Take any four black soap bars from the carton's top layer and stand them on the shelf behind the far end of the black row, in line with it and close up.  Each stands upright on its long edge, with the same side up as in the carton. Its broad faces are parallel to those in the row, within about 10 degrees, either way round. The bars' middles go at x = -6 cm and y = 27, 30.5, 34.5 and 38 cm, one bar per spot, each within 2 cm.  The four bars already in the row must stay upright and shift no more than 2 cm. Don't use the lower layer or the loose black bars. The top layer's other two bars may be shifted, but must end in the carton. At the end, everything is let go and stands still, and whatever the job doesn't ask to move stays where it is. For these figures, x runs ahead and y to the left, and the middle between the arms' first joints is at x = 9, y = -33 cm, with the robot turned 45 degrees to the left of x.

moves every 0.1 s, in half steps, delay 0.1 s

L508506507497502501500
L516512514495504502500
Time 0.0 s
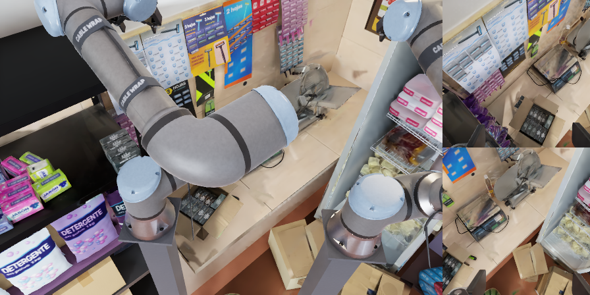C548 R623623461506587549599500488088 L441625477504587549600500491087

L543532534486510504500
L565548552479514505500
L595568575470522508500
L616584593462526512500
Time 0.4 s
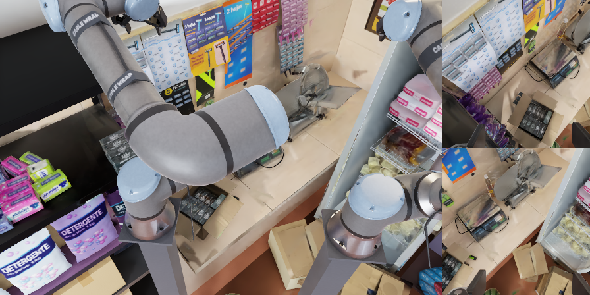C548 R623623461506587549599500488088 L447629481505590543599500487087

L633594605457530515500
L643602613454532516500
L647612614454532516500
L647618614454534516500
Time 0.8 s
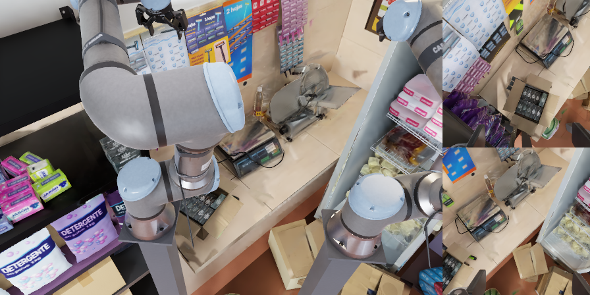C548 R623623461506587549599500488088 L462641494504597525597502474087

L640634608454532516500
L633646599456532517500
L620662588459528515500
L609674578461526514500
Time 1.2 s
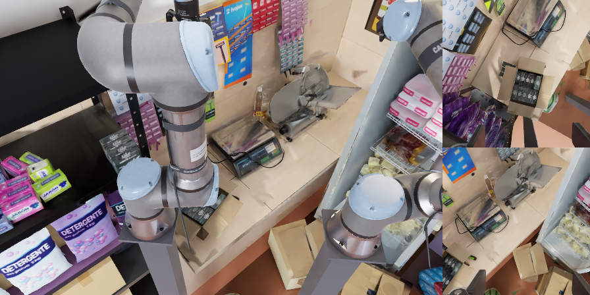C548 R623623461506587549599500488088 L478657507500600506592502461087

L593686566466524514500
L580696555468522512500
L563704543473518512500
L552710533477516511500
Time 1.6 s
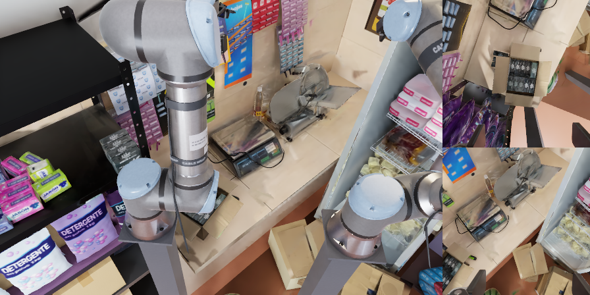C548 R623623461506587549599500488088 L489679515494599491588501452087

L539714522479514512500
L530718512482512511500
L521722505484510509500
L515722499486510510500
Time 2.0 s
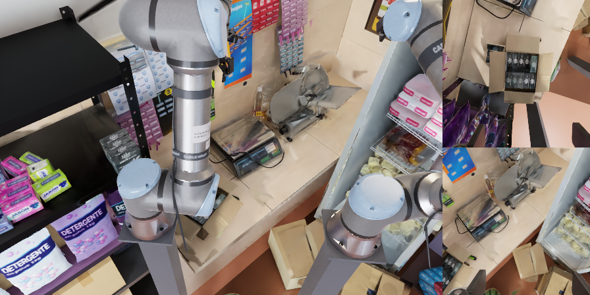C548 R623623461506587549599500488088 L494705517489598483585500448087

L510722495487508508500
L505722491489508509500
L499722485489508507500
L495722479489508507500
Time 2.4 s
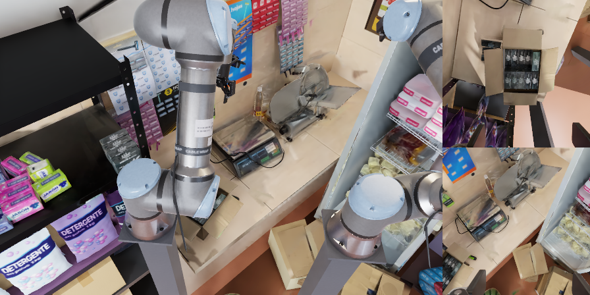C548 R623623461506587549599500488088 L495732517485597478583500445087

L488722473492506506500
L485720469492506506500
L479718463492506504500
L474716459494504504500
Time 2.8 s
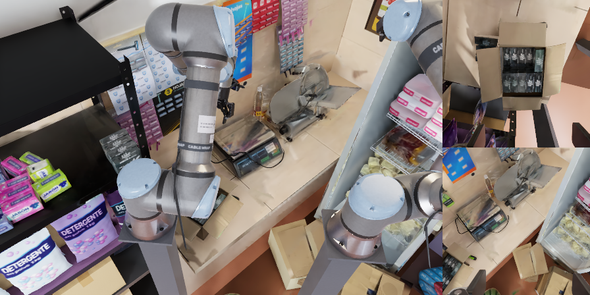C548 R623623461506587549599500488088 L494758514482595475582500442087

L468716453495504502500
L463714449
L456712443
L451708439
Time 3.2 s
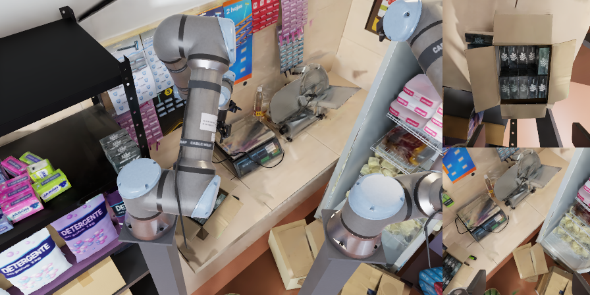C548 R623623461506587549599500488088 L490784509481595474581500441087

L447706433
L444704430
L441702427
L441702427501502498500
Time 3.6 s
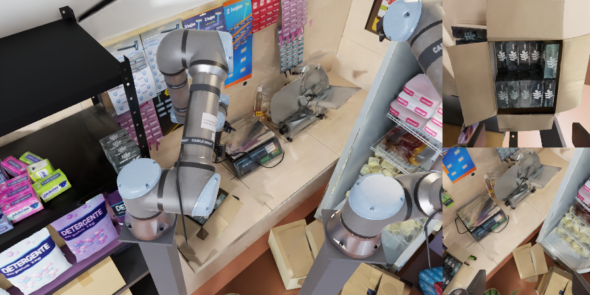C548 R623623461506587549599500488088 L484809501481595474581500441087

L439700426
L439700426
L443686432503500499500
L448672437
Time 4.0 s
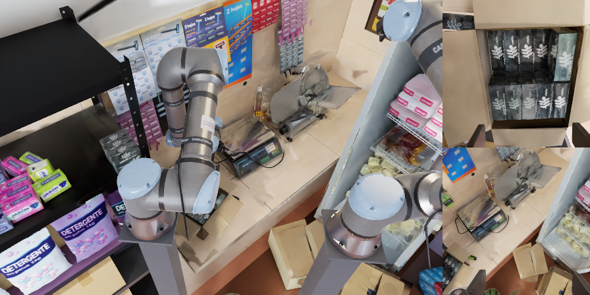C548 R623623461506587549599500488088 L476833492481595474580499441087

L458638450
L467606461
L479568474
L486542485
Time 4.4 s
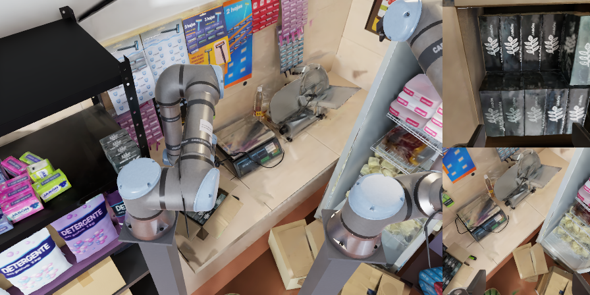C548 R623623461506587549599500488088 L472849486482595475581500441087

L492522493
L497512497
L498506499
hold
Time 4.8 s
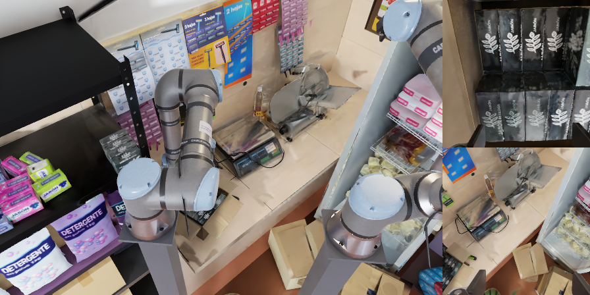C548 R623623461506587549599500488088 L471851485482595475581500441087

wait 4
L503508503
L506518508
L513542517
L521564524500498500500
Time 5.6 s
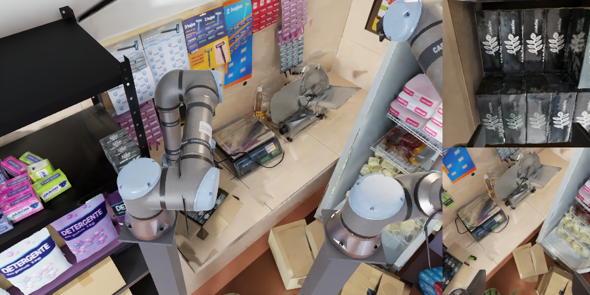C548 R623623461506587549599500488088 L471853486482595475581500441087

L526580530500498500495
L527590533500496500495
L521590524500498500495
L516588516
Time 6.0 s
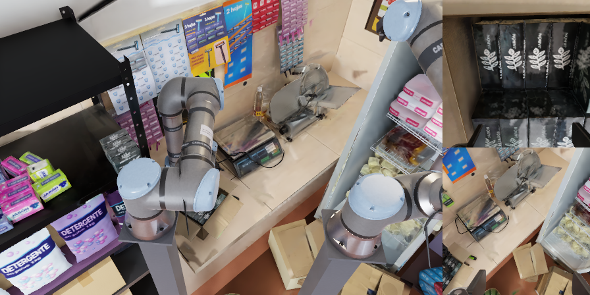C548 R623623461506587549599500488088 L474863490482595475581500442083

L508576503
L500566494
L493548483
L488532475
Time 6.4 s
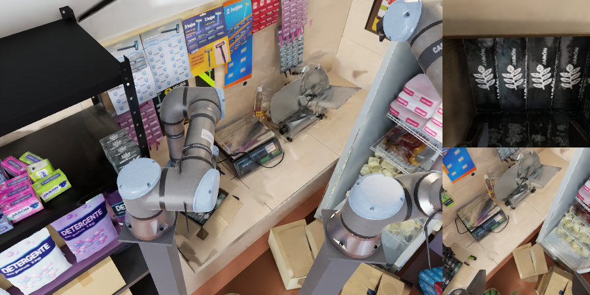C548 R623623461506587549599500488088 L474872490482595475581500442082

L482518473
L479510469
L479504469
L481502470
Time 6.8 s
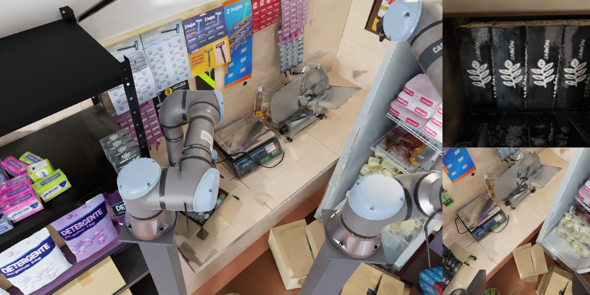C548 R623623461506587549599500488088 L472874487482595475581500442082

L485500476
L491500484
L495500490
L498500493
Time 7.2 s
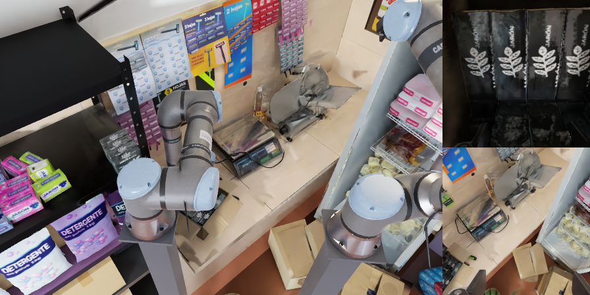C548 R623623461506587549599500488088 L471874486482595475581500442082

L498500493
L498500493
L498500493
L498500493
L501500496
L504500499
L504500499498500499460
L504498499498500499460
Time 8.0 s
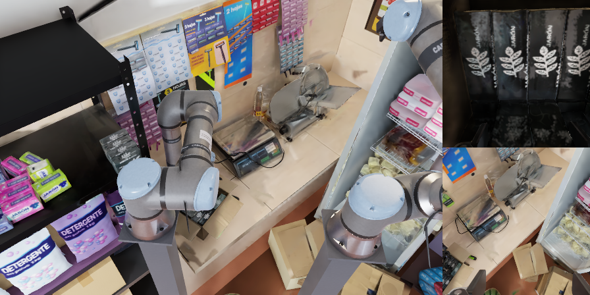C548 R623623461506587549599500488088 L470874486482595475581500442082

L508496507500500500460
L512496513
L518496521500500500460
L523496531500500500460
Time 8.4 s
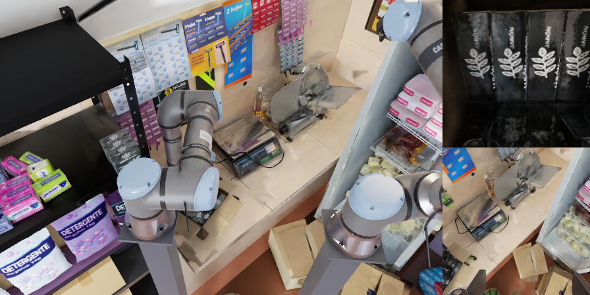C548 R623623461506587549599500488088 L471874486482595475581500442069

L526496536500500500460
L526498536
L520498528500500500514
L514498520500500500512
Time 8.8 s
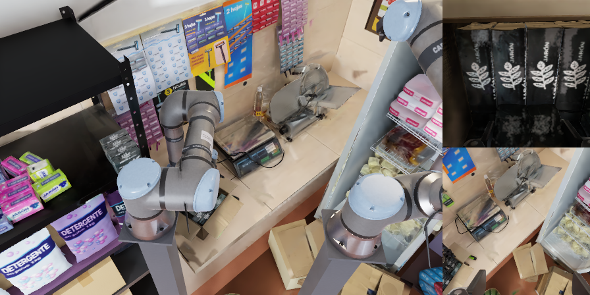C548 R623623461506587549599500488088 L474874490482595475581500442069

L506498506500500500512
L498498495500500500512
L489500483500500500510
L481500474
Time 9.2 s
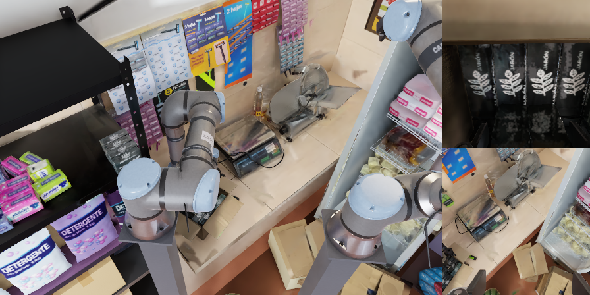C548 R623623461506587549599500488088 L474874490482595475581500442081

L478500471
L477500469
L483500475
L489500482
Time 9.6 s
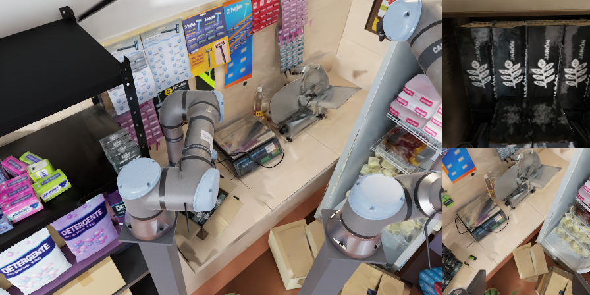C548 R623623461506587549599500488088 L472874488482595475581500442082

L494498487500500500460
L496498492500500500460
L498498495500500500460
L497498497
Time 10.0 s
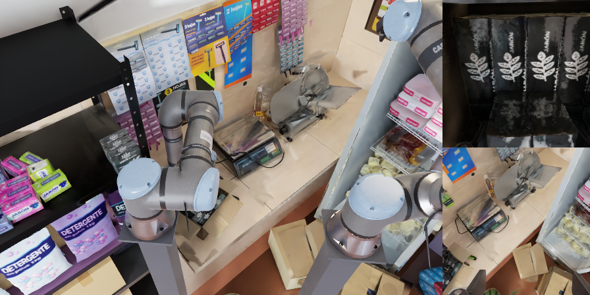C548 R623623461506587549599500488088 L472874486482595475581500442070

L499498497500500500460
L499498497500500500460
L498498499500500500460
hold
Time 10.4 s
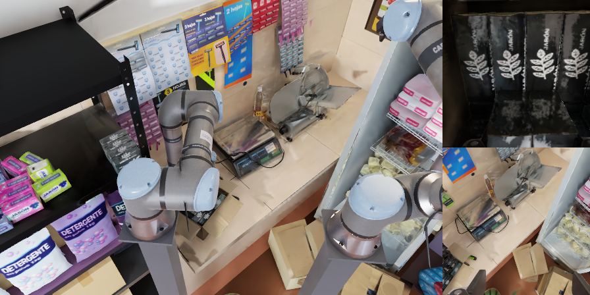C548 R623623461506587549599500488088 L471874486482595475581500442070

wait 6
L501490503
L503478503
L504452506
L507428505
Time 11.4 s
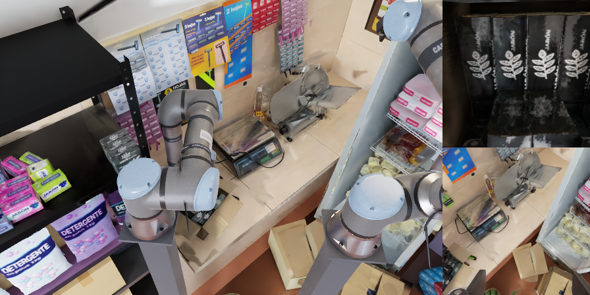C548 R623623461506587549599500488088 L471872487482595475581500442070

L510398508
L510376508
L512358513500498500490
L514346515
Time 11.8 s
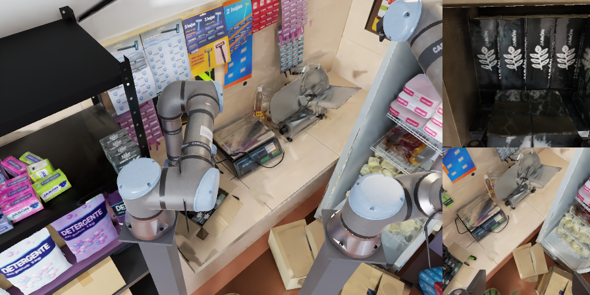C548 R623623461506587549599500488088 L472859488482595475581501442070

L522336529498492499490
L528330541498488499490
R492506506502498501500 L539326560498480499490
R481510512502494501500 L546322575498476499490
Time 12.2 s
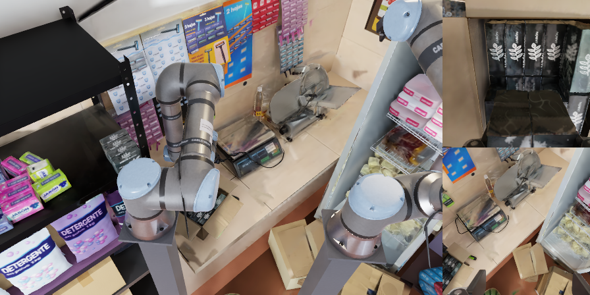C548 R623623461506587549599500488088 L475840492483595474584500445070

R454526529506486502500 L551320585498472499490
R431538542509478503500 L555318591498470499490
R409550555511470506500 L556318594497468501490
R393560565513466506500 L557318598497468501490
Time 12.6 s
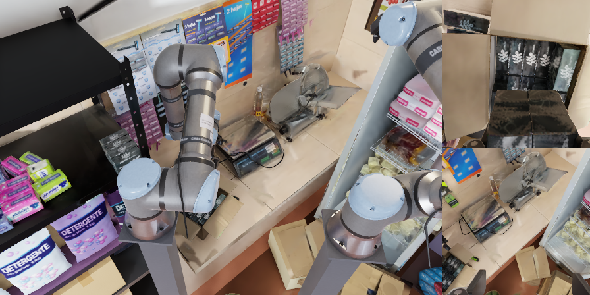C548 R617626464502586552600501494088 L481818503486595471589500455070

R383564569514464507500 L556316596497466501490
R378568572514462507500 L556314594498464499490
R375570573516460508500 L554310589498462499490
R375570573516460508500 L551306585498460499490
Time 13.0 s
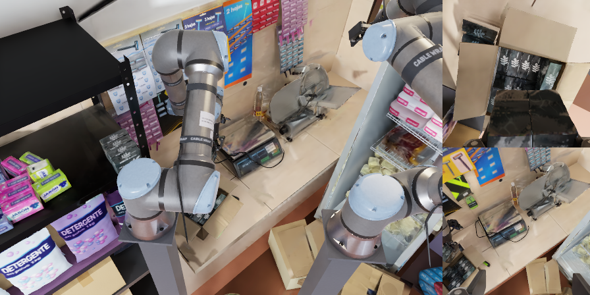C548 R603634473491582556599504510088 L487796515490594469595500469070

R375570573516458508500 L549304578498456499490
R373570573517458506500 L545300573500454500490
R373570573517458506500 L541298565500450500490
R373570573517458506500 L539294560500448500490
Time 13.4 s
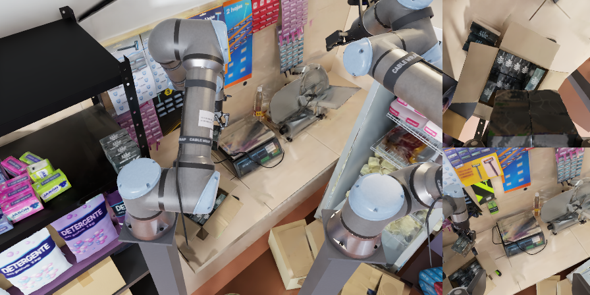C548 R588642482479578559596506527088 L493773525496594467599500487070

R373570573516458508500 L535292552500444500490
R375570573516458508500 L530290547500440500490
R375570573516458508500 L527288539500436500490
R375570573516458508500 L524288534500432500490
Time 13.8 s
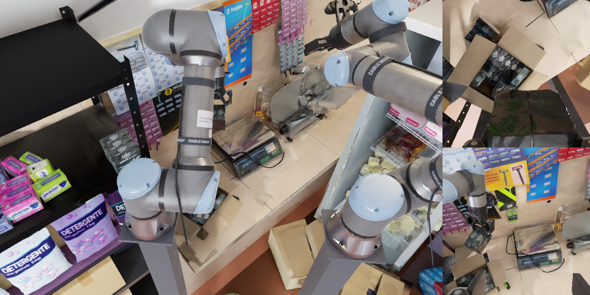C548 R573650491466573560590506544088 L497748531503594467599500510070

R375570573517458506500 L521286526502430501490
R375570573517458506500 L518286521502426501490
R374570571517460506500 L515284518502426501490
R373568573516460508500 L514284515502424501490
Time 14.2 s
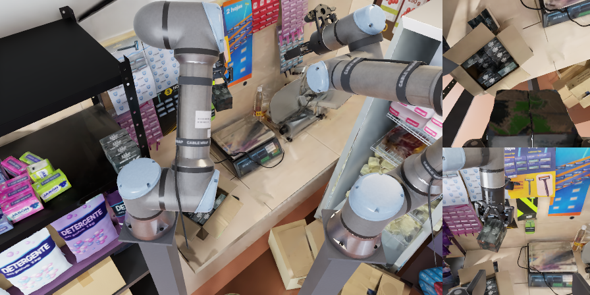C548 R558659500454568557580505559088 L499722535512595470592500539070

R373568573516460508500 L512284513502424501490
R373570573516460508500 L512284513502424501490
R378568570516460508500 L511300510502430501490
R381566569514462507500 L509316510502436501490
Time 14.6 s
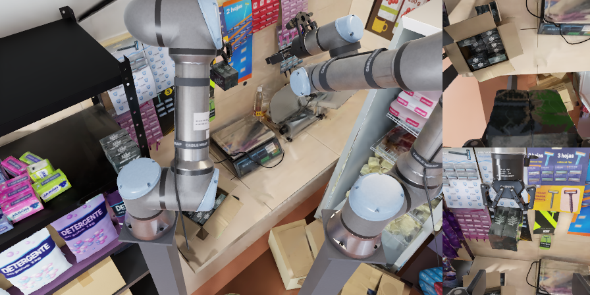C548 R543667509442562553569503572088 L500696536520595476575500566070

R402556557513468505500 L508354507500450500490
R421544545509476503500 L507388505500462500490
R448530528508484503500 L505428504500476500490
R469518517504490501500 L504458501500486500490
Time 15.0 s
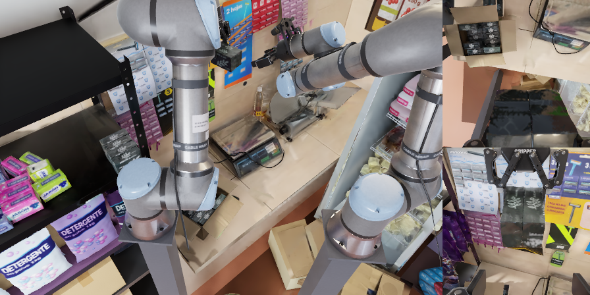C548 R532673516435558548560500580088 L501679537524595481560500580070

R482510509 L502478501501492498490
R492504506 L502488501
R495502502 L502494501
hold
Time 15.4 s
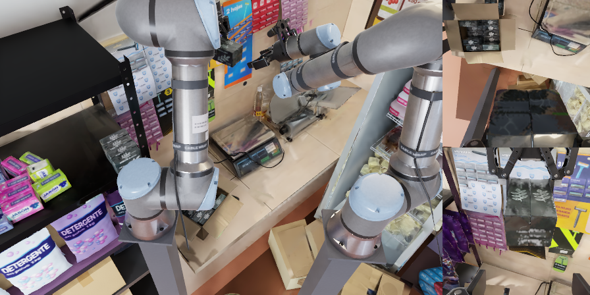C548 R530674517433558547558500582088 L501677537525595482558500582070

hold
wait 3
R491500507
R482500515
R457502534501500503500
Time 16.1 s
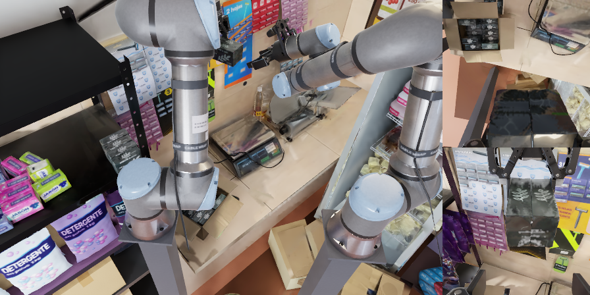C548 R529674517433558547557500582088 L502676537526595482557500582070

R434504551
R416504566
R402504574
R402502574
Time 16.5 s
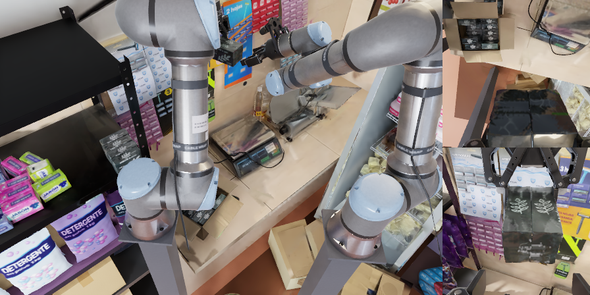C548 R521675524433557547557500582088 L502676537526595482557500582070

R406502569
R421500557
R435500547
R457500532
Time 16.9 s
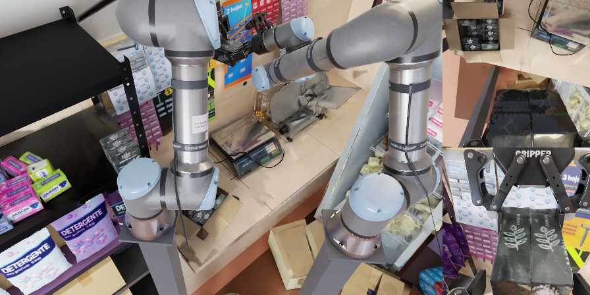C548 R510675532432556547557500582088 L501676537525595482558500582070

R474502519
R488502511500500500460
R496502505500500500460
R499502502500500500460
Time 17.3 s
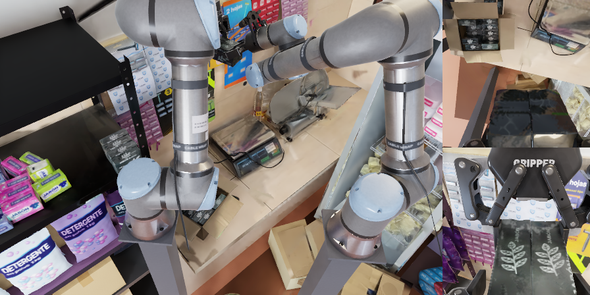C548 R507675534432556547557500582088 L501676537525595482558500582070

hold
R502500501500500500460
R500500500500500500460
R500500500500500500460
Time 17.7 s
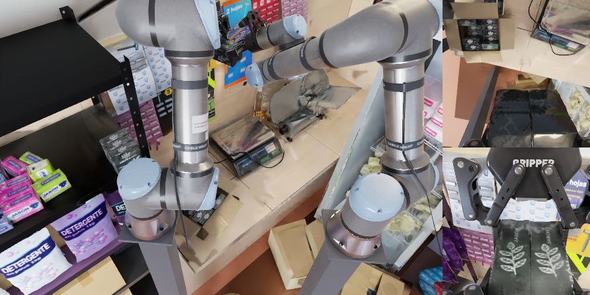C548 R507675534432556547557500582071 L501676537525595482558500582070

R500500500500500500460 L500498500500500500518
L500498500500500500518
L500488500500500500518
L497478501500500500518
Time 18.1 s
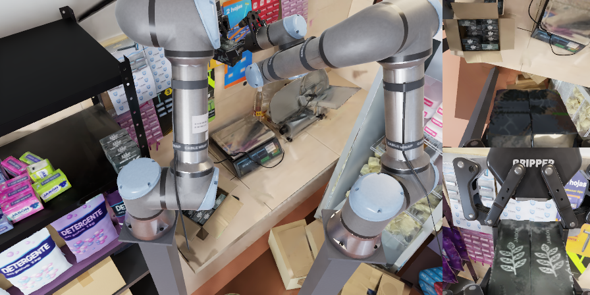C548 R507675534432556547557500582071 L501676537525595482557500582073

R494506494500498500490 L495450502498500499514
R486510487500496500490 L492424504
R463528466500488500490 L489386507497500497500
R442546448500480500490 L486358510
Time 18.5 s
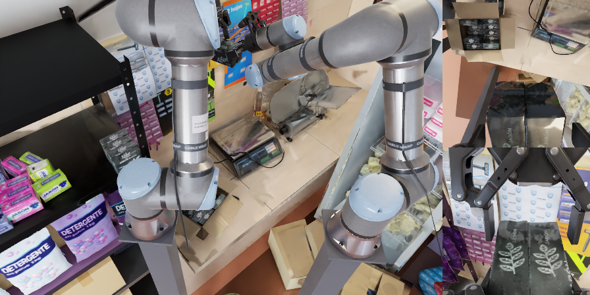C548 R506676533432557547557500582070 L501670538526595482558500582087

R414568426500472500490 L484352509
R392584408500464500490 L485358507497500497500
R375596395500458500490 L487386506
R368602386500456500490 L490412505
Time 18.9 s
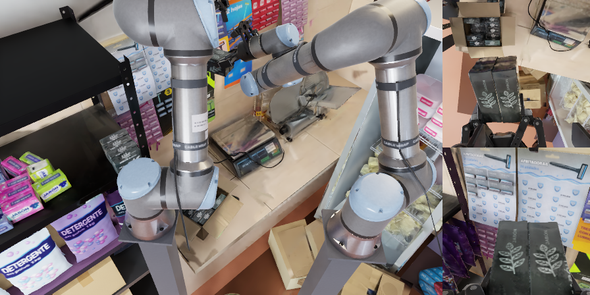C548 R495684524427557538546500589070 L499652539527594481558500582087

R360604386500452500490 L493444502
R353602386500448500490 L496468501
R343596391501442498490 L497484501
R335586396500436500490 L499494502
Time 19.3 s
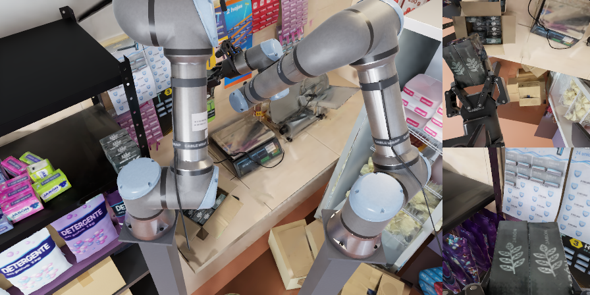C548 R478697511421557522527500596070 L498645539527594481558500582087

R324574409500428500490
R316564419500422500490
R307548433500414500490
R303536445500410500490
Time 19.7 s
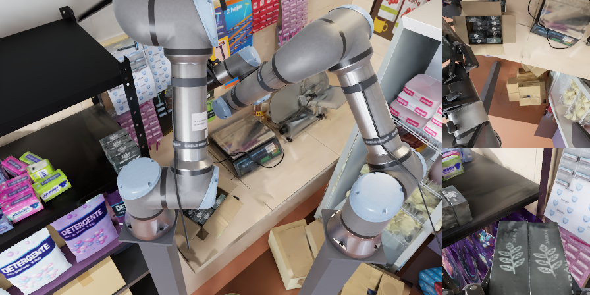C548 R456706500418558497496500600070 L498645539527594480558500582087

R303528451500408500490
R309522453499410502490
R327522451499420502490
R345524446499430502490
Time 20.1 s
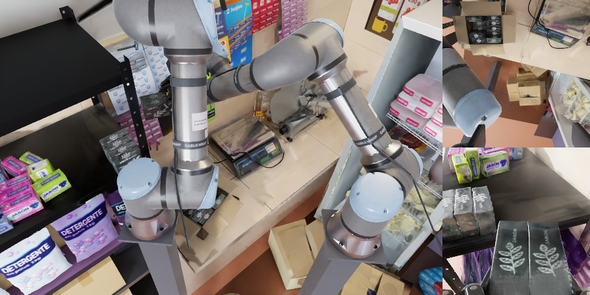C548 R432710494426558467459500591070 L498645540527594480558500582087

R379522452499448502490
R409518458497462501490
R443512470497476501490
R466506482500486500490
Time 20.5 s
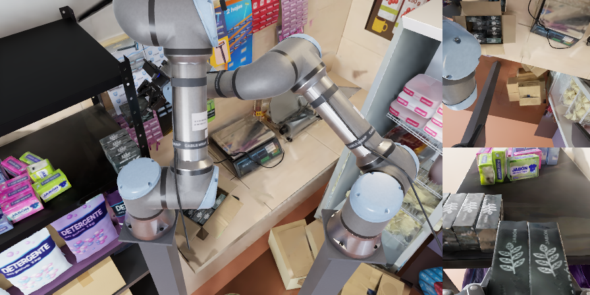C548 R418713489434558452441500581070 L498645540527594480558500582087

R482502490500492500490
R491500495
R497500497
hold
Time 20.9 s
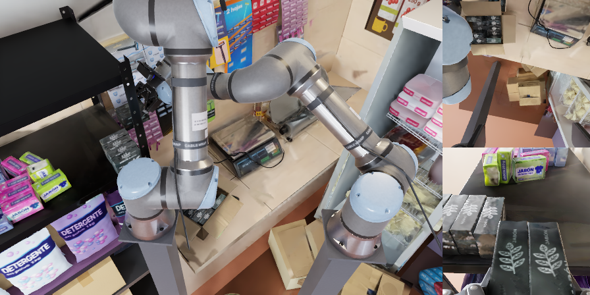C548 R416713488436558450439500579070 L498645540527594480558500582087

hold
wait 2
R492502493
R484506486
R462514468
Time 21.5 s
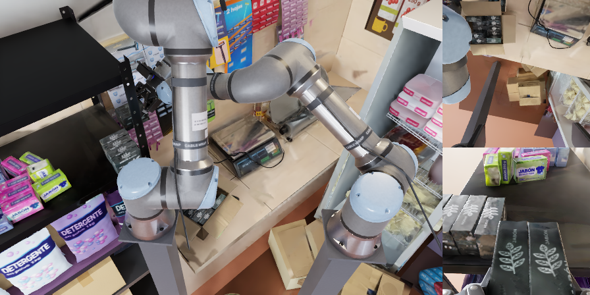C548 R416713487436558449438500579070 L498645540527594480558500582087

R443522451
R437530444
R437534442
R452536454
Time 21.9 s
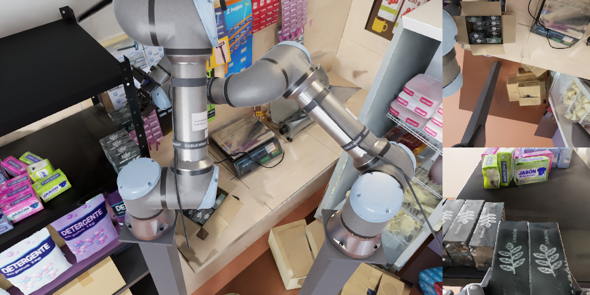C548 R409716481436557449438500579070 L498645539527594480558500582087

R468538465
R480534478
R489530488
R496522494
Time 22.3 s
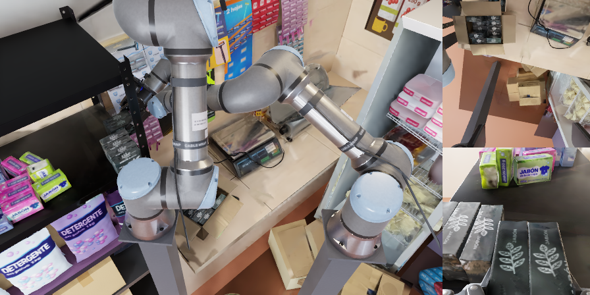C548 R405720477436557449438500579070 L498645539527594480558500582087

R498514499
R500510500500500500514
R501506503500500500509
R511506510500500500509
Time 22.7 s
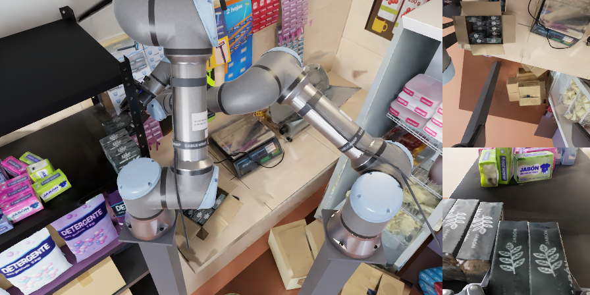C548 R405721477436557449438500579070 L498645539527594480558500582087

R521504518500500500509
R545504535500502500506
R567504551
R566500553500502500492
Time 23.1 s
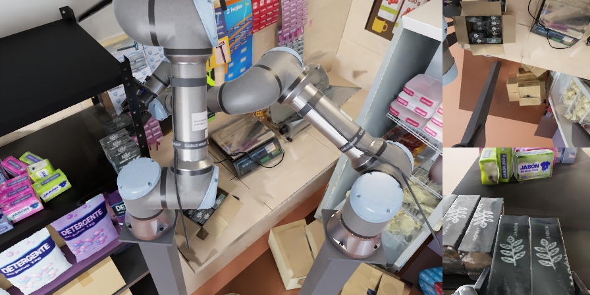C548 R408722479436557449438500579079 L498645539527594480558500582087

R560498548500500500491
R544500537500500500474
R529500525500500500474
R520502515501500498464
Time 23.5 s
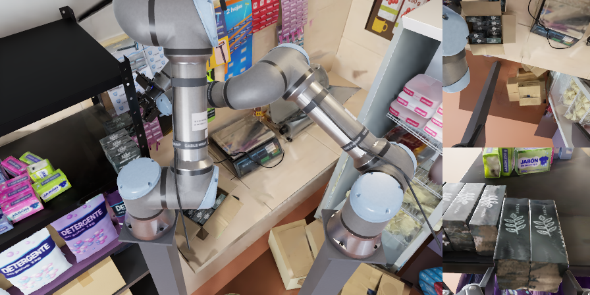C548 R415723485436557449438500579070 L498645539527594480558500582087

R515502512501500498466
R502500501501500498478
R492500493500502500482
R474500483500502500494
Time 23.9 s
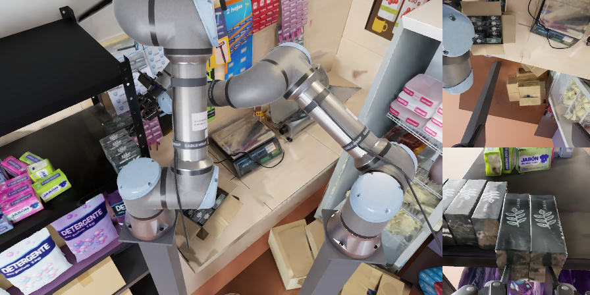C548 R416723485436557449438500578036 L498645539527594480558500582087

R461500472
R454502463
R449504459
R450504461
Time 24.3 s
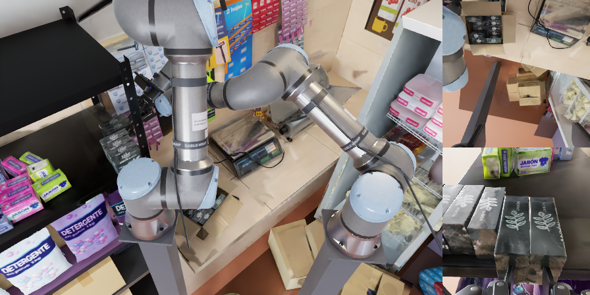C548 R411722482435557449438500579033 L498645539527594480558500582087

R453502465
R466502476
R478502484
R488504492
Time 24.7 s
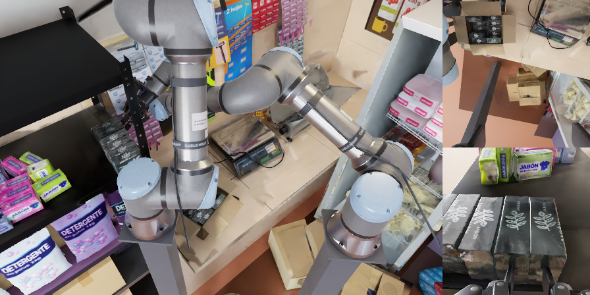C548 R406722478435557449438500579033 L498645539527594480558500582087

R495504496
R498504499
hold
hold
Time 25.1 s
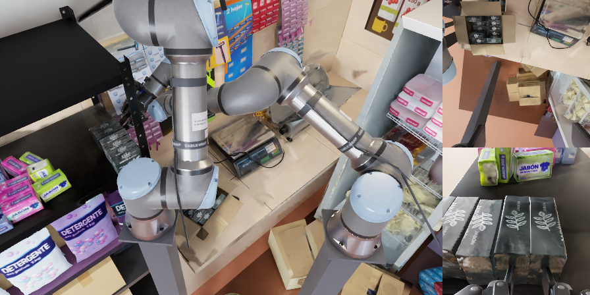C548 R405723477435557449439500579033 L498645539527594480558500582087

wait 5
R510496508
R519494513
R548486533500500500506
R573478551500500500506
R609466563500512500515 L499512497501506498500
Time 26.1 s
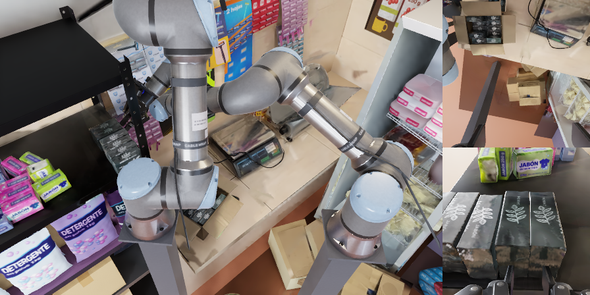C548 R408723480436557450439501579033 L498645540527594480558500582087

R639460569500522500515 L499524497501510498500
R666454564500544500519 L499560496499522497500
R683450557500560500518 L498590495500534500500
R696448551500574500518 L496632492500550500492
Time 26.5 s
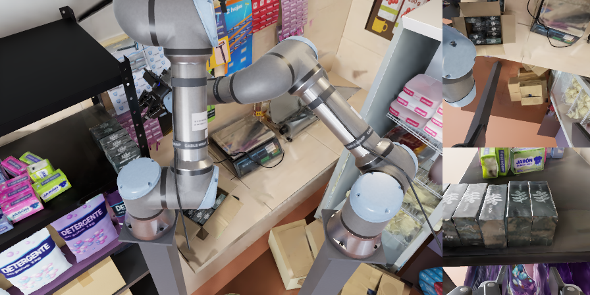C548 R425718488430558457448501586048 L498649539527594479562500578087

R703446545500582500517 L497670490498564499492
R705442544501582503516 L498694489498574499488
R705436544501582503515 L498708487498580499488
R704430545501578503513 L496714486498584499491
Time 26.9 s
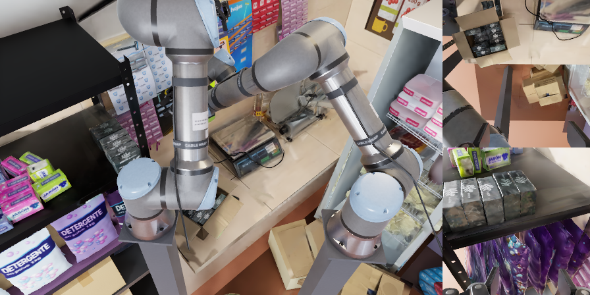C548 R449713494420558483479500598065 L498669538520594473581500559079

R702426547499574502512 L496716486498586499492
R699420548499568502509 L494718485500586500491
R697416549500564500508 L494718485500586500491
R695410553500558500506 L493718483500584500490
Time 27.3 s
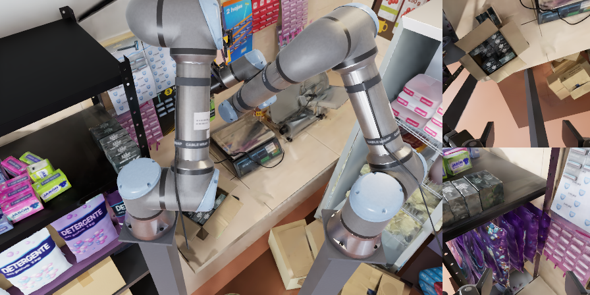C548 R473704499419558508510500600077 L497695537509594467596500527071

R693408554500556500506 L493718478497582501491
R690404555500552500505 L490718473497576501490
R688402557502550501500 L487718470497572501491
R688400557502548501500 L485716465498566499490
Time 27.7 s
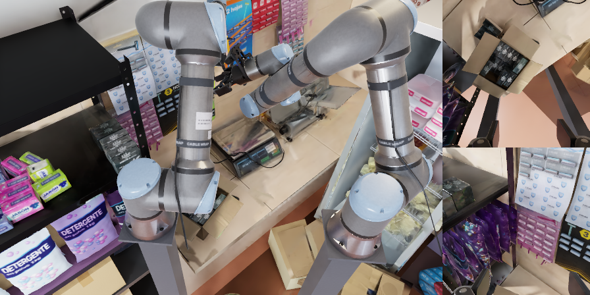C548 R496693506423558526532500595083 L496721535498594466600500493062

R685400558500546500500 L482716460498562499490
R672408553500542500500 L480714455498556499489
R659414549500538500500 L477712450497550501490
R627432538500530500500 L475710445497544501489
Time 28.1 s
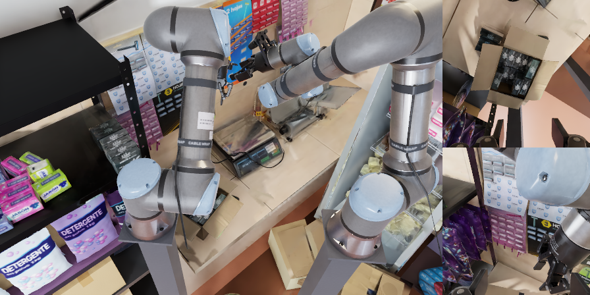C548 R517681513429558540549500587085 L494747530489594467595500469052

R596448527500524500500 L472710440497540501489
R564466518500516500500 L468708434497534501488
R537480509500510500500 L467706429497530501489
R521488505 L463702424497524501488
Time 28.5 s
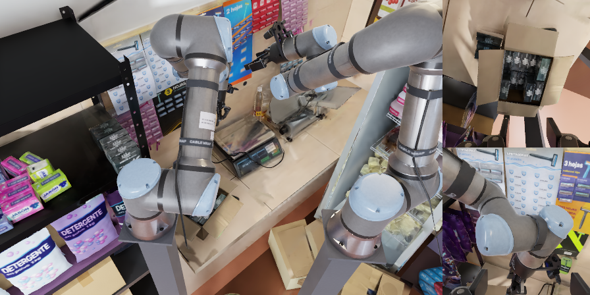C548 R528676517433558547557500582085 L490772524484594469589500454041

R510494501 L462700421497520501489
R506496500 L459698416497514501488
R504498499 L456696413498512499488
L455696410498508499487
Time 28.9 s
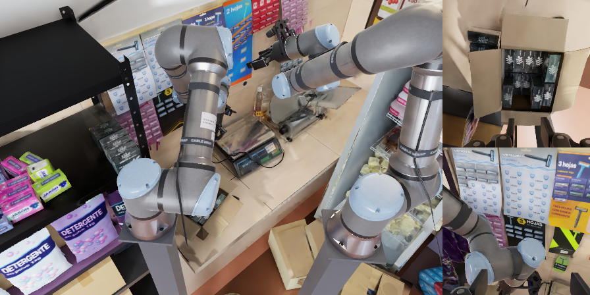C548 R529675517434558547558500581085 L486796514481593469585500447030

L454694408497506501488
L454694406497506501487
L452694405497506501488
L452692405497506501488
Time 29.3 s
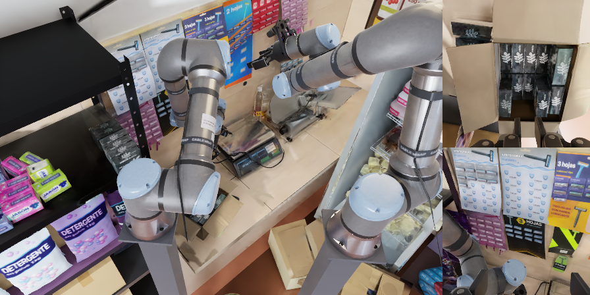C548 R530675517434558548558500581085 L481819504480593469583500445017

L452692405497504501488
L456678413497504501489
L460664420499504502490
L469630436500502500493
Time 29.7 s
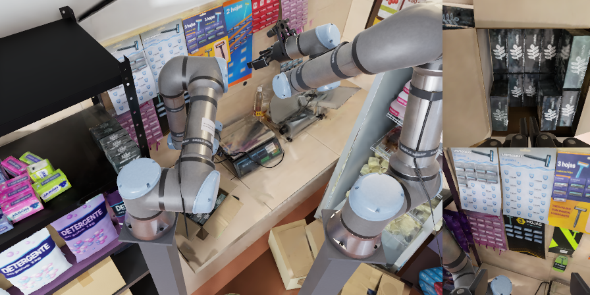C548 R530675517434558548558500581085 L475842493479593469582500443006

L475600449500502500494
L484564467
L490540480
L494522487
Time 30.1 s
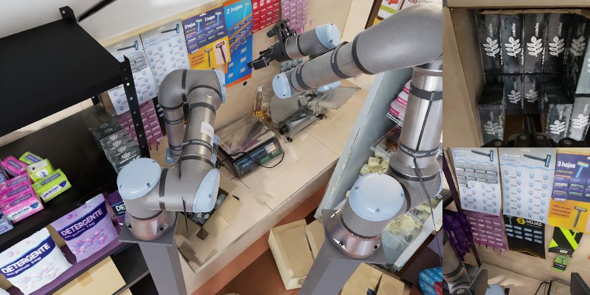C548 R530675517434558548558500581085 L472853488478593469582500442000

L496512492
L498506495
L499504497
hold
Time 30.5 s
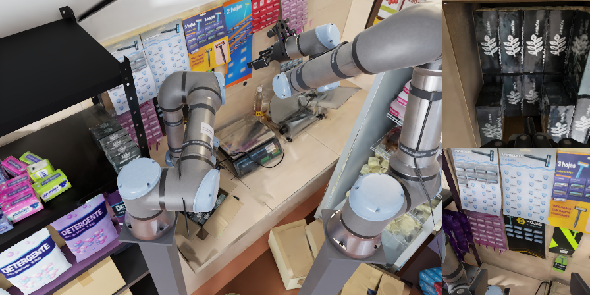C548 R530675517434558548558500581085 L472854487478593469582500442000

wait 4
L508508496
L515516493
L533536484
L551554475
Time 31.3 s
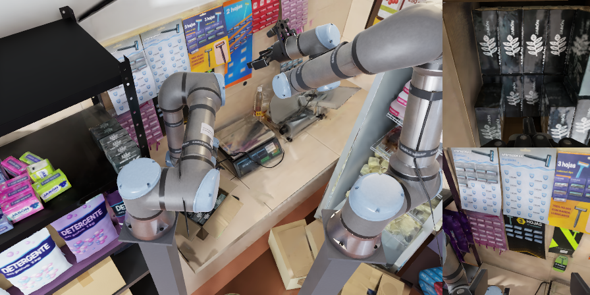C548 R530675517434558548558500581085 L473855487478593469582500442000

L554566472
L552574472
L538576477
L524576481
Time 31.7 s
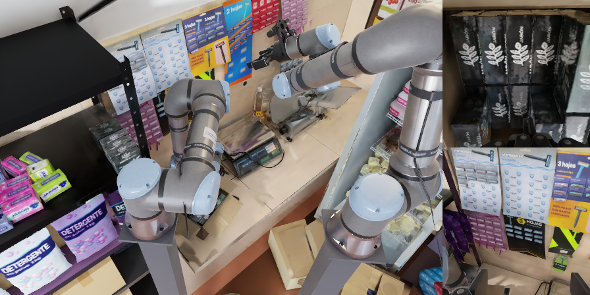C548 R530675517434558548558500581085 L479863483478593469582500442000

L510562482
L500546481
L494530481
L491516482
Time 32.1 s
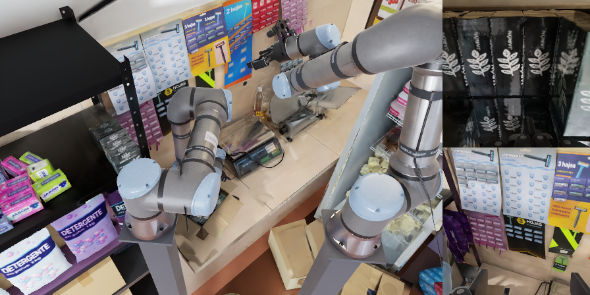C548 R530675517434558548558500581085 L480870481478593469582500442000

L492508487
L495504490
L496502492
L498500495
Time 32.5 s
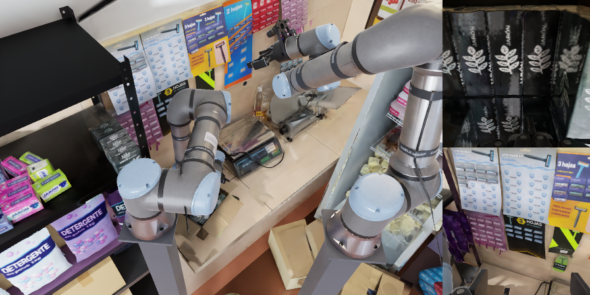C548 R530675517434558548558500581085 L479871480479593470582500442000

L498500495
L498500495
L498500495
L500500494
L495500496
L492500499
L483500505
L476500509
L468500512
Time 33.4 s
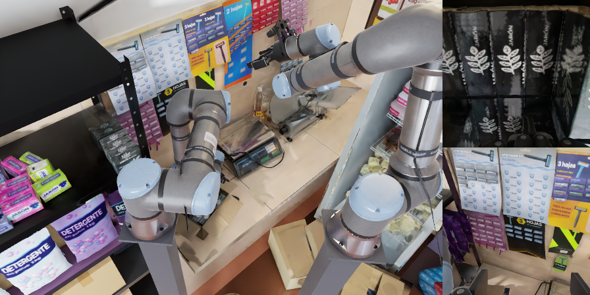C548 R530675517434558548558500581085 L478871481479593470582500442000

L464500513
L462500512
L463502510
L470502508
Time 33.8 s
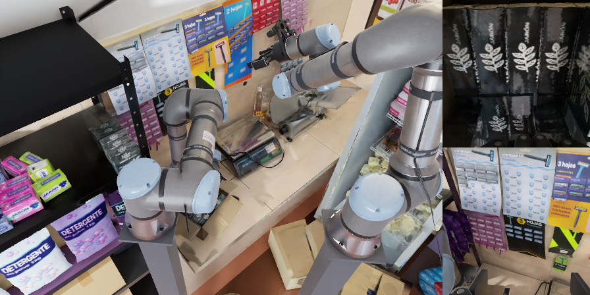C548 R530675517434558548558500581085 L474871482478593469582500442000

L476500509
L483500518
L488500528
L483500536502500505500
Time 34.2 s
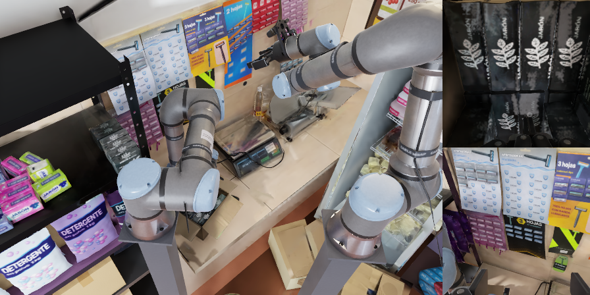C548 R530675517434558548558500581085 L471872484478593469582500442000

L477500541507500511500
L464500543512500519500
L453500545518500527500
L454500535517500525500
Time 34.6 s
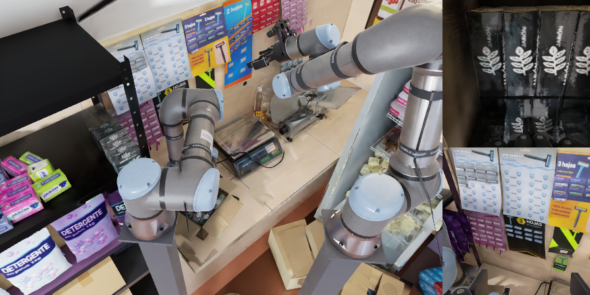C548 R530675517434558548558500581085 L467872489474592472581506442000

L461500522516500520500
L470498508510500514500
L478498497506500508500
L486498493
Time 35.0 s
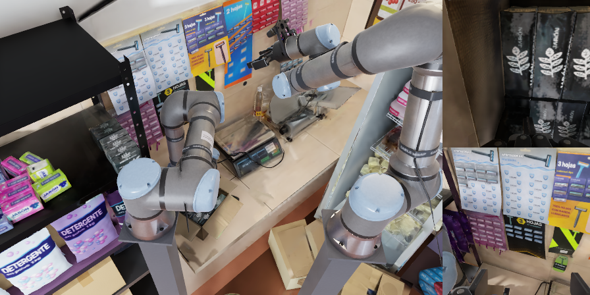C548 R530675517434558548558500581085 L463872492466591478581516443000

L490500492
L497500490
L502500488
L510500482
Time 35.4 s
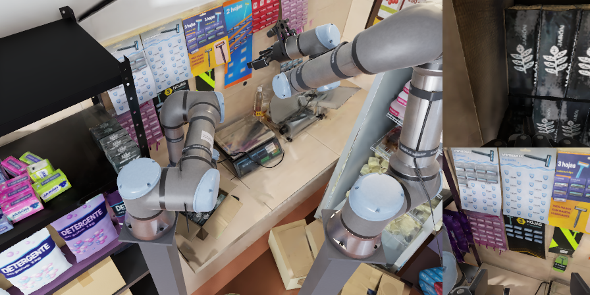C548 R530675517434558548558500581085 L462871491465591478580517443000

L517502476
L522502472
L523502470
L524500466
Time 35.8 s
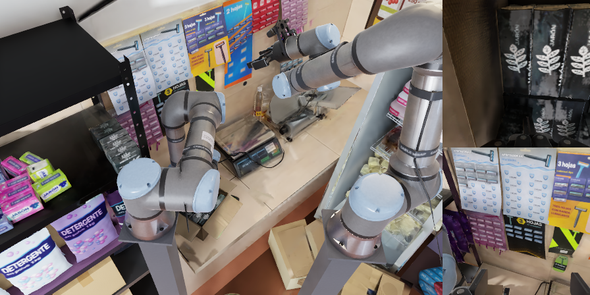C548 R530675517434558548558500581085 L464871489465591478580517443000

L524500466
L523500465
L522500467
L518500472
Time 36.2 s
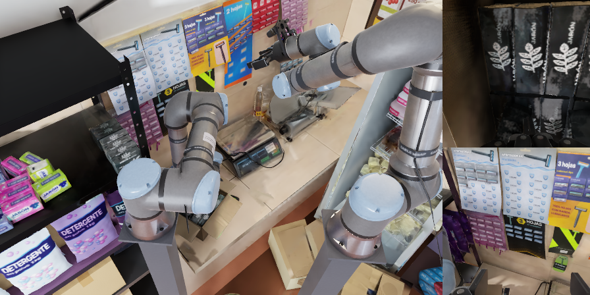C548 R530675517434558548558500581085 L467872486465591478580517443000

L514500477
L513498488499498497500
L512498496496498494500
L515496505492496487500
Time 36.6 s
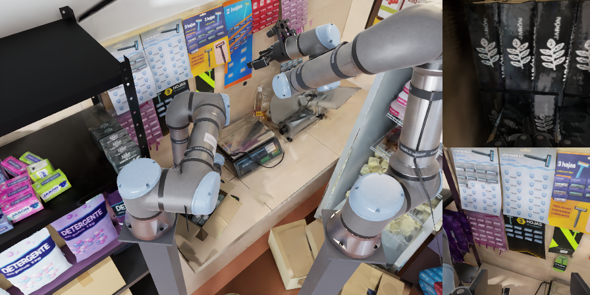C548 R530675517434558548558500581085 L468872483466591478581517443000

L519494517488496481500
L519492524488496481500
L517492525489496482500
L513496517494496487518
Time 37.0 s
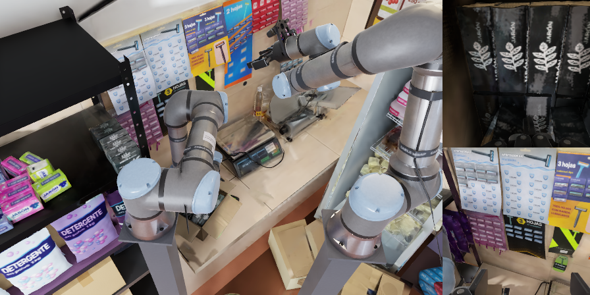C548 R530675517434558548558500581085 L470871484472592472582508444000

L507500511496498492518
L504502508498498495535
L501504504499500497535
L499506502501500498538
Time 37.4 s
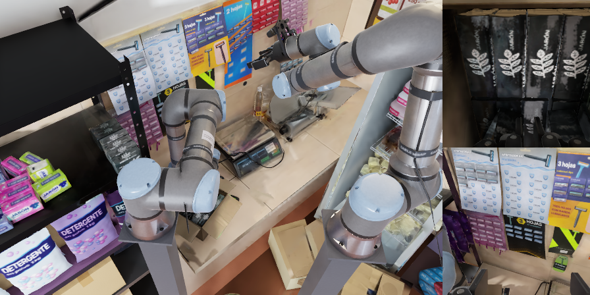C548 R530675517434558548558500581085 L471871486476592471583504445018

L499508497500500500534
L499510496500500500537
L499510496500500500535
L499510497500500500537
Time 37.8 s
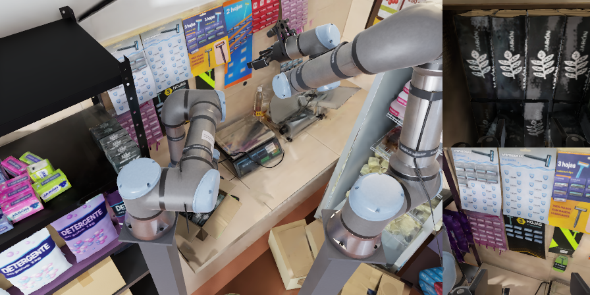C548 R530675517434558548558500581085 L471872485476592471583504445052

L499510497500500500535
L499508497500500500520
L499506497500500500517
hold
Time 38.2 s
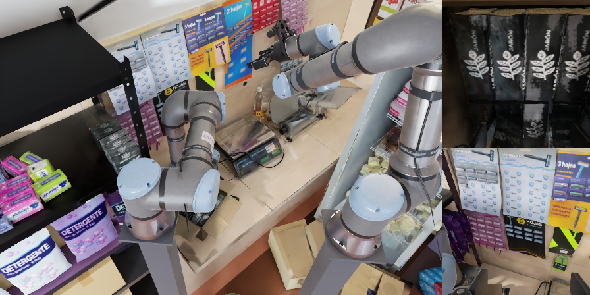C548 R530675517434558548558500581085 L471874485476592470583504445087

hold
hold
hold
hold
L506496500500500500486
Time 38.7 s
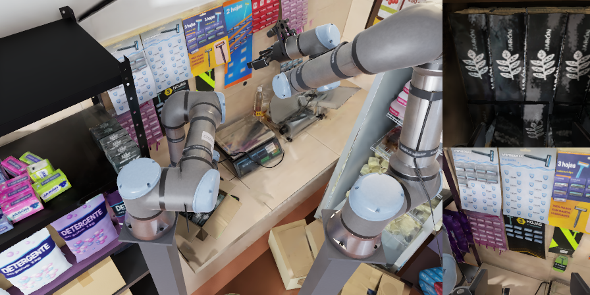C548 R530675517434558548558500581085 L471874485476592470583504445087

L511496498501500498486
L517494495499502497470
L523492493499502497470
L525488494499502497466
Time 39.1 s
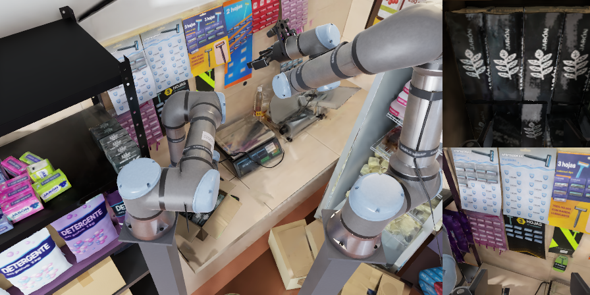C548 R530675517434558548558500581085 L472874484476592470583504444073

L527488495499502497468
L528488493497502497466
L528488493497502497468
L528488493498502495466
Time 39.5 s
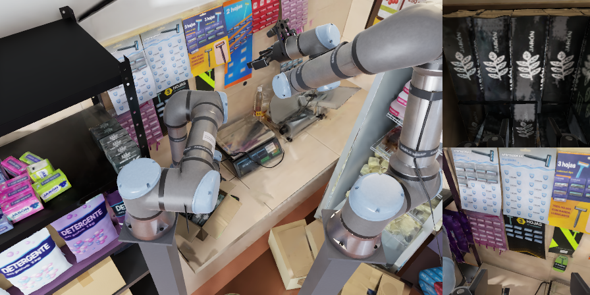C548 R530675517434558548558500581085 L475873483477592470583502444040

L528488493498502495468
L524490491499502496473
L518490489499502497475
L509492486499502497490
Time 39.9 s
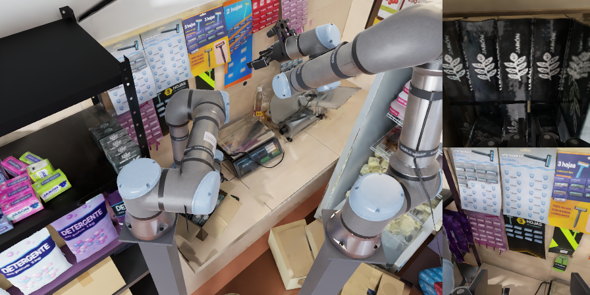C548 R530675517434558548558500581085 L477872482478593469582500443008

L501494485500502500492
L497494484
L494496485
L495496490
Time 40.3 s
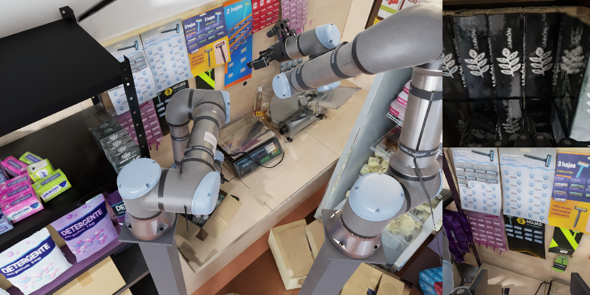C548 R530675517434558548558500581085 L478871479478593469582500442000

L496496494
L496496494
L498498495
L497498497
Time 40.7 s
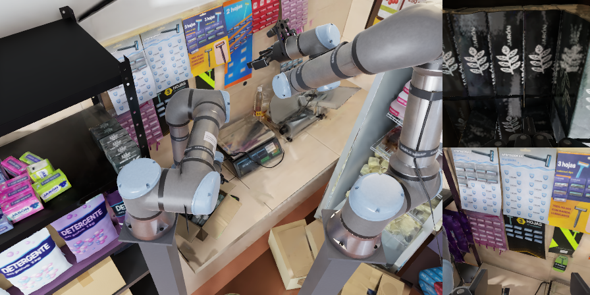C548 R530675517434558548558500581085 L477871479478593470582500442000

L499498497
L499498497
L499498497
L499496497
L497492497
L494492498
L491490501
L489492502
L485492506
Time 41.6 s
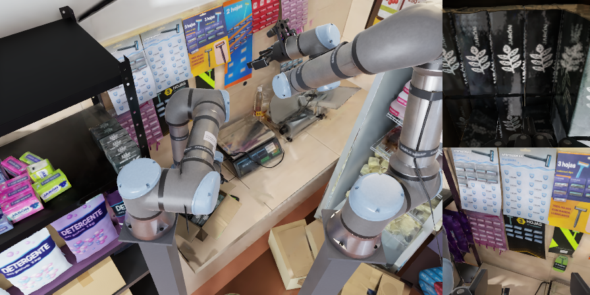C548 R530675517434558548558500581085 L477871479478593470582500442000

L483494505
L483494507
L486496504
L489496501
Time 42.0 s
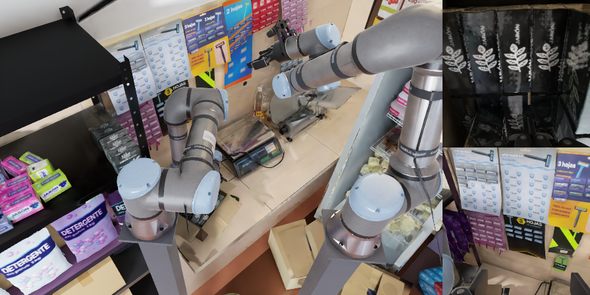C548 R530675517434558548558500581085 L475870480478593470582500442000

L494498500
L496498499
hold
hold
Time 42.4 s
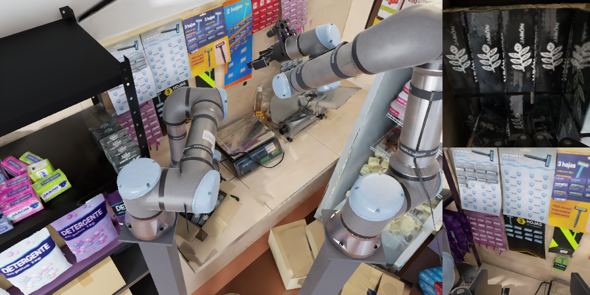C548 R530675517434558548558500581085 L474870481478593470582500442000

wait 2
L494498500
L489498502
L482500504
L477502507
L475502506
L475504506
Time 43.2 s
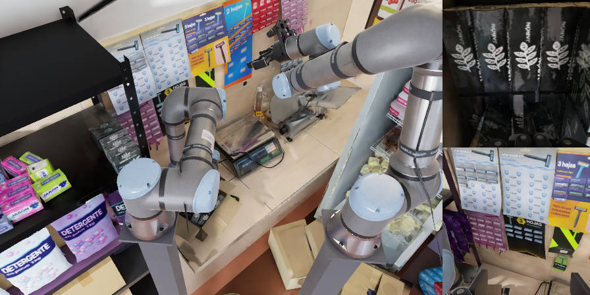C548 R530675517434558548558500581085 L472870482478593470582500442000

L477504505
L482504502
L490504509501498503500
L499502516503496503500
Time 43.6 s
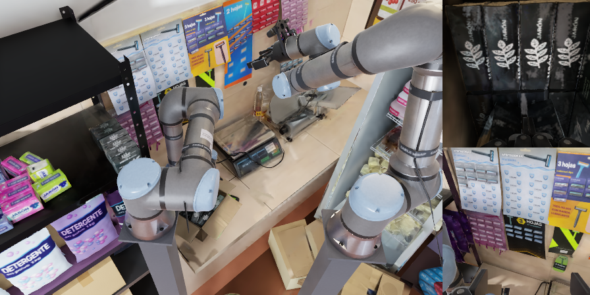C548 R530675517434558548558500581085 L470870482478593469582500442000

L505502523504496506500
L510500527506494508500
L508502520504496508517
L506504513502496505517
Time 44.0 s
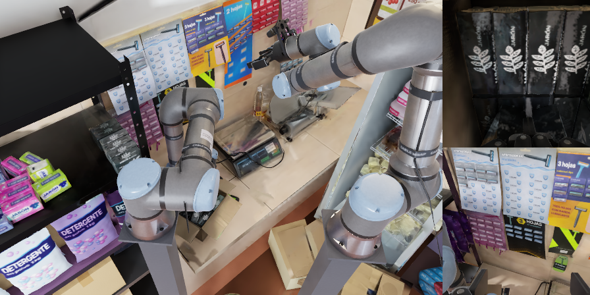C548 R530675517434558548558500581085 L470871485476593471583504444000

L502508505501498503535
L502508501499500502535
L501510498500500500537
L499510496500500500535
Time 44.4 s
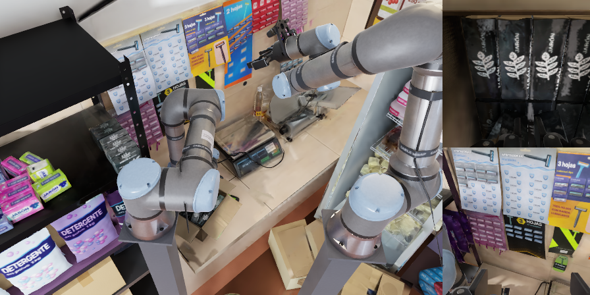C548 R530675517434558548558500581085 L470872486475593471583505445032

L499510496500500500538
L499510496500500500535
L497510497500500500537
L497510497500500500535
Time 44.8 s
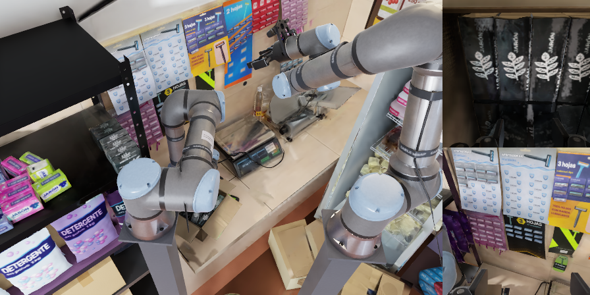C548 R530675517434558548558500581085 L470873485475593471583505445067

L497508497500500500520
L499506497500500500517
hold
hold
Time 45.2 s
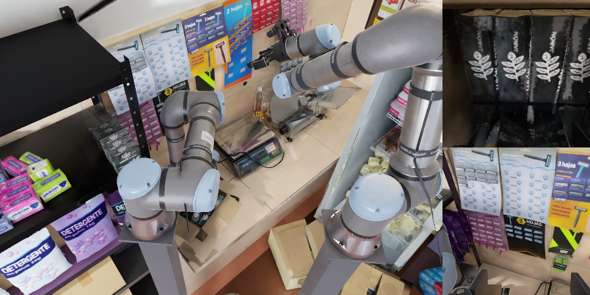C548 R530675517434558548558500581085 L470874485475593471583505445087

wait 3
L500498494
L499498489
L495498479
L488498473
L481500468
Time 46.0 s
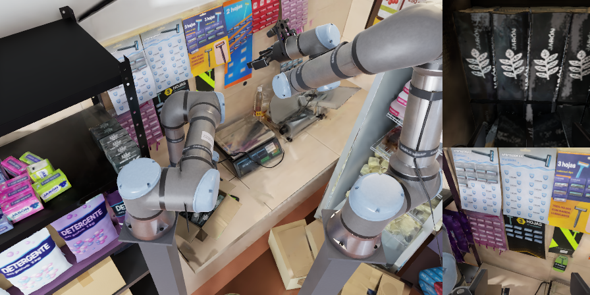C548 R530675517434558548558500581085 L469874483475593471583505445087

L476500464
L476500464
L476500464
L483500475
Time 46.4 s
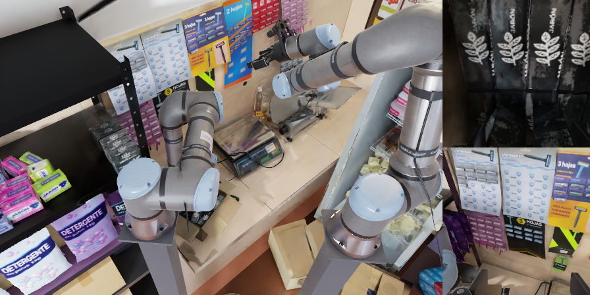C548 R530675517434558548558500581085 L467874480475593471583505445087

L489500482
L494498492
L501496498
L503492503500500500487
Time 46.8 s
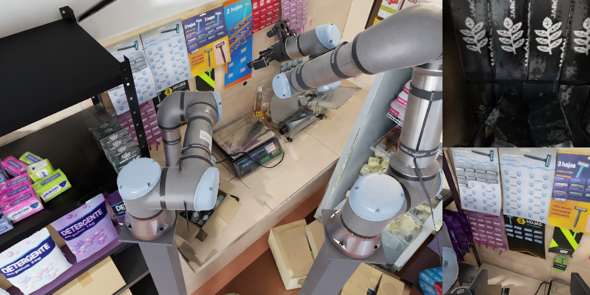C548 R530675517434558548558500581085 L466874478475593471583505445087

L504490506500500500487
L504488506500500500460
L506488508500500500460
L505490504500500500460
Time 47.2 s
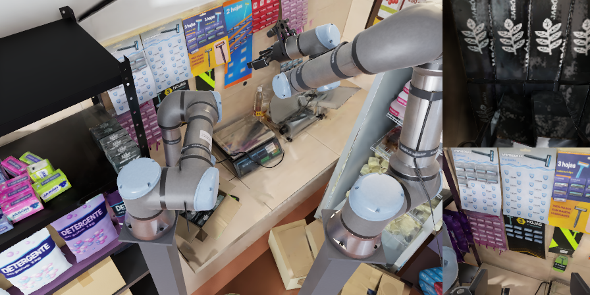C548 R530675517434558548558500581085 L466873478475593471583505445074

L504492506500500500460
L503494503500500500460
L503496503500500500460
L501496503500500500460
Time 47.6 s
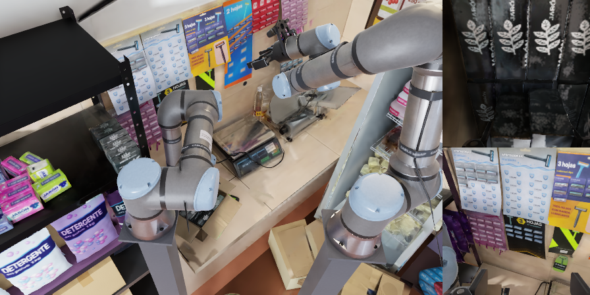C548 R530675517434558548558500581085 L466873478475593471583505445070

L501496503
L501496503
hold
hold
hold
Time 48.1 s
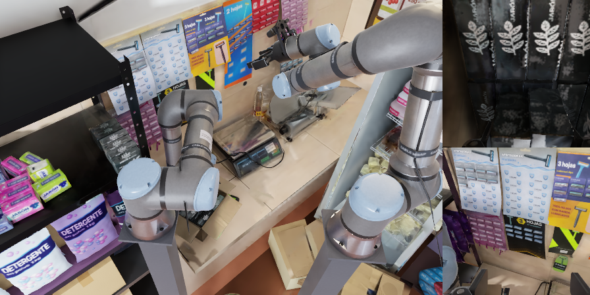C548 R530675517434558548558500581085 L466872479475593471583505445070

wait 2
L501490503
L503480503
L504452506
L506428508
L507398511
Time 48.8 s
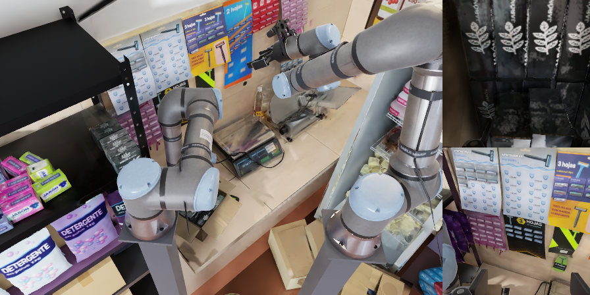C548 R530675517434558548558500581085 L467868479475593471583505445070

L509374511
L511356517
L514344522500498500490
L523336538498492499490
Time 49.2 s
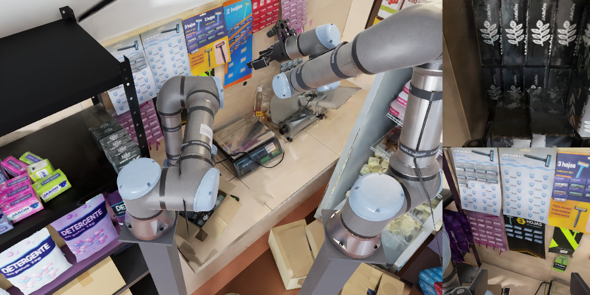C548 R530675517434558548558500581085 L468853481475593471583505445070

L531332551498488499490
L543330572498482499490
L552328588497478497490
L558328601497474497490
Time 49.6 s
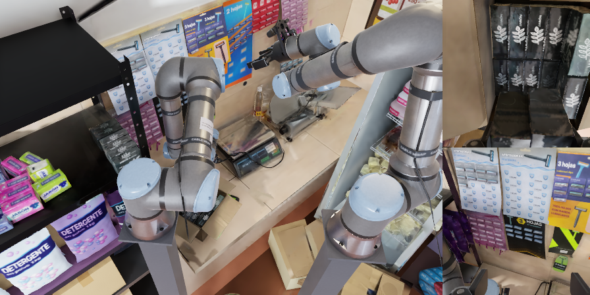C548 R530675517434558548558500581085 L472833488477592469586504449070

L563326606497472497490
L563326613497472497490
L564324613496470499490
L563322613496470499490
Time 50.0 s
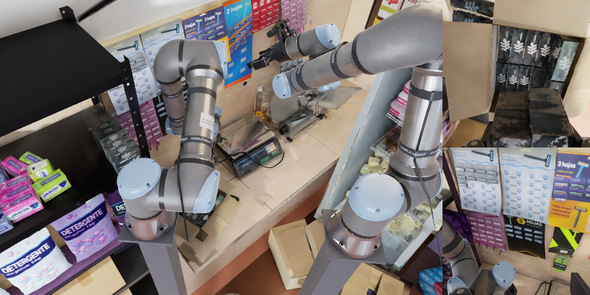C548 R530675517434558548558500581085 L479812501482592465592503460070

L563320611498468499490
L561316606499466497490
L558314601499462497490
L554308595499458497490
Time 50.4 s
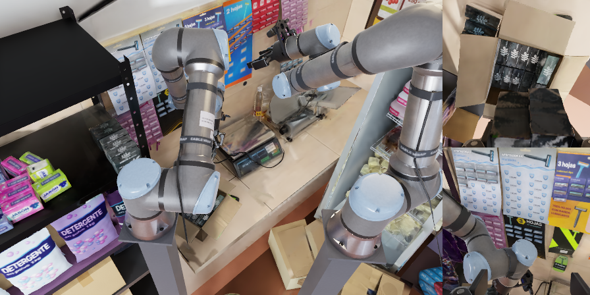C548 R530675517434558548558500581085 L487791514488592462596502473070

L552306588499456497490
L546300580499452497490
L542296574501448498490
L537292566500444500490
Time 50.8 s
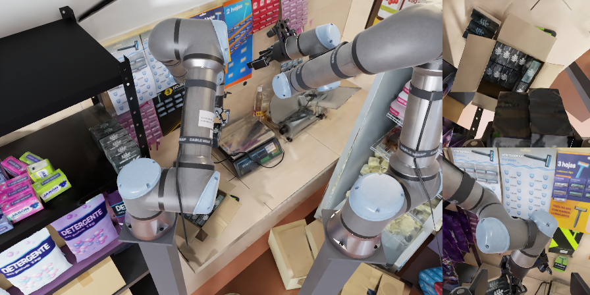C548 R530675517434558548558500581085 L493768524496592460600501491070

L535290559500440500490
L530288548500436500490
L525286543500434500490
L520284532502430501490
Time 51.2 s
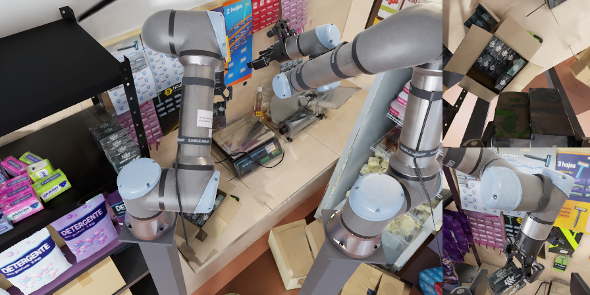C548 R530675517434558548558500581085 L497742531506592460599501517070

L516282527502428501490
L514282522502424501490
L512280519504424501490
L511280517504424501490
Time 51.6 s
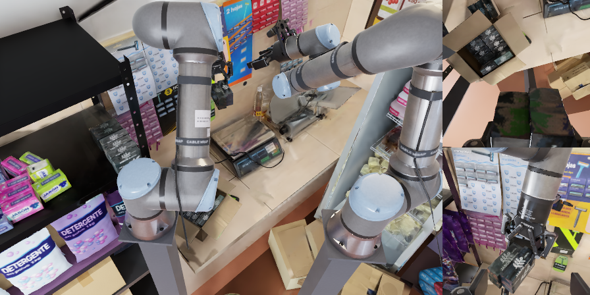C548 R530675517434558548558500581085 L500716534517592465589501546070

L509280516504424501490
L510296514502430501490
L508312513503434499490
L505352510503448499490
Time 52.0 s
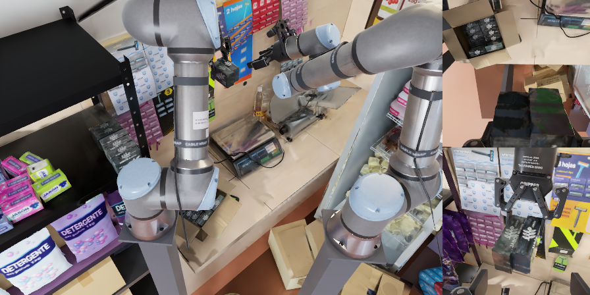C548 R530675517434558548558500581085 L501691536526593473571501570070

L504386508503460499490
L502426507502476501490
L501454504500486500490
L499476504500492500490
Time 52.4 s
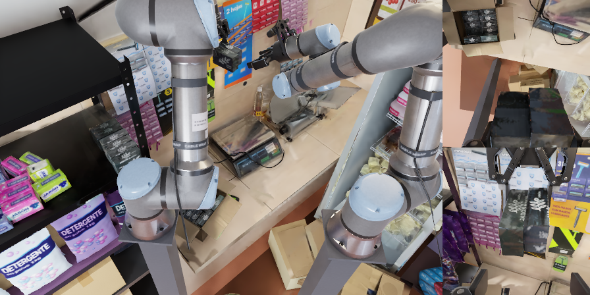C548 R530675517434558548558500581085 L502678537530593478559500580070

L499486504
L499492504
L499496504
hold
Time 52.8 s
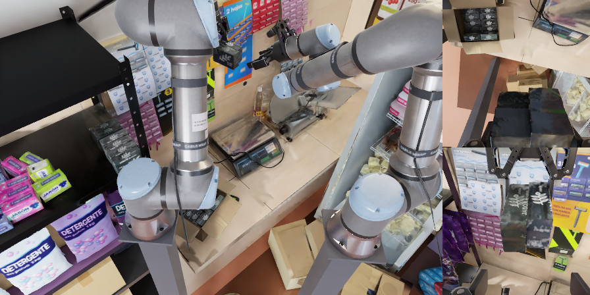C548 R530675517434558548558500581085 L502677537531593478558500582070

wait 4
R490500505
R481502512
R457506527501502503500
R436510544
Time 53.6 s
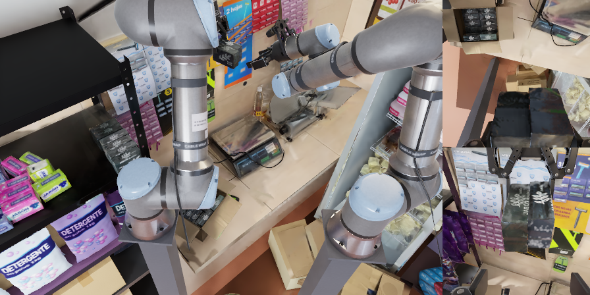C548 R528675518434558548558500581085 L501677537531593478558500582070

R419510557501504503500
R410510564501504503500
R409508566
R413506563
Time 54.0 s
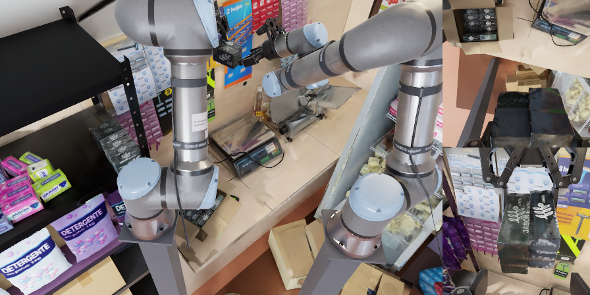C548 R519676524434557549559500580085 L501677537531593478558500582070

R426504555
R440502545
R460502531
R474502519
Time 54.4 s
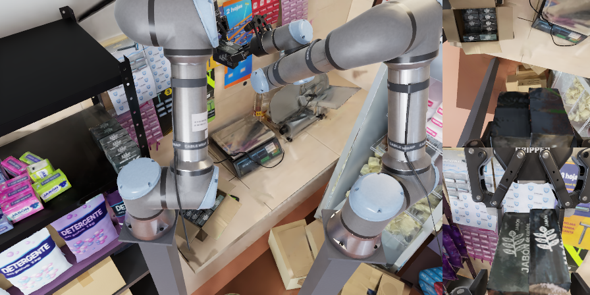C548 R510676531434556549560500580085 L501677537531593478558500582070

R489502509500502500460
R495502502500500500460
R500502500500500500460
hold
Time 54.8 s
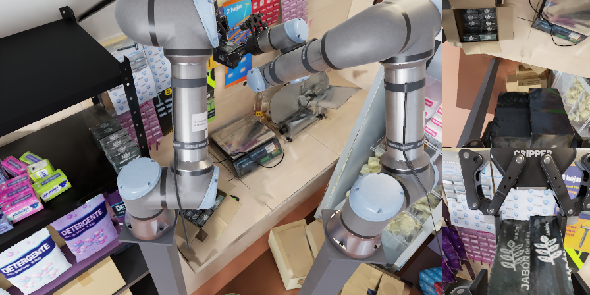C548 R509676532434556549560500580070 L501677537531593478558500582070

R503500499500500500460
R503500499500500500460
R503500499500500500460 L501498498500500500517
L501498498500500500517
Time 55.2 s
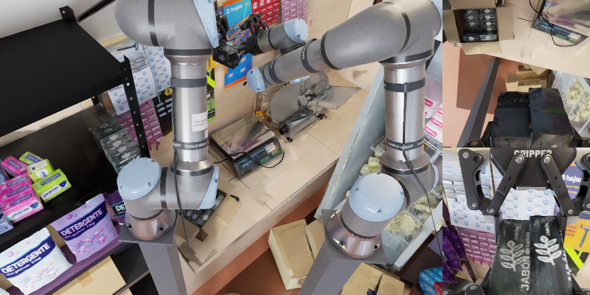C548 R509676532434556549560500580070 L501677537531593478558500582070

L500488500500500500517
L500478500500500500517
R494506492500498500490 L497448503502500501515
R486510487500494500490 L494420506
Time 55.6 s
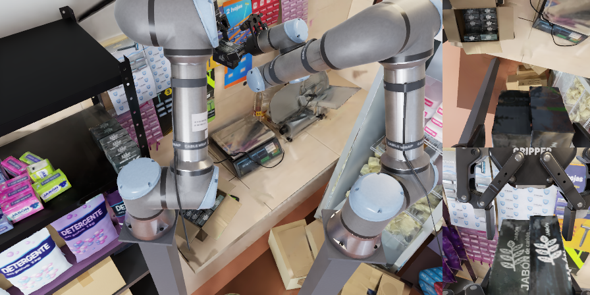C548 R508677532434557549560500580070 L501676537531593478558500582087

R461528467500486500490 L489384507503500503500
R439544449500478500490 L484354509
R410564429500468500490 L482348509502500505500
R387580410500460500490 L482352509
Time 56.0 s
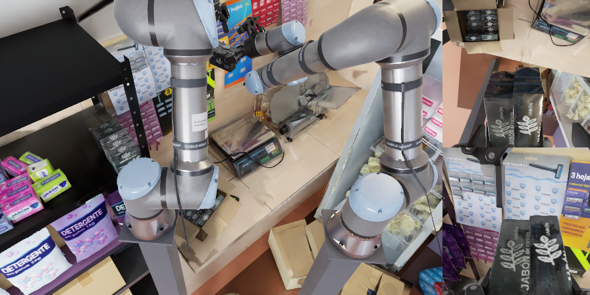C548 R503680528431557545555500584070 L500662538530593479558500582087

R372592399500456500490 L485380507503502503500
R362598391500452500490 L490410505
R351600393501448498490 L492442504
R343598397501444498490 L495466502
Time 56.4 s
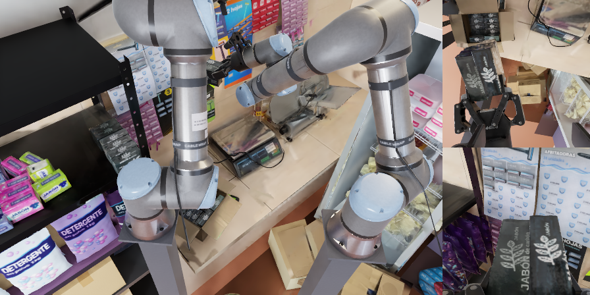C548 R487692516424557531539500592070 L499648539528594480558500581087

R332588412501440498490 L495482502
R323580424500436500490 L497492501
R312568443500432500490 L497498501
R306558460500430500490
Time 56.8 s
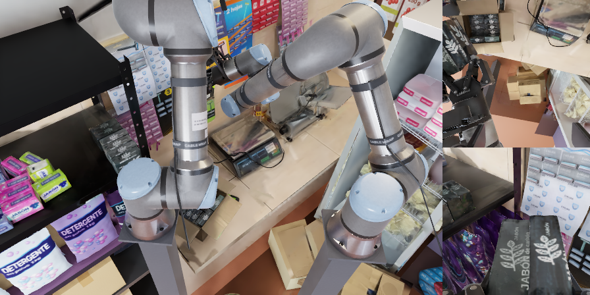C548 R466702506419558511514500599070 L498645539528594480559500581087

R301544482500428500490
R298532498500426500490
R297522512499424502490
R297516518499424502490
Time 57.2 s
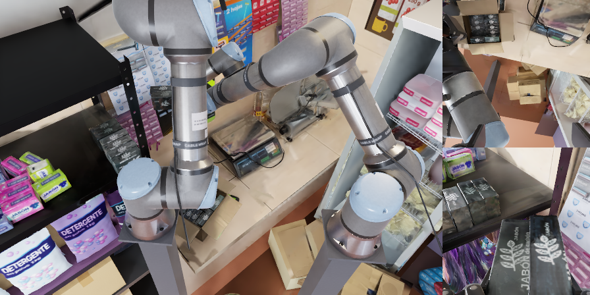C548 R442708505420558487484500599070 L498645539528594480559500581087

R309514514499428502490
R320514505499432502490
R346518487499440502490
R366520472499446502490
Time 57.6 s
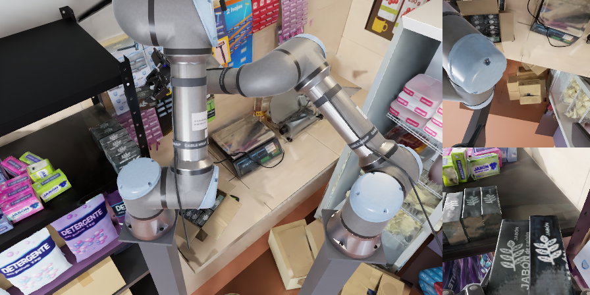C548 R418711507427558463455500589070 L498646539528594480559500581087

R397518467499458502490
R423516467499466502490
R452510475499478502490
R472506484499486502490
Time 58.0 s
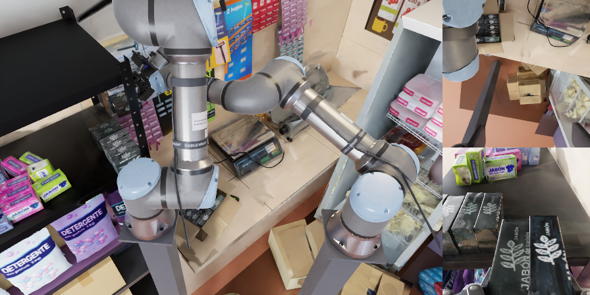C548 R406713503435558451441500580070 L498646539528594480558500581087

R486502491499494502490
R493500495
hold
hold
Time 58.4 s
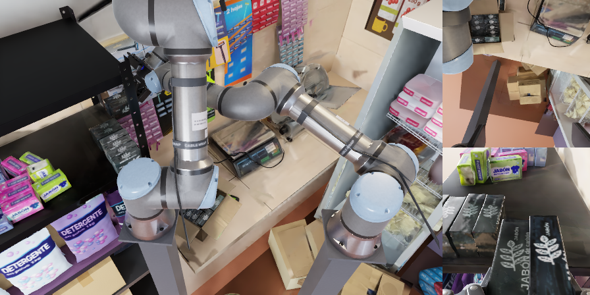C548 R404714502436558450438500579070 L498646539528594480558500581087

hold
hold
hold
hold
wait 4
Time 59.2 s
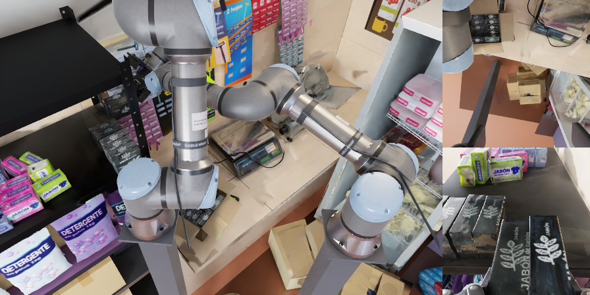C548 R404714502435557449438500579070 L498645539528594480558500581087

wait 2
R492500493
R484504486
R463512466
R444522447
R441532439
R441540437
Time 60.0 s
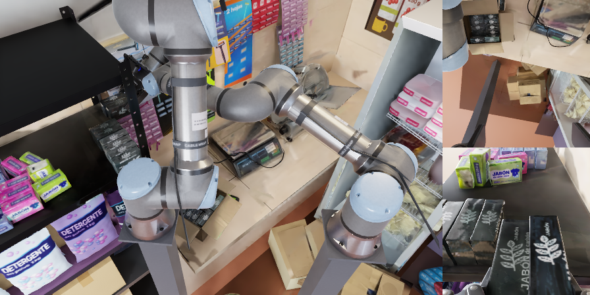C548 R399714498435557450439500579070 L498645539528594480558500581087

R454542448
R468544459
R479542474
R489538483
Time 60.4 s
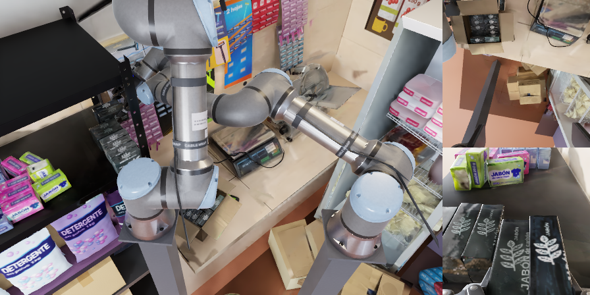C548 R394718492435557450439500579070 L498645539528594480558500581087

R494530492
R498522495
R499516496499498497514
R501512498499498497509
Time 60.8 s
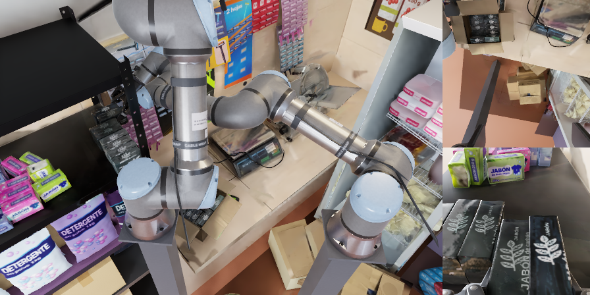C548 R394721492435557450439500579070 L498645539528594480558500581087

R509510505499498497509
R519508513500500500509
R541506529500500500506
R560508546
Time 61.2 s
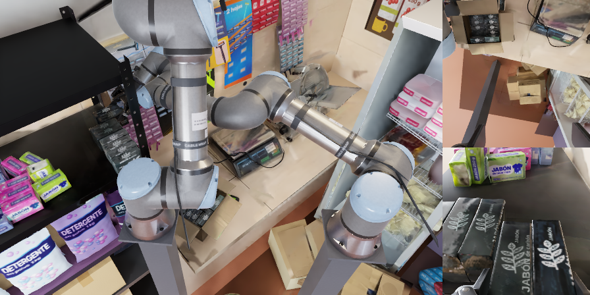C548 R395722492436557449438501579079 L498645539528594480558500581087

R560500546500500500491
R555500542500500500491
R540502531500500500475
R527504520500500500475
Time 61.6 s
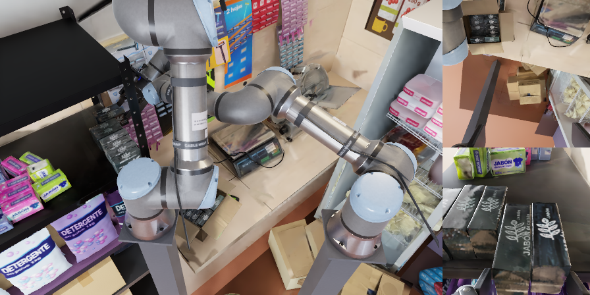C548 R402722498436557449438500579071 L498645539528594480558500581087

R519504513500500500466
R512504508500500500467
R500504500500500500478
R490502492500500500481
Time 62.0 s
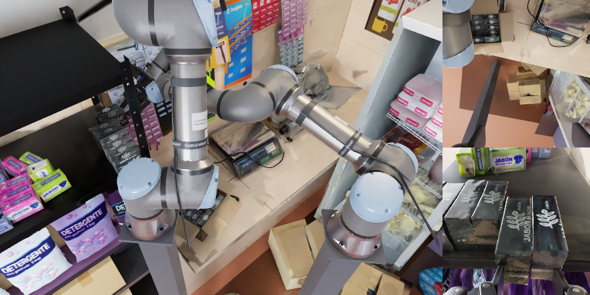C548 R404722499436557449438500579040 L498645539528594480558500581087

R477502481500500500493
R464502470
R454506463
R449508459
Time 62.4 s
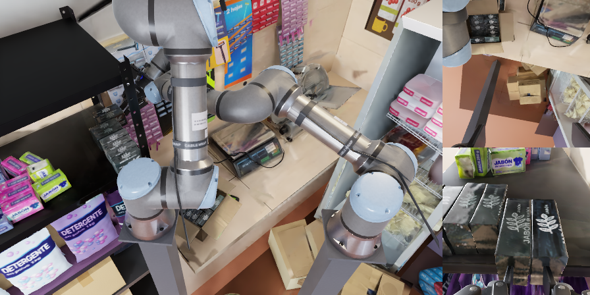C548 R401722497436557449438500579033 L498645539528594480558500581087

R451506460
R454506463
R467506472
R479506482
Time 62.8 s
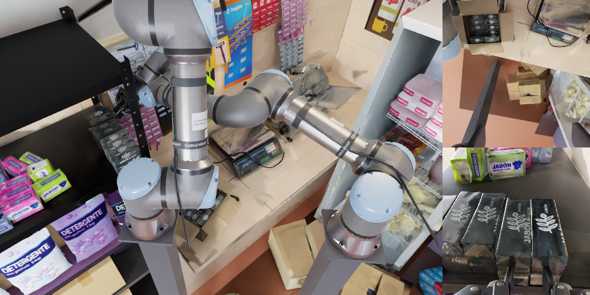C548 R395722493436557449438500579033 L498645539528594480558500581087

R487506489
R494508494
R498508495
R499508497
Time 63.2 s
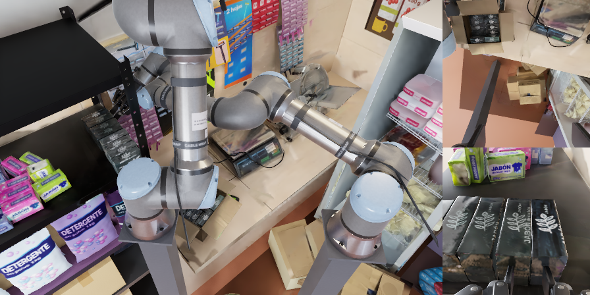C548 R394722492436557449438500579033 L498645539528594480558500581087

R499506497
R501506498
R501504498
hold
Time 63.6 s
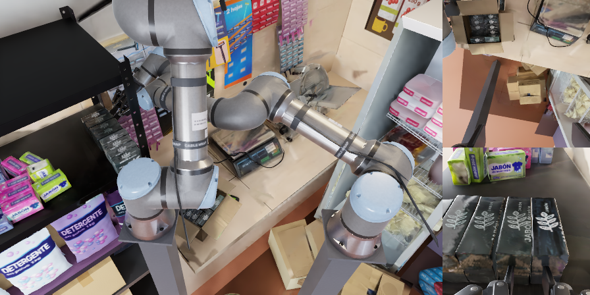C548 R393722491436557449438500579033 L498645539528594480558500581087

hold
hold
hold
R499496502
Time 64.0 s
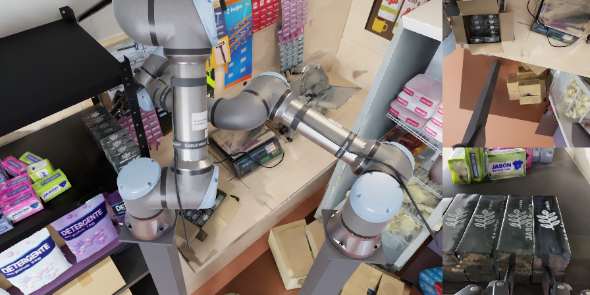C548 R394723491436557449438500579033 L498645539528594480558500581087

R499496502
R499496502
R499496502
hold
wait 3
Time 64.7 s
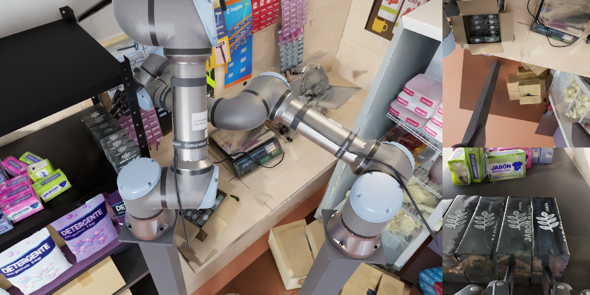C548 R393722491436557449438500579033 L498645539528594480558500581087

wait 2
R510500508
R520496515
R543488530500500500510
R560474542500500500510
R569464545500500500527
R573460546500500500527
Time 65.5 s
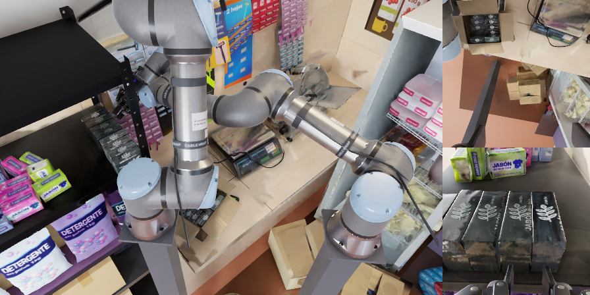C548 R399721495436558449438500579042 L498645539528594480558500581087

R573460545500500500536
R572458544500500500535
R563462539500500500530
R556466534500500500527
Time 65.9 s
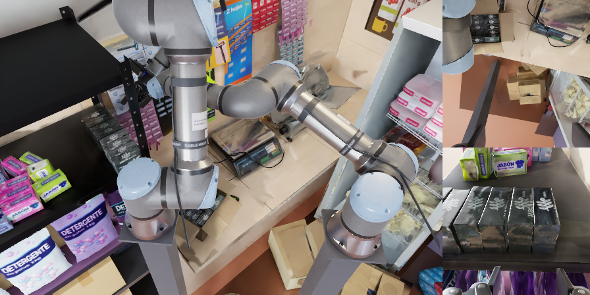C548 R408717501436558449438500579074 L498645539528594480558500581087

R538474524500500500514
R524482515500500500510
R514488507
R508492503
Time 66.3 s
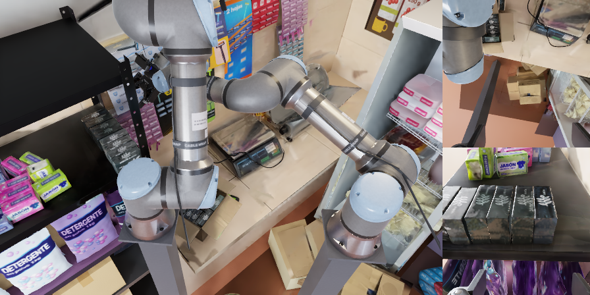C548 R412715503436558449438501579087 L498645539528594480558500581087

R504492501
R502494501
R500496500
hold
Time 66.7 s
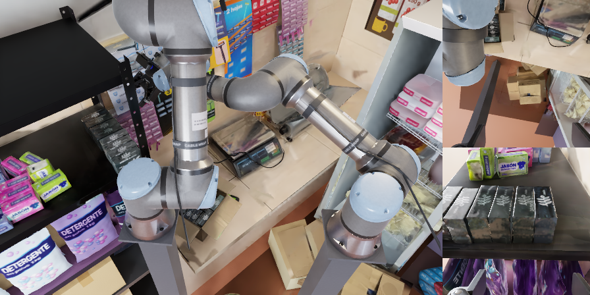C548 R413714504436558449438501579087 L498645539528594480558500581087

hold
hold
hold
hold
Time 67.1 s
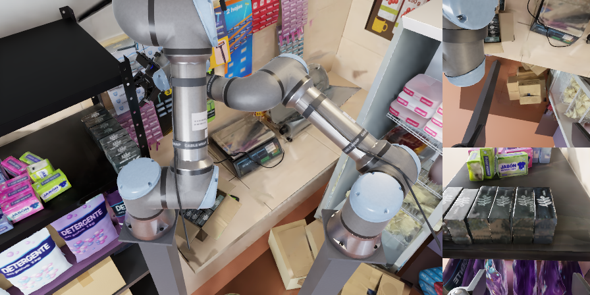C548 R413714504436558449438501579087 L498645539528594480558500581087

hold
hold
hold
hold
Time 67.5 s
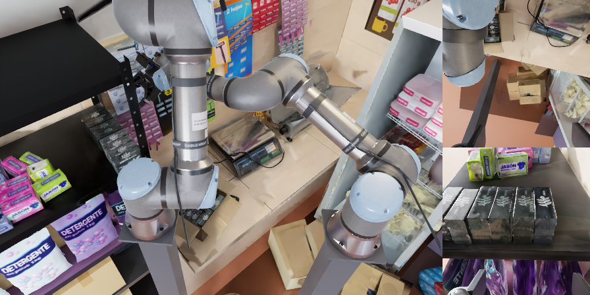C548 R413714504436558449438500579087 L498645539528594480558500581087

hold
hold
hold
hold
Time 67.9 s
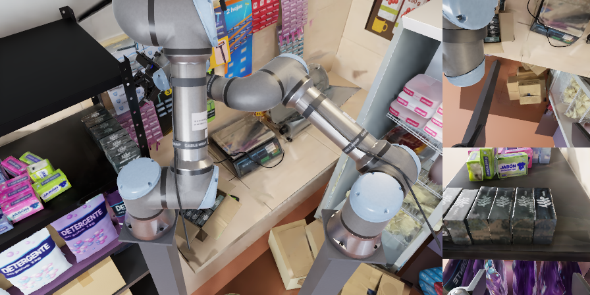C548 R412713504436558449438500579087 L498645539528594480558500581087

done
